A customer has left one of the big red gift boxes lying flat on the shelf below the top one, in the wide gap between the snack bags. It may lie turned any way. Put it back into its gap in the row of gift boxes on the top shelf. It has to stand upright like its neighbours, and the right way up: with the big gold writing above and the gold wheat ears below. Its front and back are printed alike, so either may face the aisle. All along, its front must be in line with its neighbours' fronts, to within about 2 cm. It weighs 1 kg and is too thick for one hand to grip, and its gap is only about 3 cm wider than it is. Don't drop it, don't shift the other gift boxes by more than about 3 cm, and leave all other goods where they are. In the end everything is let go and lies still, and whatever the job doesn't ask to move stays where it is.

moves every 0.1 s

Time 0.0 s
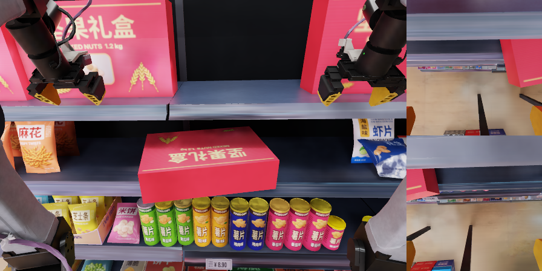C524 R583539372503589545600500493093 L422537380502588548600500495093

R497514504505502504485 L503514504503495495486
R493528508510504507485 L506527507506491490486
R492526508512504508492 L507525507507490490492
R489519515518505511485 L509518512512488487485
R489515522523506513485 L511515518516486484485
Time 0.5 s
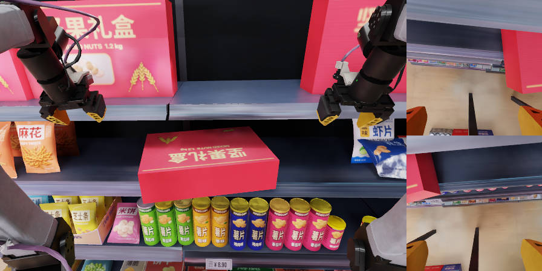C524 R581553372500588548599507489068 L423550380503588548600493506069

R490511519519505512492 L511511515514489485492
R490511519519505515485 L512510515512488483485
R489509522521505517485 L513509518513487480485
R487516519520504522478 L514515515511485477478
R485515518519504524485 L515515513509484475485
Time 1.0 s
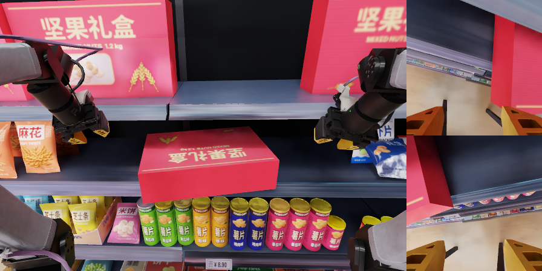C524 R578567375489579560595526483040 L426563383511583554594473523040

R485509519518503525478 L515510513508484474478
R483507518517502526485 L514507512507484474485
R483505517516500527479 L514507511506484473480
R482506516515500527486 L515508511505485473487
R482506516513499527485 L515510510503485473485
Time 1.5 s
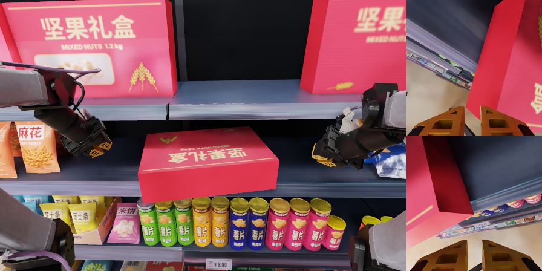C524 R574578378471567569581555480004 L430573384522579557576450542005

R482507516512498528493 L515510511502486472492
R484507519509497528500 L515510511501486472500
R485506520508496528500 L515512512500487472500
R485503523507494528500 L515515512498487472500
R486502524506494527500 L515516512497488472500
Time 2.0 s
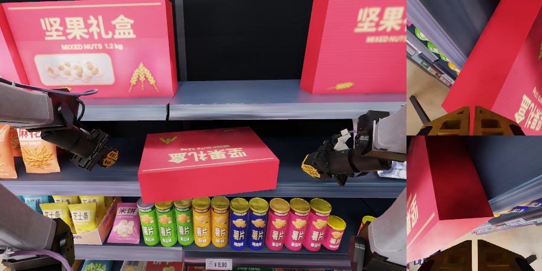C524 R569588383452554569559578480000 L434582386533574558549434557000

R485501525504493527500 L515515511496488473500
R484501525503492527500 L515514511496489473500
R482501526502491526500 L516514512494489473500
R481498528501491526500 L517515511493489473500
R481493530502490523500 L517513511493490474500
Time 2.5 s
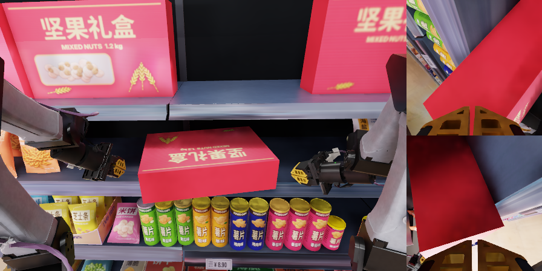C524 R565597391436541564532591474000 L438592388544570556518432571000

R482489529503490520500 L517510509494492477500
R484489525503491518500 L515506509495493480500
R487488516503492513500 L513500507498496485500
R488489512503492511500 L513500505498498487500
R488489511502492510500 L513501503498499488500
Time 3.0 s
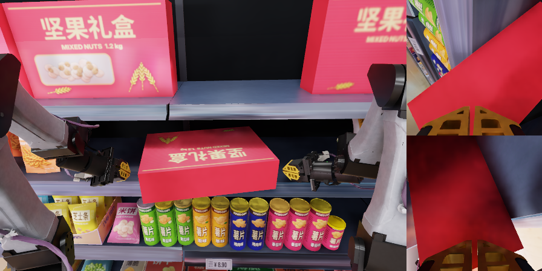C524 R562599398427532561519594473000 L440596390550566556499436576000

R489492511502492510500 L513503502497500488500
R488494509501493510500 L513504501497500489500
R489495508500493509500 L514502501497500490500
R489494508500493509500 L514502501498500490500
R489494509501493508500 L513502500497500490500
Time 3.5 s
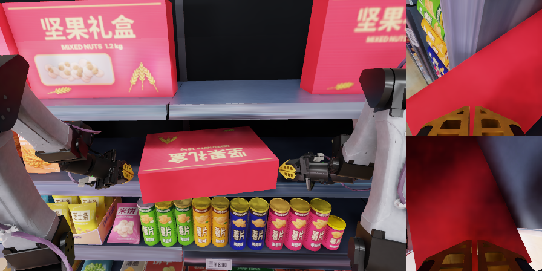C524 R560600401423528558512595470000 L442598391553564555491439579000

R490493506502493507500 L511502500498501491500
R491493503502494506500 L510499499499502493500
R493491502503494504500 L509497499500503495500
R494491502503495504500 L509497498500503495500
R494492501503495503500 L508497498500503496500
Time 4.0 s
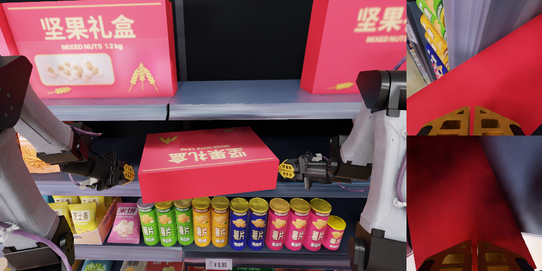C524 R559600402422526557509595470000 L443599392554563555488441580000

R494492501503495503500 L508498498500503496500
R494494501502495503500 L507498498500502496500
R496496500501497502500 L505499499500502497500
R498499499 L503500499
hold
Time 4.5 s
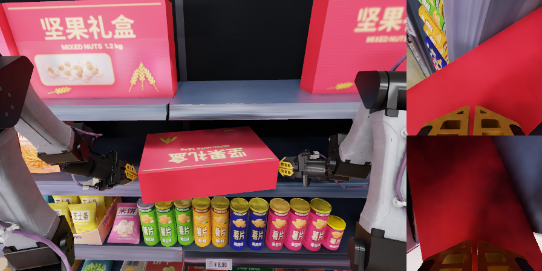C524 R558598403419522554508596473000 L445599391558561554488441580000

hold
hold
hold
R494500500 L506499502
R488499500 L513498503
R483498497500498501500 L519496501500502499500
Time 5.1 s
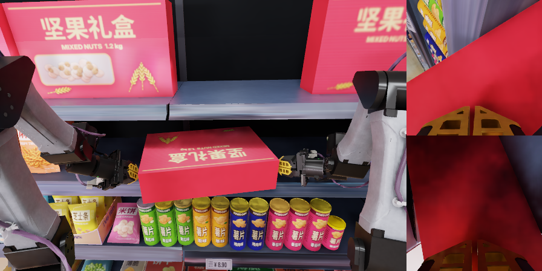C524 R555597403418521553508596473000 L448598391560560552489442580000

R482498494500496501500 L519495499501503497500
R482496493501494502500 L521494491499506493500
R477493492502491502500 L531491483498511489500
R477492496502490502500 L536490474496513488500
R476491500502489502500 L542490465495513486500
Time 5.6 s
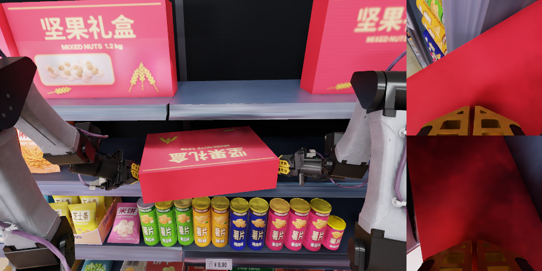C524 R555597404419521554508596474000 L450598391560560552487443581000

R477491509501488503500 L548488457495513487500
R475493512499486504500 L550485453496512487500
R470495513498483506500 L552480455498513487500
R465497512498480507500 L551477460500514488500
R460499511500478508500 L551472467503517490500
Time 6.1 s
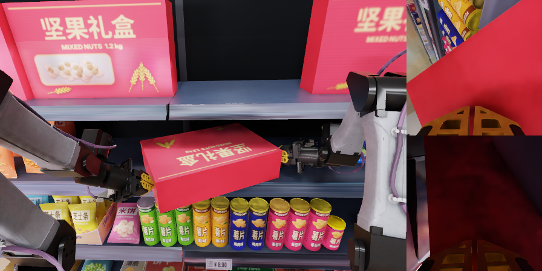C524 R560595420420522557511597479000 L462598376565560546489448585000

R455501510501476509500 L550468473506519491500
R452503509503480508500 L550465480510520493500
R450504508504483508500 L549463486514520493500
R449504509503491506500 L547462493518517494500
R447504513504497504500 L547458499522515493500
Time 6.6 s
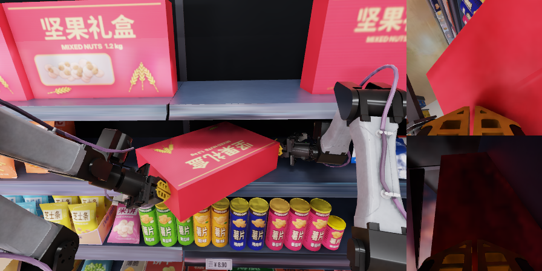C524 R559595434421515559510599488000 L476598365572562531507450586000

R445505516503503502500 L546456505523513492500
R500500500500500500500 L500500500500500500500
R500500500500500500500 L500500500500500500500
R494501491499494501500 L492499508500496499500
R493500496 L496498504
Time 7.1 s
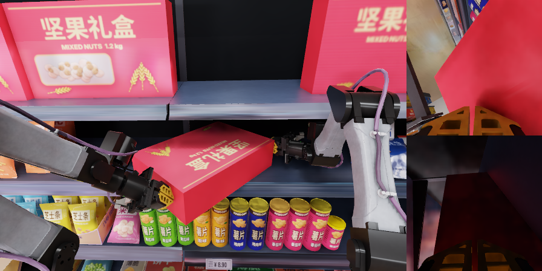C524 R558596438425513565508599489000 L477599363573563527509452587000

R493499496 L498498502
R493500496 L498498502
R493500496 L498498502
R507499490500498500500 L487499501503500500500
R522500485 L476499500504500500500
R522500486500499499500 L477499498504501500500
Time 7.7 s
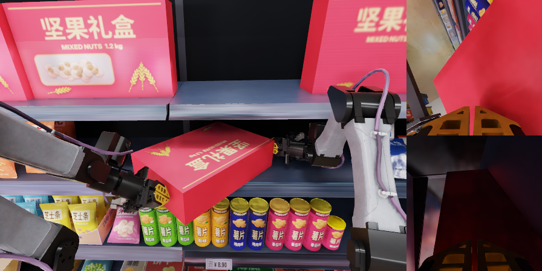C524 R558596436423513562508599489000 L473599364572562531506450587000

R524500477499503498500 L475500502506504501500
R525497471499507497500 L473501507508507501500
R527493465499510496500 L465502515510507501500
R523487477502508495500 L477499511508507501500
R509486479503508494500 L481493516511509500500
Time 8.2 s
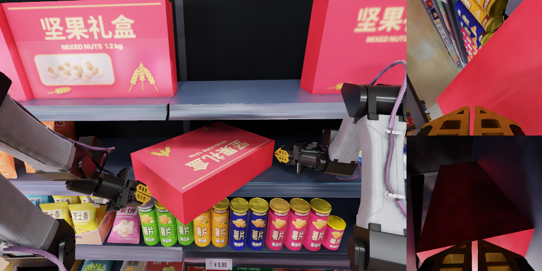C524 R564598424425516564508598484000 L460601369572560535506445583000

R499488477503508494500 L480492520513510500500
R494491470501511494500 L471494528513508500500
R499488482504511493500 L477494521511507501500
R494486488506512492500 L480493521512508500500
R491486489506512492500 L479494522512508500500
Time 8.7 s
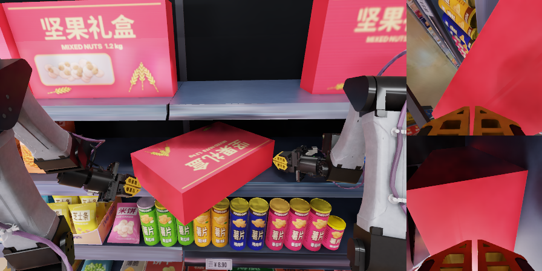C524 R557598412428521566509597480000 L451600379573556538511434575000

R485488483504513493500 L474496528512507500500
R492487489504513494500 L479495522510506500500
R494486491505514494500 L480494522511507500500
R494486489505515494500 L478495523511507500500
R489487483504516494500 L473497528512506499500
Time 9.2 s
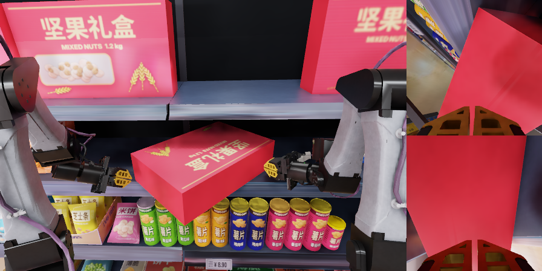C524 R547598401431526568513596477000 L440600390574551543516424564000

R494487490505514495500 L479497521510505499500
R495486492505515495500 L483497522509505499500
R495487491505517495500 L483497525509504500500
R488487484503517496500 L479499533510503500500
R495486491504515496500 L482499525508502500500
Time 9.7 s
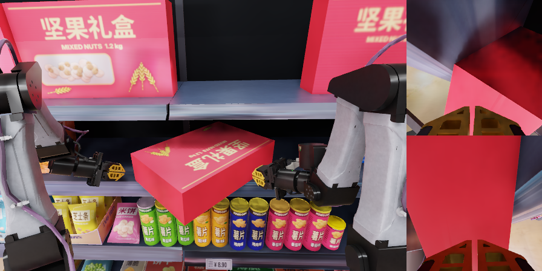C524 R535598390435530570516595474000 L431601402575547547519418553000

R497487495505517497500 L489498525509504499500
R495489493505518497500 L495496527511507498500
R487492486504518497500 L496496533514508498500
R496489494505517498500 L497496524511506498500
R500487500507519499500 L508493515511509497500
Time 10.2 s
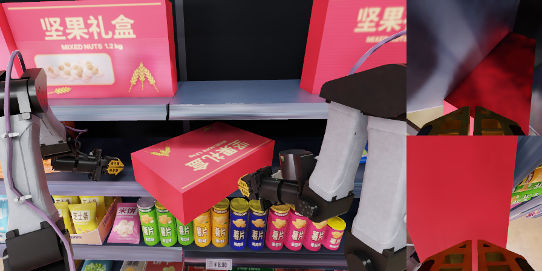C524 R524599381439534571520594472000 L428602412577541548521412543000

R497488499507519500500 L516490511512511495500
R490490493507518501500 L520489512512513495500
R496490497506517501500 L517491508509511495500
R504492503506519501500 L516492505508510495500
R508494505506519501500 L515492502506508494500
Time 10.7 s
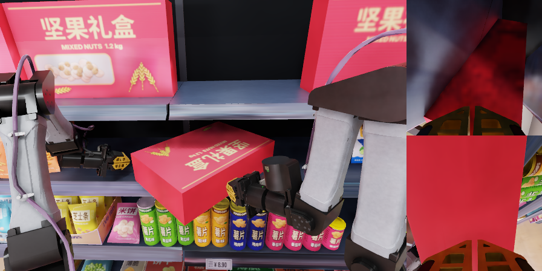C524 R514598375443532576519595474000 L433599416584533544523406527000

R505495502505517501500 L515494500504508494500
R506494503505515501500 L514494500503507495500
R509492506506515502500 L512495501503507495500
R510492508505514502500 L510495500502506495500
R509493507505514502500 L509496500501505495500
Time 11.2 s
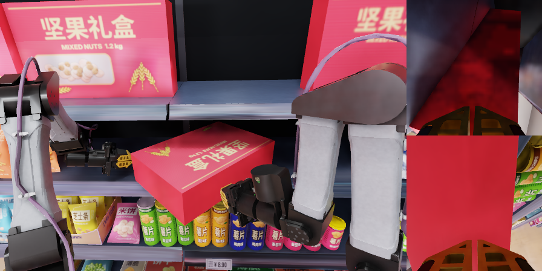C524 R510600372446532578519595474000 L436598416587528540522404520000

R508490508505513502500 L509497498500505496500
R507491508505512502500 L509497499500505496500
R507491509505512502500 L509497500500504496500
R508490510505512502500 L507498499500503496500
R509489512505511502500 L506498498499503496500
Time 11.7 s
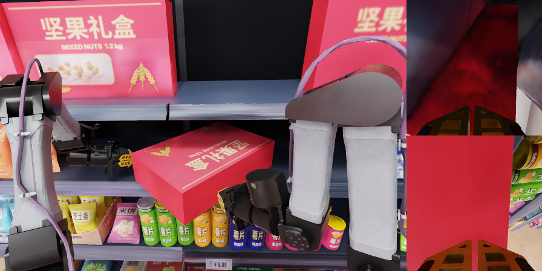C524 R509601369448532579519595474000 L438597417589526537521404517000

R511488514505511503500 L504499498499502496500
R511488514505511503500 L504499499498502497500
R511488513505511503500 L504500499498502497500
R511489513505510502500 L504500499498502497500
R510490511504509502500 L503500499498501497500
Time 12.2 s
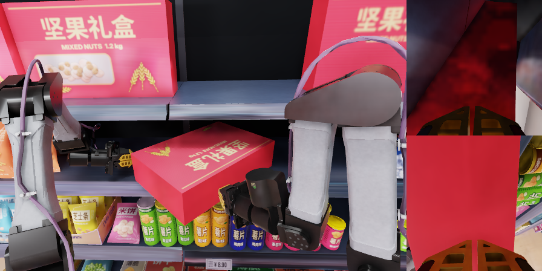C524 R509599371451529582516596476000 L439597416590525536520403517000

R508493509503507501500 L502499499
R506496506502505500500
R504498503501503500500
R502499501
hold
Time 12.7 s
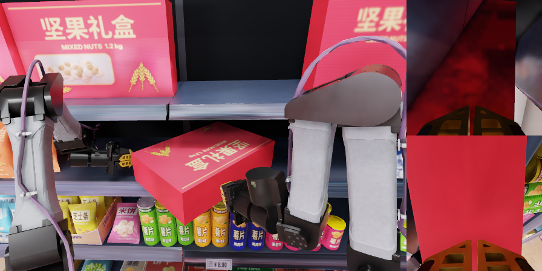C524 R511598373455527585514596478000 L439596416590524536518403518000

hold
hold
R496502502 L508501501
R492502505499499500500 L515502501500501501500
R489499508499498501500 L520502497500502500500
R488498508499497501500 L520500494500502499500
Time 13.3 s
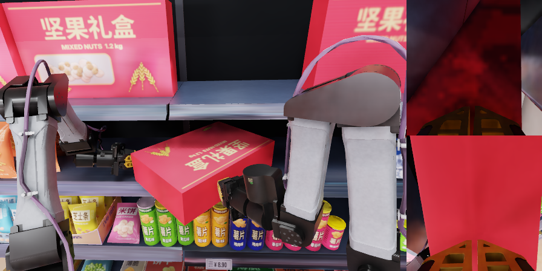C524 R509595375454523586511597480000 L444598416592523533517404521000

R494495509501499502500 L517497486497502496500
R499491510502501504500 L515494480494502493500
R505488513503501505500 L517492469494502493500
R510486515503501506500 L519492459494501493500
R511485514503498506500 L520492452494501493500
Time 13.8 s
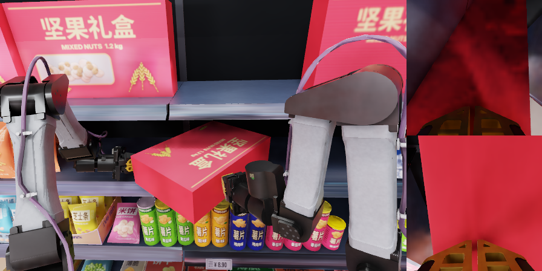C524 R514595380461522589509597479000 L446599410591522535515403521000

R506485508502492507500 L522491453496502494500
R498484503503486507500 L522490457499502495500
R493483499503482507500 L522489459501503496500
R490483497503480506500 L522489461503503497500
R487482495504478506500 L522489463504503498500
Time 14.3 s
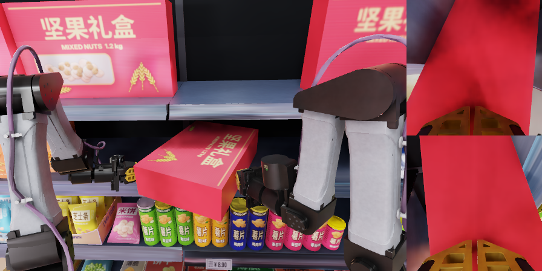C524 R524595385463524590505597477000 L450598397591521537513404524000

R486484494504477505500 L522489465505504499500
R485485494504476504500 L522489466506504499500
R484486493504474503500 L522490467507505500500
R483488493505473502500 L523490467507505500500
R483489494505472502500 L523490468508506501500
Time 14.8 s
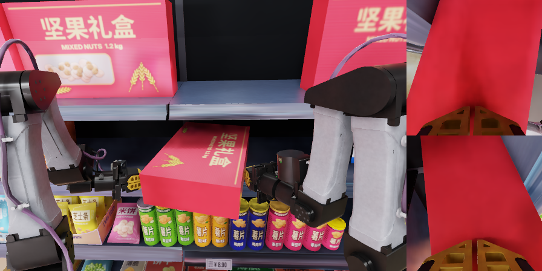C524 R530595389456524587505597475000 L455598386591521536514403521000

R483491495505471501500 L523491468508506501500
R483494498504470501500 L524492467509507502500
R483497499504468501500 L525492467509508502500
R484500500504466501500 L528493467511509502500
R483503499503463501500 L530493468512509503500
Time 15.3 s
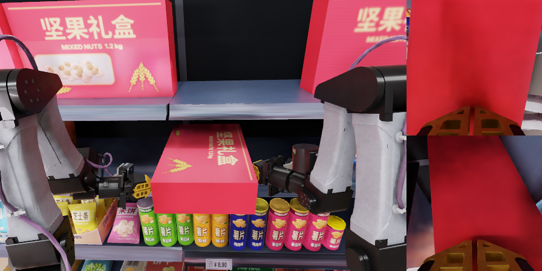C524 R536594396444521580507598479000 L464597375593520530517402513000

R483505499503461502500 L533493469513509504500
R482507498502460502500 L534493473515509504500
R481508497501460503500 L534492480517506505500
R480509495500460504500 L534492486519504505500
R479511494498461505500 L535490492520499505500
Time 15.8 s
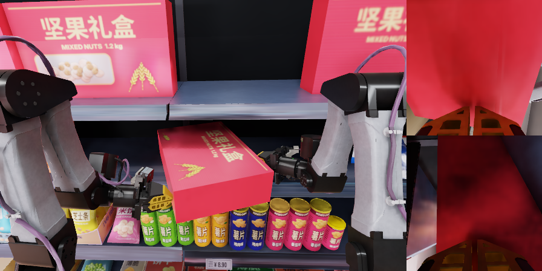C524 R540594408425515565510599488000 L479597362596522516522402500000

R478512493497463505500 L536488498520496504500
R476512491495465506500 L536486504520493502500
R476512490494466506500 L535484510520490500500
R474512488493467507500 L535481515521486499500
R474513487492468507500 L535477518521484498500
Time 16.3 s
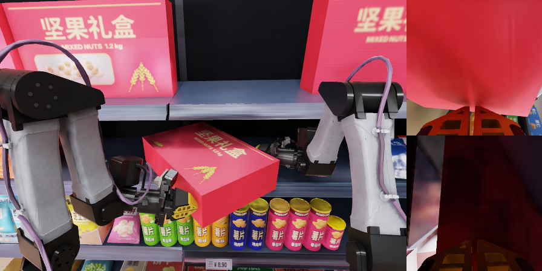C524 R539594419413512548511599494000 L495598355596526512527405486000

R473513487492470507500 L535474523521482497500
R473513488491470508500 L536471528521481495500
R474513486491473507500 L531471531519483494500
R474513481490474507500 L527469530518485493500
R484514480491481506500 L513477527514486495500
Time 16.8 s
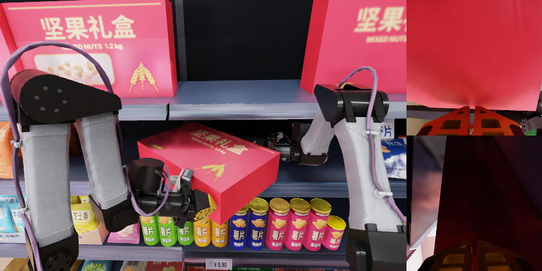C524 R539595427408511538510599495000 L506599356593529524534408480000

R491514481492487505500 L504483524510487497500
R494514481493490504500 L499485522509489498500
R499514482493491504500 L495487518508489498500
R504514483493492503500 L493489515507489498500
R507514484493493503500 L491490514507490499500
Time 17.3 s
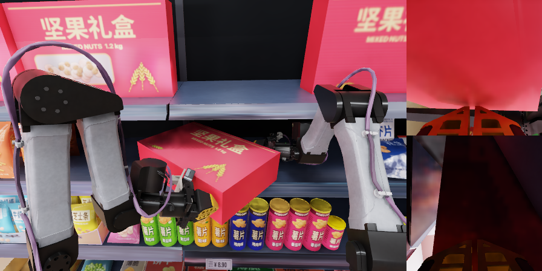C524 R539595427408511537510599495000 L507599356592530525535409480000

R507514485493493503500 L489490512507490499500
R508512488494494503500 L488491511506490499500
R509511490495495503500 L487491509506491499500
R509510492495496502500 L487490508506492498500
R509510493496496502500 L488489507507492498500
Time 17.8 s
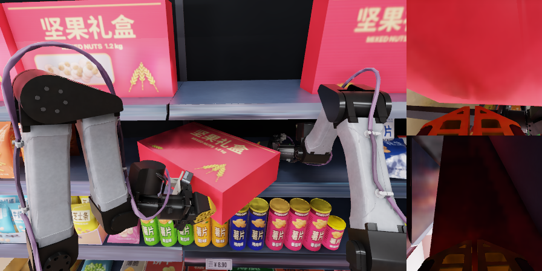C524 R543596427408511537510599494000 L505601356591532526537409482000

R507510492495496502500 L489488508507492498500
R504509491495495503500 L491486510508492497500
R502509490495495503500 L492484511508492496500
R500508490496495503500 L493483511508492496500
R500508491496495503500 L493483512508492496500
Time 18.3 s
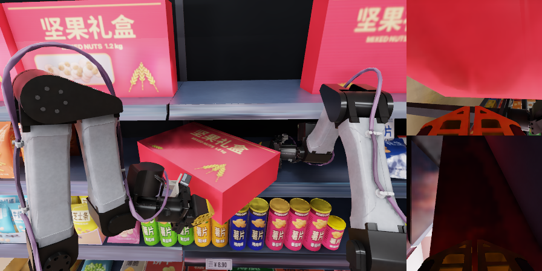C524 R544596427408512538510599493000 L504602355590534526539409483000

R500508490496495503500 L493482512509492496500
R500508491496495503500 L493482512509492496500
R500507492496495503500 L495482512508493496500
R500506494496496502500 L498484510507495496500
R499503496498498502500 L500489507505497497500
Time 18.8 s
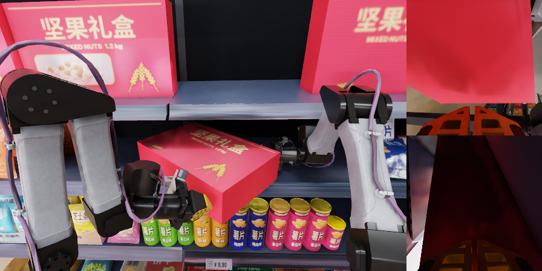C524 R544598425406511534508599490000 L503598357590530533537409480000

R499500498 L500495504503499499500
L499499501
hold
hold
hold
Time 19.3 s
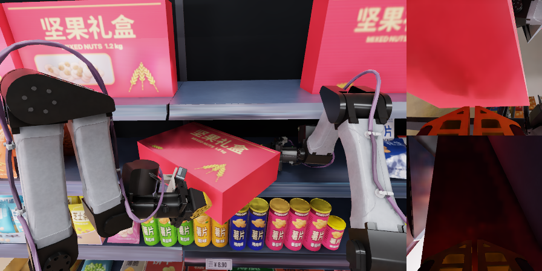C524 R544598425406510533507599490000 L502598358589529534537410478000

hold
R500502499
R500503498
R500503498
R500503498
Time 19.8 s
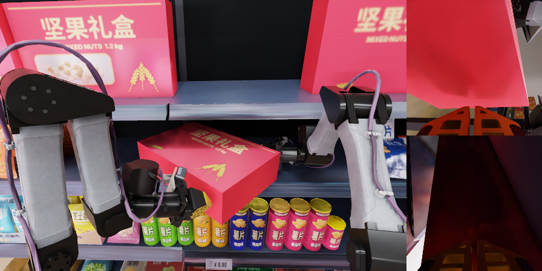C524 R544598425406510533507599491000 L502597358589528535537410478000

hold
hold
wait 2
R504500500500503499500 L488498508498500501500
R508500500500506498500 L476496516497499501500
R512499500500509497500 L467495521496500502500
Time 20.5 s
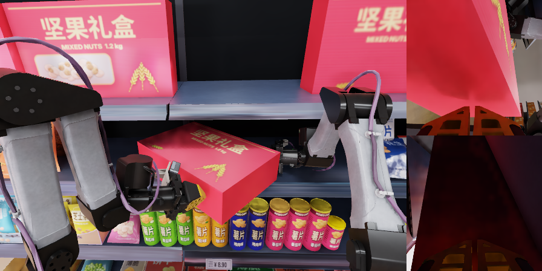C524 R545600423407511534507599488000 L497594364588526540537409479000

R512495504501509497500 L476502509494503504500
R513490506503511496500 L478508504491506505500
R514484508505511496500 L478508506490506505500
R515483507505513495500 L472504515491504504500
R514482508504512496500 L480502511493505502500
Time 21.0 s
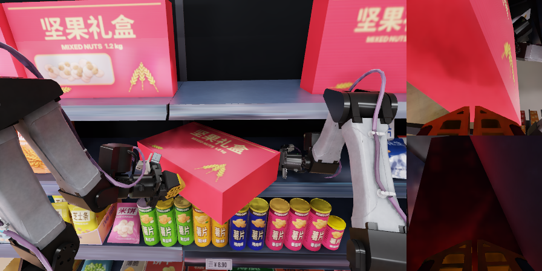C524 R548603421410514542508598485000 L483593373585531543541410485000

R516482507504512496500 L481503509493505501500
R518481507504512496500 L479504510492505500500
R520481505504513495500 L473501517492502500500
R518481506505512495500 L480499514494503499500
R519480503505511495500 L482503512493503498500
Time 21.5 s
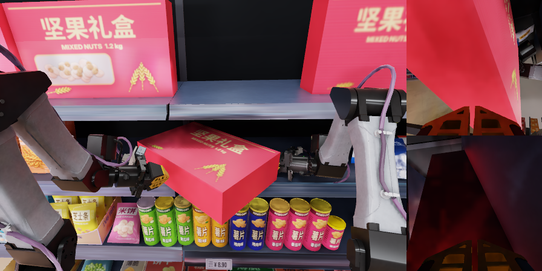C524 R553604420416517552508598481000 L472592381583533545542410489000

R521479500506511495500 L480506513492501496500
R524479497506511495500 L475508519492499495500
R521478500507509495500 L481507516493499496500
R519478498508507494500 L482505517494500495500
R518478493509504494500 L481505520494500494500
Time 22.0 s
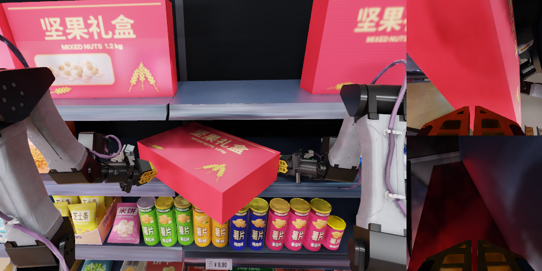C524 R560604416421519559508597478000 L461593389580533550540408495000

R520480488509503494500 L476506526494498493500
R517481491508502494500 L481506521494498494500
R510483486507500495500 L483505521495499494500
R504484480507497496500 L482504524495499493500
R502485474506496497500 L477505530494498492500
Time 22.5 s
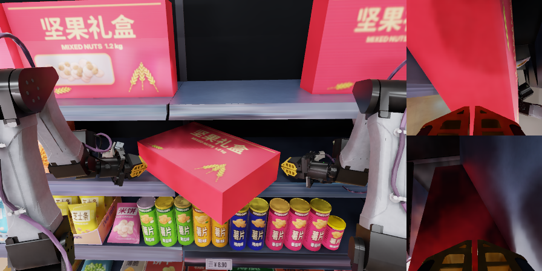C524 R565603409424520562511598482000 L451594400578530555537407500000

R503484480506497497500 L482505523494499493500
R498484480506497497500 L484505522493499493500
R493484479506497497500 L483506524492498492500
R489485475506496497500 L478508529491496491500
R492485482506497497500 L482509523491497492500
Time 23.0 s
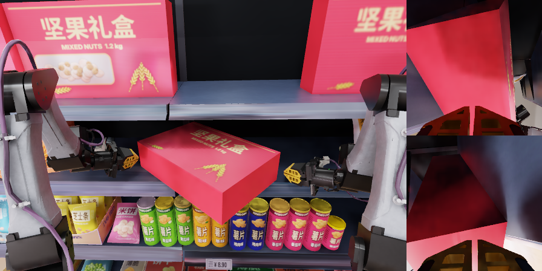C524 R564603400424521561512598482000 L441593412574528561534406502000

R491484484508497497500 L482509523491497492500
R489484483508497497500 L481509526491496492500
R485484480509496497500 L476510531491494491500
R488482487510496497500 L482512523491495491500
R484481488511495496500 L486513526491498490500
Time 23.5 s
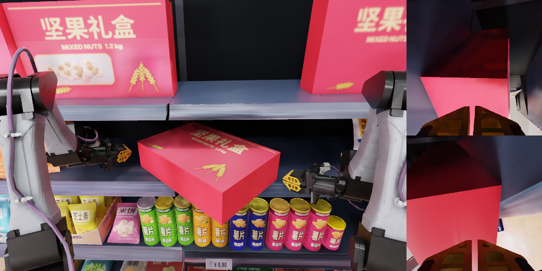C524 R560603392423521560512597481000 L432594423571527566528404508000

R480481487512493497500 L487512533493500489500
R475482484511492497500 L486510538495501488500
R471482484511490498500 L497510531495507487500
R471481486511490498500 L509510522496512486500
R472481488511490498500 L516509516497515486500
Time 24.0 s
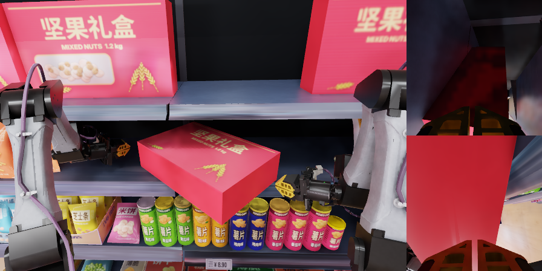C524 R551603384419520555514598486000 L427595436574520564520402508000

R481481494511493499500 L515509507496513489500
R484482496510494499500 L519509503496513490500
R485483497509494500500 L520508501496513491500
R483486496508494500500 L520510501496512491500
R484487496507494500500 L519513500495511492500
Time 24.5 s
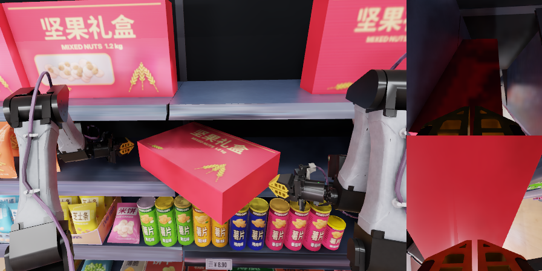C524 R546601382416517551515599493000 L430594439582514556513401505000

R486489496506495500500 L517513500495510493500
R487492497505495500500 L515511501496510493500
R487493496504495500500 L515511501496510494500
R487494496504495500500 L515512501496510494500
R489494497503496500500 L513513500495508494500
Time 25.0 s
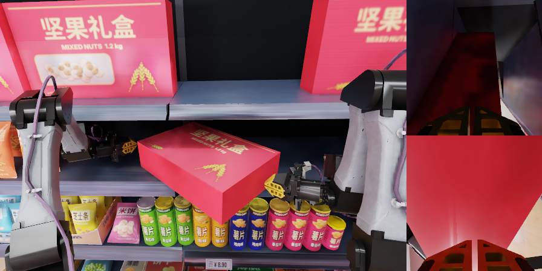C524 R542599380414515548515599496000 L433594440586511550510401503000

R492495498503497500500 L512514498494507495500
R494495499503498500500 L510514497494506495500
R495495499502498500500 L509514498494505496500
R495495499502498500500 L509514498494505496500
R495495500502498500500 L508514499494504496500
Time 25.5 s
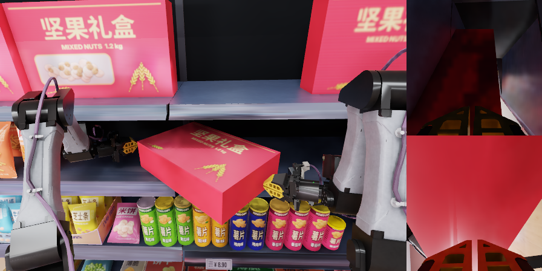C524 R541599380413515547515599497000 L434595440587509548509400503000

R496495500 L507513498494504496500
R498496501 L505509498495502497500
R500496501 L502503499
R500496501
R500497501
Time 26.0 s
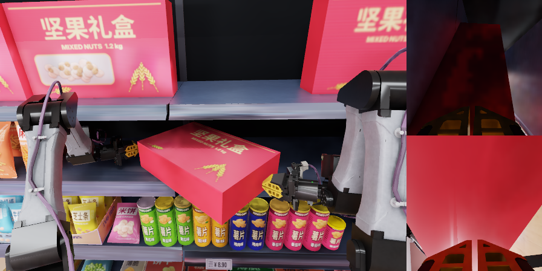C524 R541599380413514546515599497000 L436598439589509545506401509000

R500497501
R500497501
R500497501
R500498501
hold
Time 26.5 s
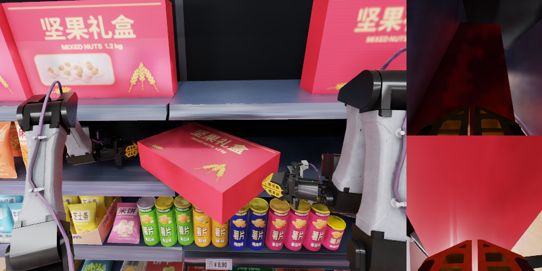C524 R541598380412514546515599498000 L436598439589509545506401509000

hold
hold
R497499502 L508498500
R494498503 L516497500501501500500
R492497506 L522497498
R493498509501501500500 L523499495501502500500
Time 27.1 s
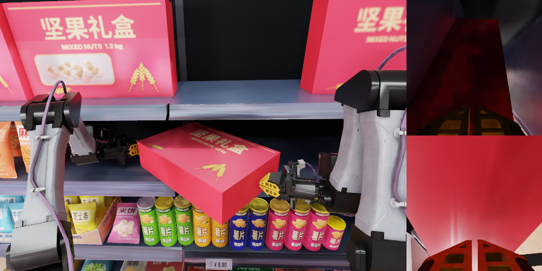C524 R538597379411513543514599499000 L441597439590508542505400508000

R499497514503504499500 L523501487499506498500
R504497519505507497500 L521499482498510496500
R510499522504509497500 L519499474496511496500
R513501523503510498500 L522499466494512496500
R518501527502510499500 L522499458492511497500
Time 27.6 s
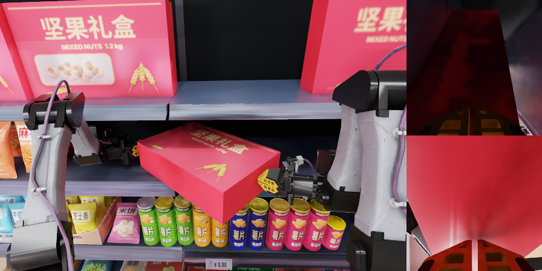C524 R538595382411512545514599502000 L443597437591508540506400506000

R523501530501510500500 L522499451489509499500
R524502531501509500500 L523498447488509500500
R523503529499508501500 L523497445488508501500
R521505527498506502500 L524497444488509501500
R518506525497505502500 L524498442488508501500
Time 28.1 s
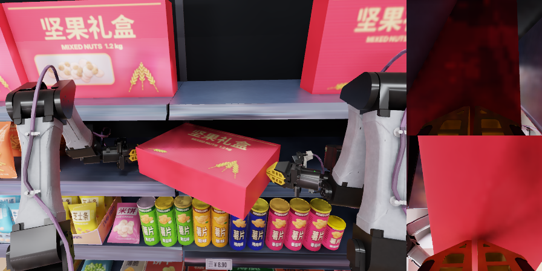C524 R547594391416510553513599503000 L444597427589519541514402515000

R516506524496503502500 L525498441489509500500
R514507522494503502500 L526499440489509499500
R511508522493501502500 L527498440489509497500
R508510520491500502500 L528497440490509496500
R505512519490499503500 L530496440490509495500
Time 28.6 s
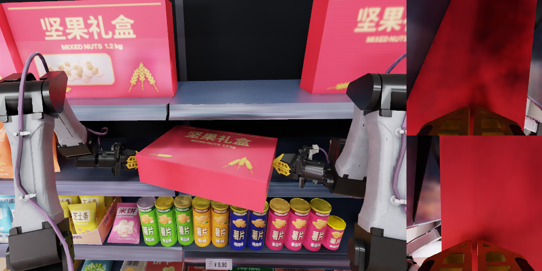C524 R554593400419509558513599502000 L446597413589527538520404520000

R503514518489498503500 L531495440491509494500
R500515517489497503500 L532493441492509494500
R498516516489496503500 L534493441493509493500
R495516515489496504500 L535491443495508493500
R493517513489495504500 L536491444496508493500
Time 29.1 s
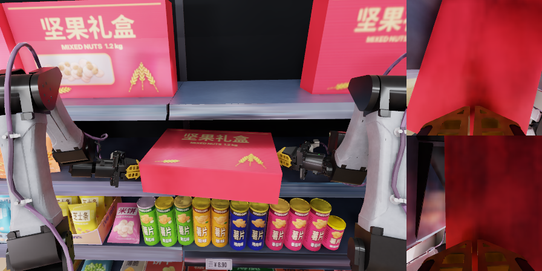C524 R558592410420511559512599498000 L449598400589529535521405525000

R500500500500500500500 L500500500500500500500
R500500500500500500500 L500500500
R496502495 L497500512
R497502497
R497502497 L502503496
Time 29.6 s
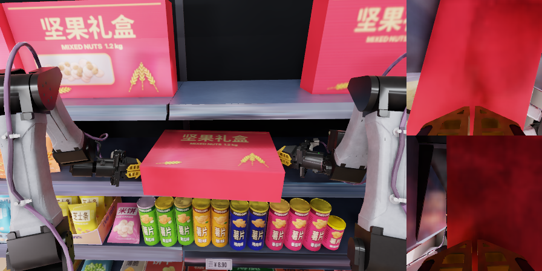C524 R559592411421511560512599498000 L450597400589529536521405523000

R497502497 L502503496
R493505495499497501500 L507502494498502498500
R490508492499495501500 L513501493498502498500
R482507485498490503500 L518498488497505495500
R473506478497484504500 L521496483496507492500
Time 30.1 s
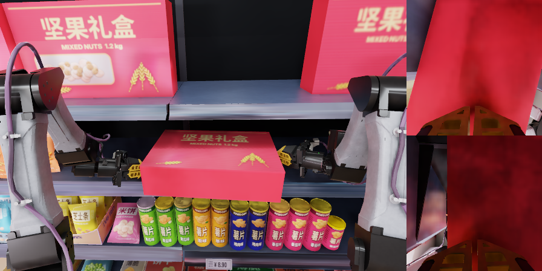C524 R559592411421511560512599498000 L451598400589528535521405524000

R469505472493479506500 L523494477495509490500
R466504466489474508500 L527493471493510487500
R468503465481473509500 L528493466493510486500
R471503465474473510500 L528492462493510485500
R473503462471477511500 L528492456493510486500
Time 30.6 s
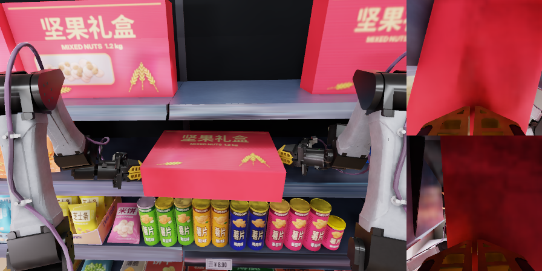C524 R559592411416517552515599492000 L452598398590525535517404524000

R475504459469481512500 L528491453494510487500
R476503455471485513500 L528490452494509489500
R476503451473488514500 L528489453495509491500
R500500500500500500500 L500500500500500500500
R500500500500500500500 L500500500
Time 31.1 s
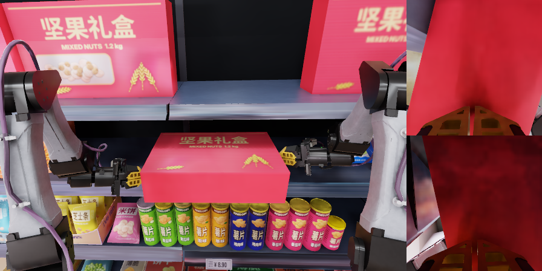C524 R559591407413522544515597482000 L453599392590524535515405527000

R497500501 L498500514
R497503496497499501500 L500499507
R497503496497499501500 L500500503
R497503497497499501500
R497503496497499501500
R497503497497499501500
R503506500496501499500 L494501512500499502500
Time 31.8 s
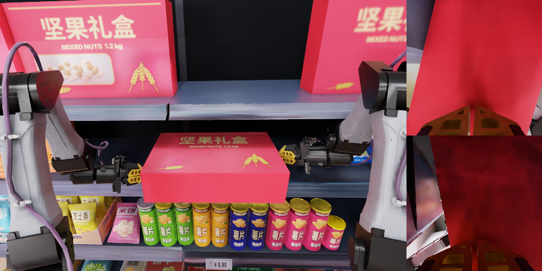C524 R559591408413521544515597483000 L452598395590524535515405526000

R509509503496503497500 L489502523500497505500
R509515508496506495500 L490505534502495508500
R508522513496510492500 L494508539503493509500
R507526516496513491500 L498511541503493509500
R506531522497513491500 L501510546504492509500
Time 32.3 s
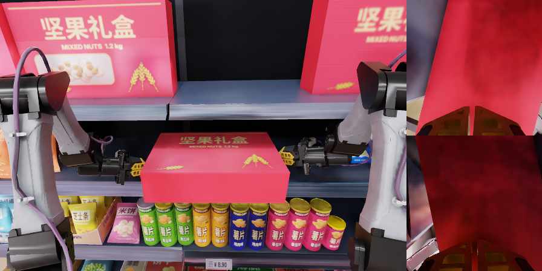C524 R559594410416527548519596480000 L451600408587529539521405524000

R508532528498514491500 L499507550506492509500
R508532531499513492500 L497505549507491509500
R508528525498511493500 L496503538506492507500
R509522525498508494500 L495503532504494506500
R509516527499506495500 L495504529503496505500
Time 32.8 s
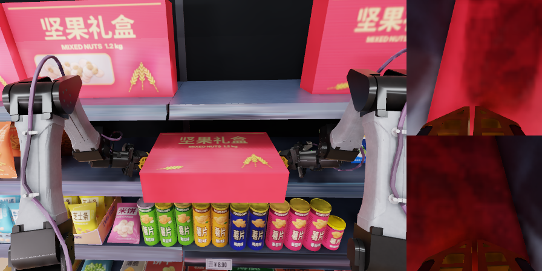C524 R559601417422533554524594477000 L452602422583533545526406521000

R510514528500505495500 L496504528503498505500
R509515524498504496500 L497505522501498504500
R509516518497504497500 L498507515500499504500
R509517515496504497500 L498508512499499504500
R508518512496504497500 L497508511499499504500
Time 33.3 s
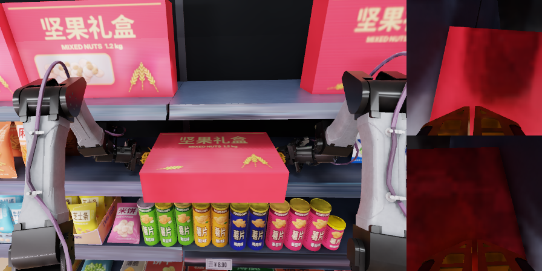C524 R560601424423533554526594479000 L452602430582534546528406519000

R508518512496504497500 L498508510500499504500
R508518512496503496500 L498507510500499504500
R508518512497503496500 L498508510500499504500
R508517510497503496500 L498507507500499504500
R508518507497503497500 L498506504501499504500
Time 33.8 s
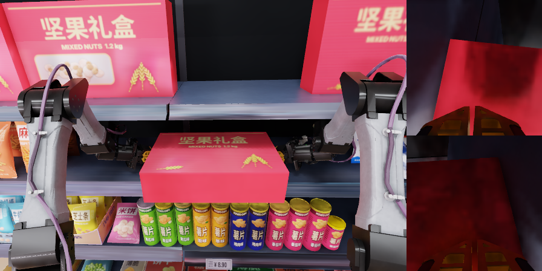C524 R560601426423535554527594478000 L451603433582535545529406519000

R508518505497504497500 L498506502501499504500
R508517505497504497500 L498506502501499503500
R508516505497504497500 L498505502501499503500
R508516505497504497500 L498505502501499503500
R507514504498503498500 L498505502
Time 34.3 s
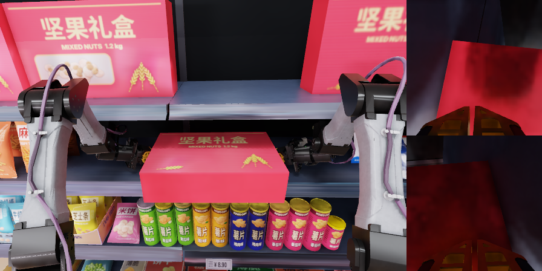C524 R560604427424537554528593476000 L451604433581536546530407519000

R506508503499502498500 L499504501
R504502502 L499502501
R504498502
R502498501
R501498500
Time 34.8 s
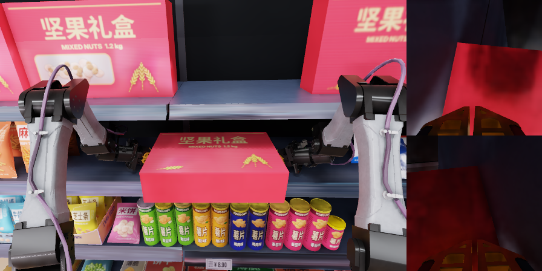C524 R561606427425538554529592475000 L451605433581537546532407519000

hold
R497496499 L502498496
R495495497500500501500 L503497493
R494493497 L504496490
R495493497 L503496490
R494492496501501501500 L503494490
R492490495 L503489491
R490489494 L503486490
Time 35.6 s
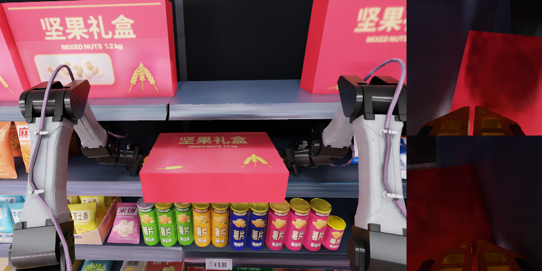C524 R561607426426539554529592473000 L452608430581539544531408523000

R489485495 L503483491504499500500
R491483498503501501500 L502479496505499500500
R494481499504501501500 L501477500506499500500
R495481500504501500500 L500478501506499500500
R495483499504500500500 L500479501505499500500
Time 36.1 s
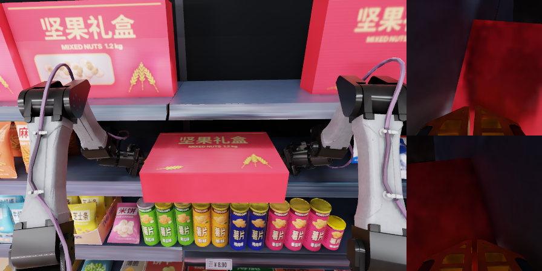C524 R560607426426539554528592472000 L453608428581539544532408523000

R495483499504500500500 L500480500505499500500
R495484499504500500500 L500482501504499500500
R495485500504500500500 L500488501503500500500
R495489501503499501500 L500497500
R496495500 L501502499
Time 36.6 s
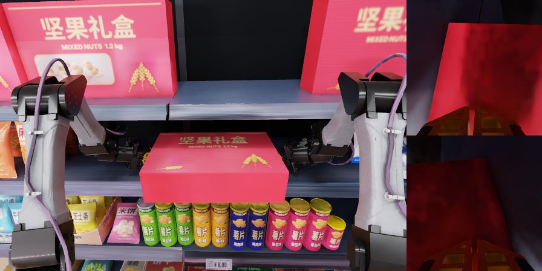C524 R559604426427538557528592474000 L453602429580537547532407518000

R496498499 L500503498
R496499498 L501503498
R496499498 L500503499
R496499498 L500502499
R496499498 L500502499
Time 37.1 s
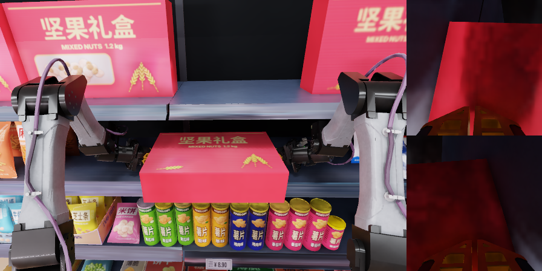C524 R559603426427538557528592474000 L453602428581537546532407519000

R496499498 L500502499
R497499499 L500502499
R497499499
R497499498 L500502499
R497499499 L500502499
R497499499
R497499499
R497500499
R498500499
R498500499
R498500499
R498500499
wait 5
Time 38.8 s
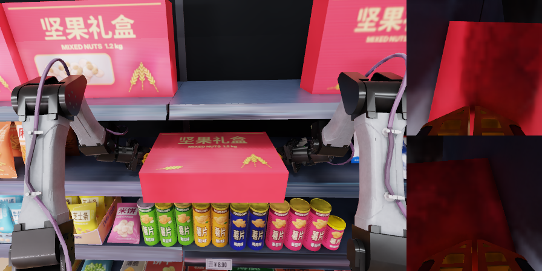C524 R559603426427538557528593475000 L453602428580537546532407519000

R485497493500494504500 L511497493500505496500
R472493486501489507500 L522493485500510492500
R466492483501486509500 L526492482500512491500
R460483472503482512500 L531482471502516488500
R455474462505478515500 L538473461504521484500
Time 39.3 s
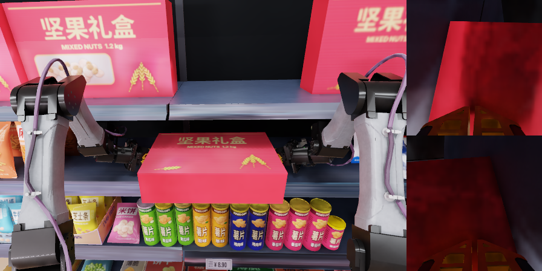C524 R558603424424535555526593476000 L452603427581536547531407519000

R457461453510477515500 L537461452508522483500
R461450449515477515500 L538448447512524482500
R466451460514479513500 L542448454512524483500
R469457473513481511500 L546454463510525484500
R471459469514480511500 L545455459512526484500
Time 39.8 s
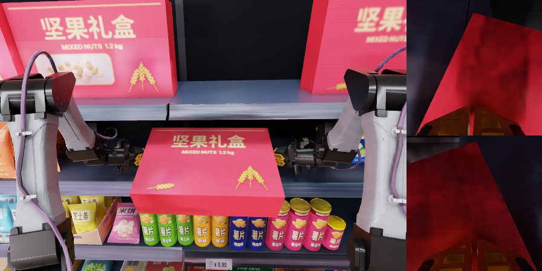C524 R555597415419526552522597485000 L449597420582530549528405512000

R472456456517480511500 L544451448515527483500
R471458458515480511500 L545452450514527483500
R471462469513481509500 L544458458510527485500
R473464467515482507500 L543459456512527487500
R474463454517482507500 L542455445516527488500
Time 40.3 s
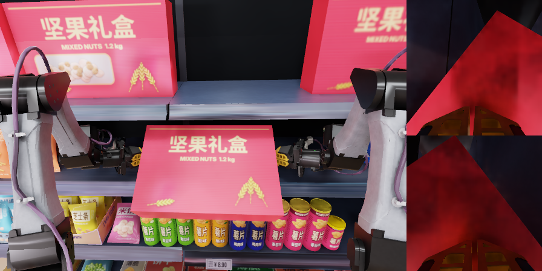C524 R554591406416517552517598496000 L449593413583522551524403504000

R474465456515483506500 L543456447515527488500
R475469469513483505500 L543459456513528488500
R476473479511484504500 L544462464512529489500
R477476466511486503500 L542460452514528490500
R477479466510486503500 L542463451514528491500
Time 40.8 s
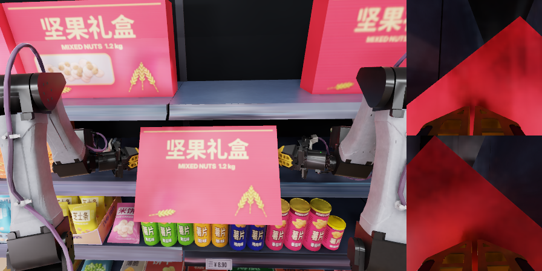C524 R554586399415511551516599505000 L448590407582518554521402500000

R478478455511487503500 L540461440515527492500
R479479466510487503500 L541461449515528492500
R479482471508488502500 L542462454514529493500
R480482477507487502500 L542462459514530493500
R480481465508489501500 L540461446516529494500
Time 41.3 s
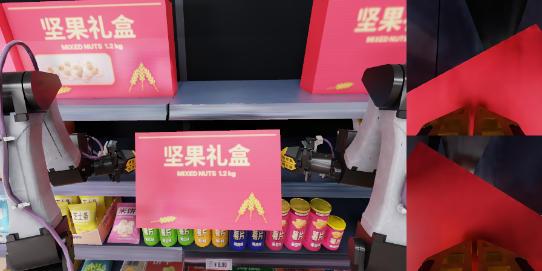C524 R553584393415508552515598510000 L448589402581516557520402498000

R480483465508489501500 L540461447515529494500
R480486470506489501500 L541462451515530494500
R482485467507489501500 L540461446516530494500
R482488469506489501500 L540464447515530494500
R482489472505489501500 L541465450515531495500
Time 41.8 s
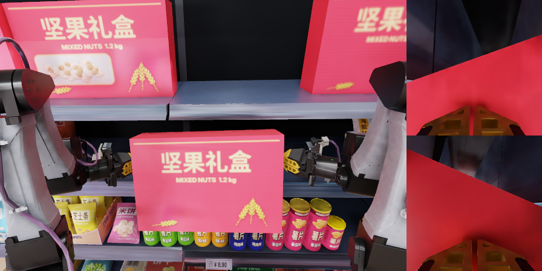C524 R553581386416506554516598514000 L447587395579514560520402496000

R483489477505489501500 L540464455515532495500
R483485465506490501500 L539461443516531496500
R483486465505490501500 L539463443515531496500
R483487471505490500500 L540465447514532496500
R484484467506490500500 L539465443515532496500
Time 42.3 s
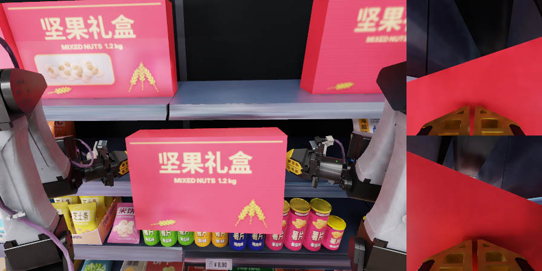C524 R552578381417504555516597518000 L447583391577512563521403492000

R485489470504490500500 L539469444513532496500
R485493472503490501500 L540470446513533496500
R485494477502489501500 L540469451514534497500
R486481470505491500500 L539456444516533498500
R486482471505491500500 L539457444516533498500
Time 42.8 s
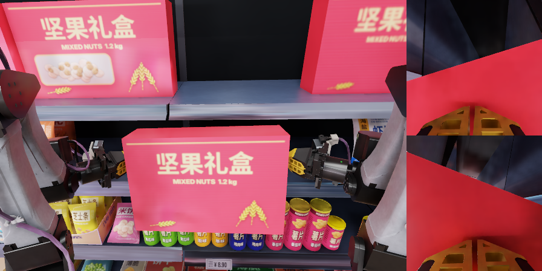C524 R552574376418503557518596522000 L446579387575509565521403489000

R486484474504490500500 L539461448515533498500
R487480473504491500500 L539460445514533499500
R488486475501491501500 L539468446511534499500
R488465475507493499500 L538447446518532501500
R489473481506492500500 L539455451516533501500
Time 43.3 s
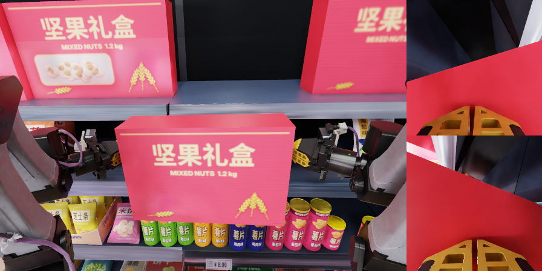C524 R551565371418499557520593530000 L446569384573503568521404481000

R490460483508495499500 L538443452519532503500
R491471487507495499500 L539454453518532505500
R491453489512497498500 L539439455523530507500
R493463493510497498500 L540448457523531509500
R494447496515499497500 L540434460527530510500
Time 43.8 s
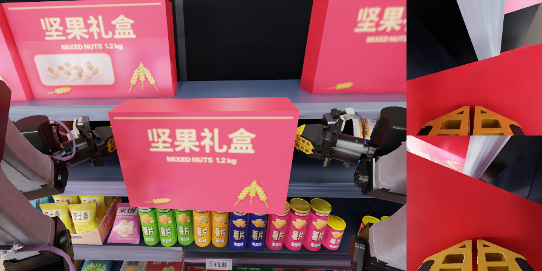C524 R550554369418495557519591536000 L445557383572494569515404476000

R494456496514499497500 L540445460526529511500
R495465497512499497500 L540454459524529513500
R497455499514502498500 L542444458527527513500
R497460499513502498500 L542450458525527514500
R497462499513502498500 L542454458525526514500
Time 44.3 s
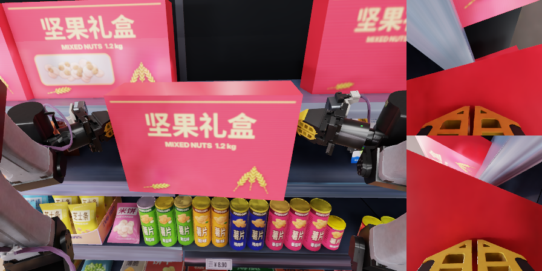C524 R550545368418493556521588542000 L445547384573487567512406469000

R500450500516504499500 L543443457529525514500
R500457501514504500500 L544451457526525514500
R500460501514504499500 L543455456527525515500
R500468499514505499500 L543464454526525516500
R504453499517507499500 L546449453528525515500
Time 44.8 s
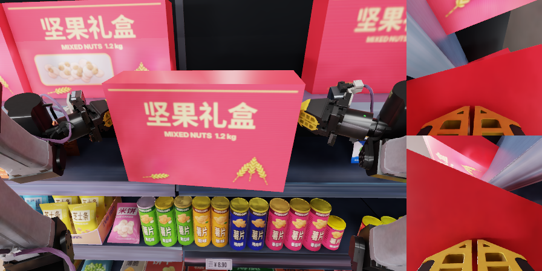C524 R550539368418491556521587544000 L446540385572483567510407466000

R504453500517507499500 L546451454528525516500
R504456500516507499500 L546454453528525517500
R501464499515506499500 L543465452526524517500
R506451499517508499500 L546451452528523515500
R506452499517508499500 L546451452528523515500
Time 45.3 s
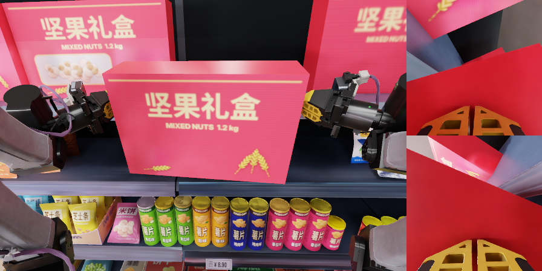C524 R552533369419489558523585547000 L447534385573479565509409460000

R505454499517507499500 L545453452527523515500
R501464497515506500500 L541463451525522515500
R505451497517508499500 L545451452527522513500
R505451497518508498500 L545452452527522514500
R504453497518507498500 L544454452527522514500
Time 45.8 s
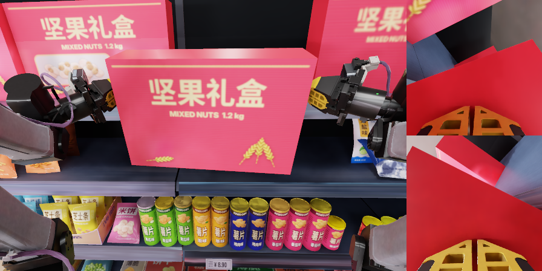C524 R554527370422487561525583550000 L450527385575475562508411455000

R500463495516505499500 L540464451525521514500
R505451495518507498500 L544450451528521512500
R505451495518507498500 L544451451528521513500
R503453494519506497500 L542453451527521513500
R505446494521507496500 L543446450529521511500
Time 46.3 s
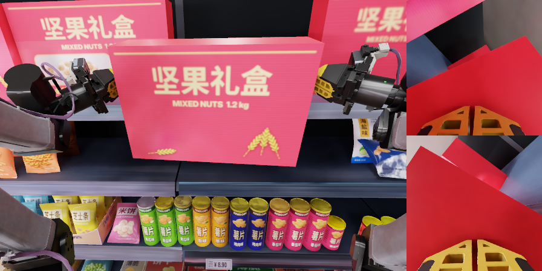C524 R557521370424486563527582551000 L452521385576472559507414450000

R504452494520506496500 L542452450527520511500
R502454494519506496500 L541455450527520511500
R504445492522506494500 L542448451528520509500
R502450491521505495500 L540453452527519509500
R500453491520505495500 L539455452526519509500
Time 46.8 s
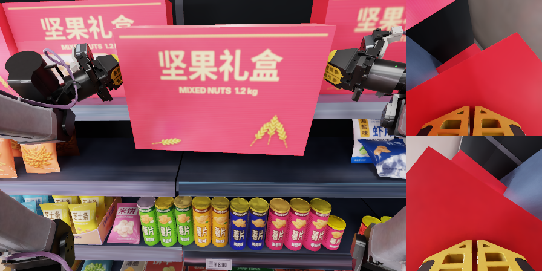C524 R561514372426484566531579553000 L456513384578467553504418443000

R502444490523505493500 L540449454527518507500
R500448490522504494500 L538455455526518507500
R498450489522504494500 L537458455525518508500
R500442488524504493500 L538450455527517506500
R498446487523504493500 L536455456526517506500
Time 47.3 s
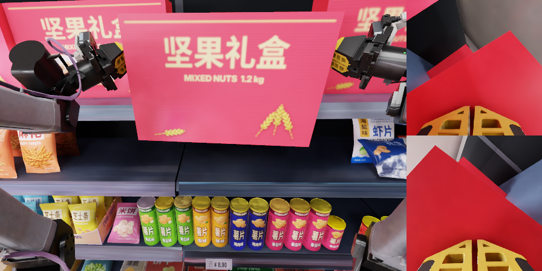C524 R565507374427484567534576556000 L460506385579463549500421439000

R505428495526504492500 L544440464530517504500
R499439492524503494500 L538450463527515505500
R505427499526503493500 L543441471529515503500
R507424507526501494500 L547440481530514502500
R503431503525501496500 L544448478527513503500
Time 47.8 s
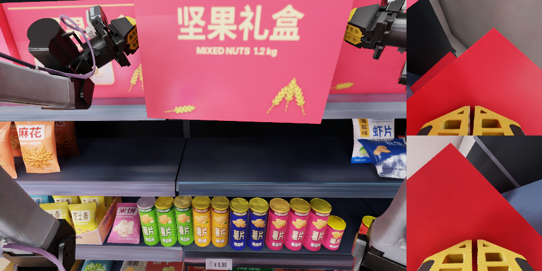C524 R572494381426485566540568561000 L467492392579454540496430429000

R503431509525500498500 L546451485527512502500
R499445512521498500500 L543464488525510503500
R498447521521497501500 L544469496526509503500
R495456524519497504500 L542480498524507503500
R489460513518497505500 L536482486522508503500
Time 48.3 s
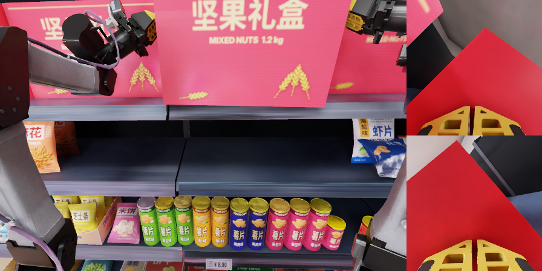C524 R578490394423486562540565565000 L473490407578451540499436423000

R488460515518498505500 L536479483524508502500
R488460521518497506500 L537475482527508502500
R488461523517497507500 L538471480528508502500
R489472527514497509500 L540481480528507503500
R489479527513497510500 L541491479528507504500
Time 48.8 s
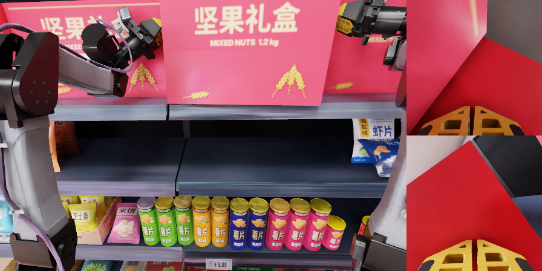C524 R579490404419486557538562568000 L474491419574447541506443418000

R488484522512497510500 L542501476525507505500
R488494521509497510500 L544512476521509507500
R496503517505499511500 L535516477515508507500
R503507515502500511500 L528518479509508507500
R505509514499500511500 L526519481505509507500
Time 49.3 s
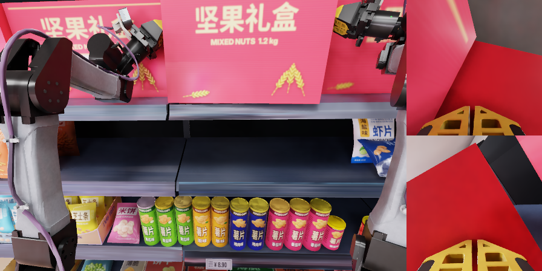C524 R579491407419481556536558573000 L474491419570439537511458410000

R510508516496501512500 L521516486502508506500
R515507517494502513500 L517512490500507505500
R518506518494502514500 L514510493499506505500
R520506518494503514500 L512509495498506505500
R522504518494504513500 L510507496497505504500
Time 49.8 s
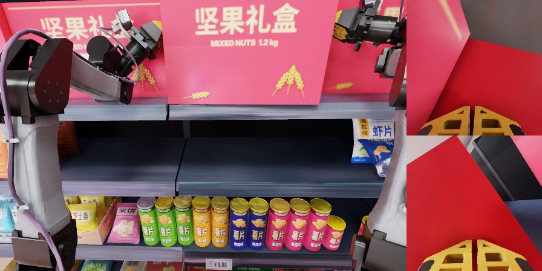C524 R580494408418483555535561571000 L474492418571439536512460409000

R524498516496505514500 L507505497497504504500
R526495516496506514500 L504503498497503503500
R528495516496506514500 L502502499497502502500
R529493516497507515500 L501501500497502502500
R529491516498507516500 L501500499497502501500
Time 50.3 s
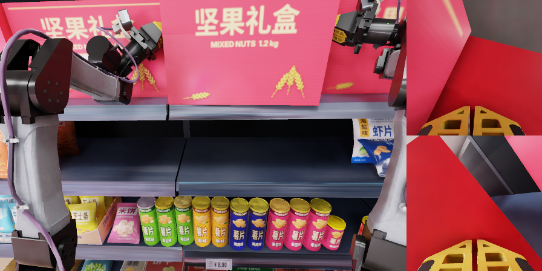C524 R580496409417487554535564569000 L474492418572440536512460409000

R529489515499508516500 L501500499497502501500
R529487514500508517500 L501499498
R528486514501508517500 L501499498
R528486514501509517500 L501499498
R528486514501509516500 L501498498
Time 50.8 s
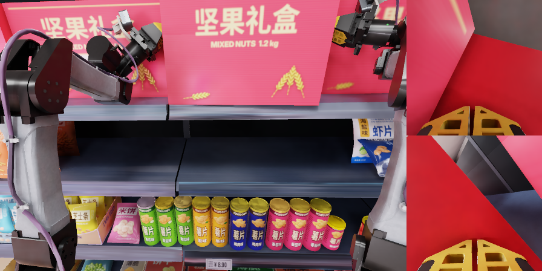C524 R580497410417488554534565567000 L474493419572441536512459410000

R526485512502508516500 L501498497
R524484511503508515500 L501497497
R520483508504507514500 L501497497
R513482504504506512500 L501497497
R507482502505504509500 L500497497
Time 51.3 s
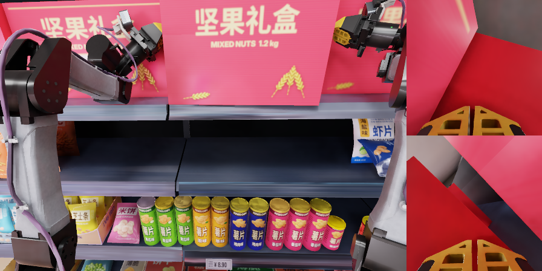C524 R585497413421482558532569565000 L474493419573442537511457411000

R504486501504503507500 L500497497
R502488500504502505500 L500497497
R501492499503502503500 L500497497
R500495499 L500497498
R499497498 L500498498
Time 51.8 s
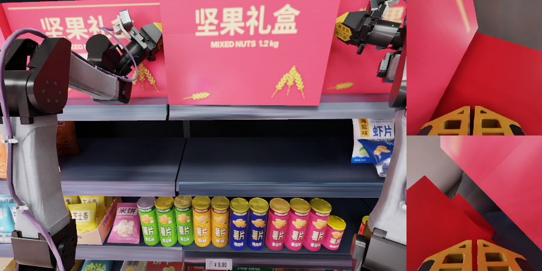C524 R587494414424475560529570566000 L474493419573443537511456411000

R498498497 L500498498
R498499497 L500498498
R497499497 L500498498
R498499497 L500498498
R498499497 L500498498
R498499497 L500498498
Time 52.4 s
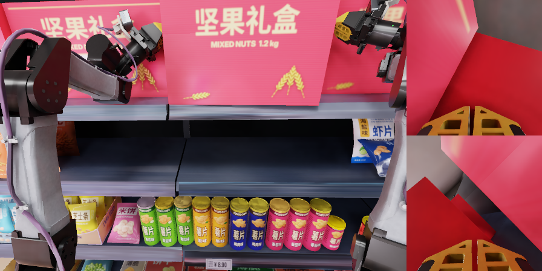C524 R587494414424475560529569566000 L474493419573443537511456411000

R498499497 L500498498
R498500498 L500498498
R498501499 L500498498
R499502500 L500499499
R500504501
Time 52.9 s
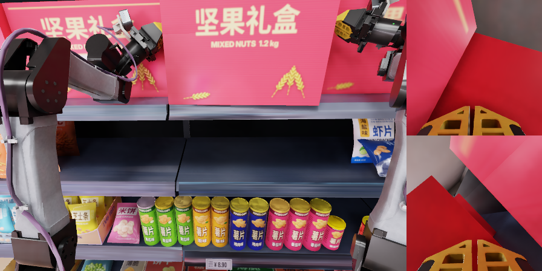C524 R586493413424475560530568567000 L474493419573443537511456411000

R500503501
R500503501
R500502501
R500502501
R505505499499504500500 L490503495498496503500
R510507497499508501500 L481507491495493507500
R508510493500514501500 L476513485491489511500
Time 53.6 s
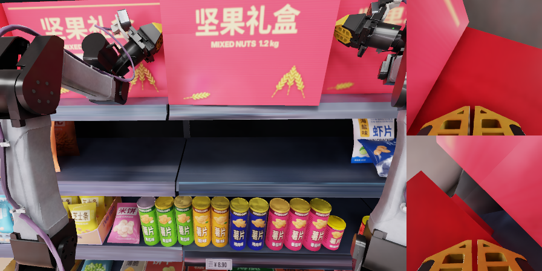C524 R587496412426476563531571563000 L473493414575446538513455411000

R505507490502519500500 L475517486488485514500
R502508487503522498500 L477527491484482515500
R504509487502524496500 L482536496480480516500
R507517484498523494500 L487546500476479515500
R511526482493522493500 L490552502474478514500
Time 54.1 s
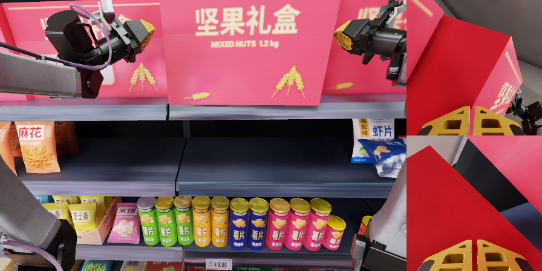C524 R585500403441480579546571553000 L469495400575463555534451420000

R511532478489520492500 L493555504472476513500
R509534475486519491500 L497557505471475513500
R507527485489513494500 L494549512477479510500
R501529486488512494500 L494551514477478510500
R498534486486513495500 L496552514476476511500
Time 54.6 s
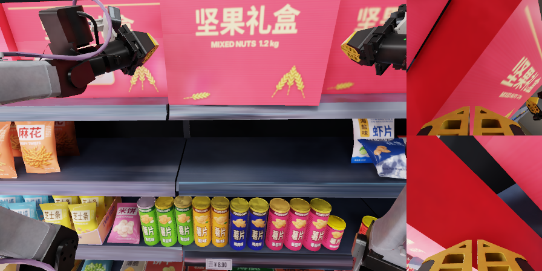C524 R585508392456496590561573533000 L472506394567485573552439440000

R491539484484515494500 L504553510474475511500
R484535483484516493500 L503548507475474512500
R479534490484515492500 L501542511476471511500
R478536496482515493500 L500536514478470511500
R479538502481516494500 L501532516478469509500
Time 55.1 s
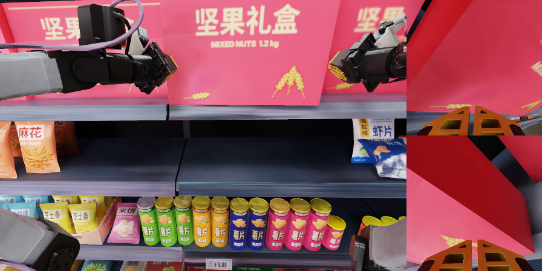C524 R574520386471518594569572508000 L483519391553514584568433469000

R481537505480518494500 L502537518477469508500
R482534508481519494500 L502539518477469507500
R484529509483520494500 L502538516477469507500
R492519514488520496500 L499532519481472505500
R498510521492519498500 L496526521485475504500
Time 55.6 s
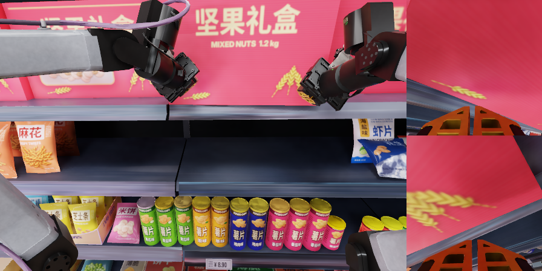C524 R562537386485546588574564479000 L491530393530539587575434504000

R506497526498516499500 L490520524491480504500
R507485528503511501500 L489513526495486504500
R508476528508507502500 L489507527499489503500
R505472529511505502500 L490502528501490502500
R504471536512503502500 L491501534501490502500
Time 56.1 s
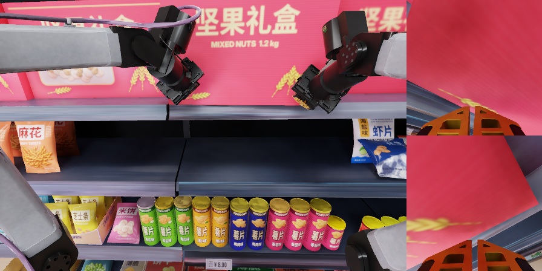C524 R563541391495553585574559467000 L491534398521545587575436515000

R505469544513503502500 L495499538502491501500
R507467553514502503500 L497499545502492501500
R508468560514502503500 L499500549502494501500
R505468550514501503500 L499501542502495501500
R502470549514500502500 L499503543502496502500
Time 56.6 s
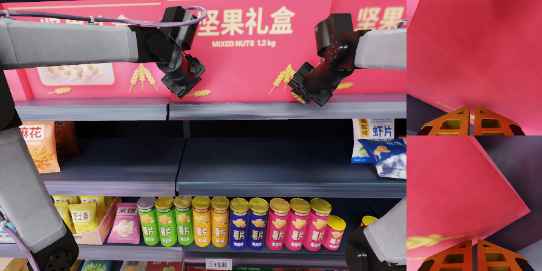C524 R566541404498553585572559464000 L491532409517544588574435518000

R500470546514499502500 L499504542502497502500
R500469548514499502500 L499503544502497502500
R499469540514498502500 L498505536502497502500
R498470536514498502500 L498505533502498502500
R497470534514498502500 L497504532501498502500
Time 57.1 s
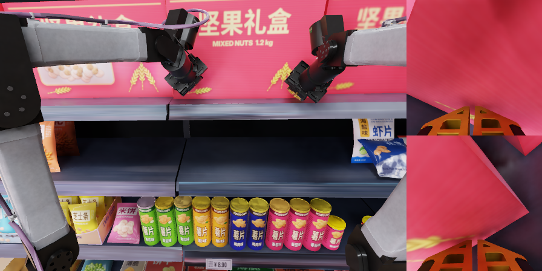C524 R567541412499553585572559464000 L492532417517544588574435518000

R497471536513498502500 L497504533501497502500
R497472535513498502500 L497505532501497502500
R497473532513498502500 L496506529501497502500
R497474530513498502500 L496507528501497502500
R497474530512498502500 L495508528501497502500
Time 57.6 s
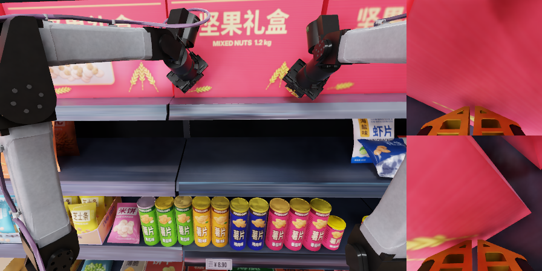C524 R567540417499552585572560464000 L492532422517543589573435518000

R497474531512498502500 L495508529501497502500
R497475529512498502500 L495508527501497502500
R497476525512498502500 L495509525501497502500
R497477523512498502500 L495509522501497502500
R497477522512498502500 L495509521500497502500
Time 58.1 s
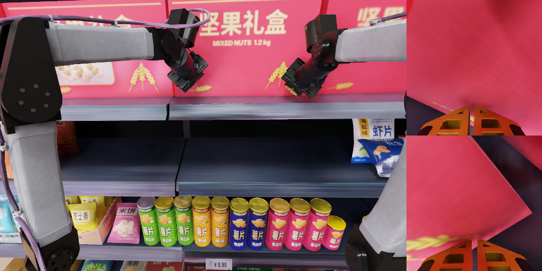C524 R567539419499552586572560465000 L493531424517543589573434518000

R497477522512498502500 L495509521500497502500
R497477522512498502500 L495509521500497503500
R497477521511498502500 L495510517500498503500
R498478518511498502500 L496509510
R498479514510498501500 L497504504
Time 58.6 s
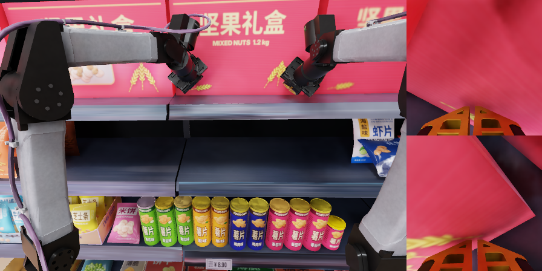C524 R567538423498549587572561467000 L492534429515543589574436519000

R498481510509499501500
R498482508508499501500
R498484506507500500500
R499487504505500500500
R500491502503500500500
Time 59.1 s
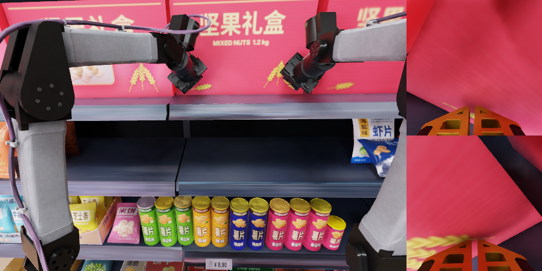C524 R567534425497543590572564472000 L491534429515543589574436519000

R500496501
hold
R500503499
R500504499
R500503499
R500503499
R500503499
R500503499
R500503499
R500503499
R501499485499500500523 L497495486500499500523
R503493471499500500523 L494490472500499500523
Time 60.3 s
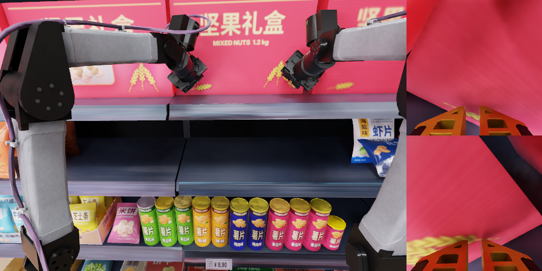C524 R567533425497542591572564473014 L491534429514543589575436519015

R503492467499500500516 L492489468500499500516
R505491455498500500540 L491481459501500499540
R506497450496500500540 L488477456501499498539
R506509455493500500521 L488484461500499498520
R505512455491500500532 L488487461499498499532
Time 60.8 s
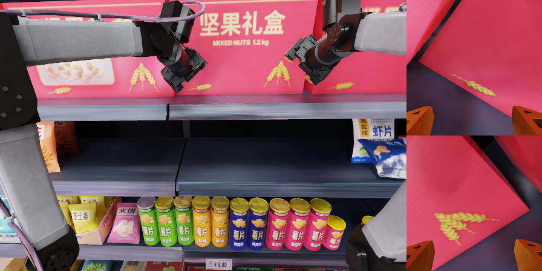C524 R568522413497534594571567478069 L489527416516540590574435516069

R504515458490499500531 L489492463498498500531
R504516458490499500516 L490495463497498501516
R503518467491499499500 L490498472497498501500
R502519470491499499500 L489498476497498500500
R501521473491499499500 L489500478497498501500
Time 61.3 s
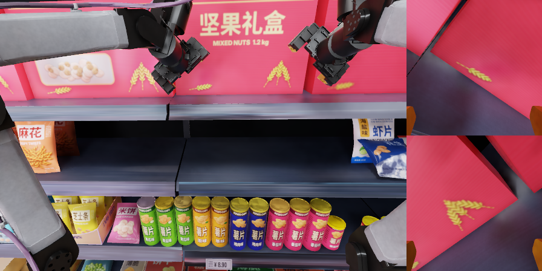C524 R569518403497535594571567477092 L487523407515541590574435517093

R502522474490499499500 L491501477497499501500
R502520474491499499500 L492499478
R502518477492499499500 L492499481
R502518478492499499500 L492499482
R501518479492499499500 L492500483
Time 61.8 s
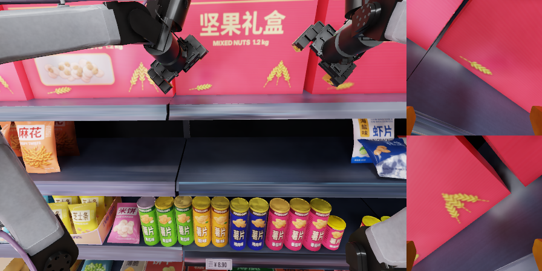C524 R570518398497536593571567476092 L487522402515541590575435517093

R501518479492499499500 L492500483
R501517480493499499500 L492500484
R501517482493499499500 L492502487
R501518485493499499500 L493503489
R500519487493499499500 L494504491
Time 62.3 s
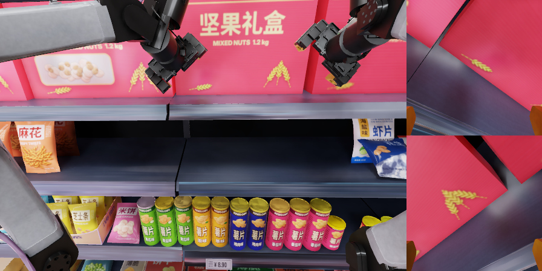C524 R570517396497537593571567476092 L486521399515541590574436517093

R500519488493499499500 L495503492
R500518489494499499500 L495503492
R500518489494499499500 L495503492
R500516490494500499500 L495502493
R500512494496500499500 L496501495
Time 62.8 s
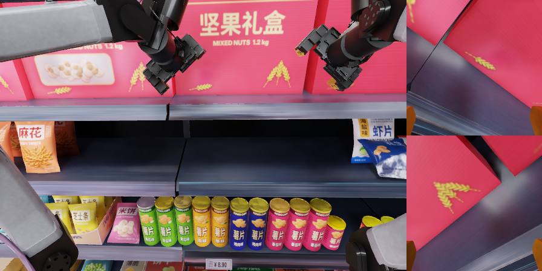C524 R570520393497541591571565474092 L485522398514542589575436518093

R500508497 L498500498
R501505499
hold
R500498501
R500497501
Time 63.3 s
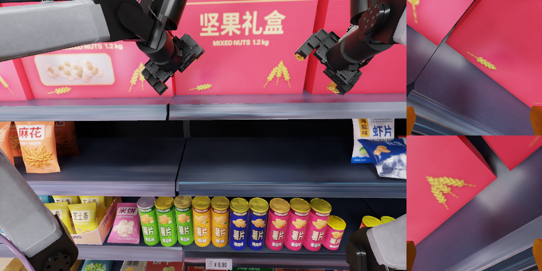C524 R570523392497543590572564472092 L484522397514543589574436519093

R501497501
R501497501
R500498501
R500498501
R501498500
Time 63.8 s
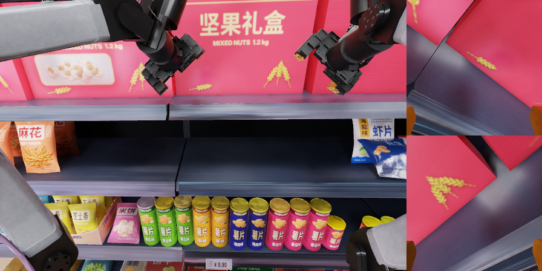C524 R570523392497543590572564472092 L484522397514543589574436519093

R501498500
R500497501
R500498501
R500498501
R500498501
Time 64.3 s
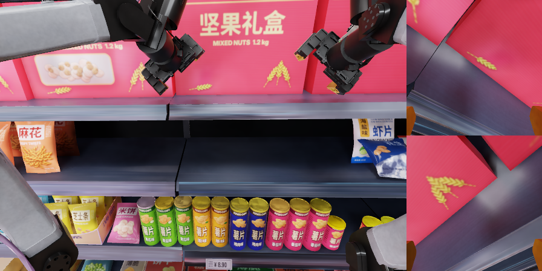C524 R570522392497543590572564473092 L484522397514543589574436519093

R500498500
R500498500
R500498501
R500498500
R500498501
R500498500
R500498500
done
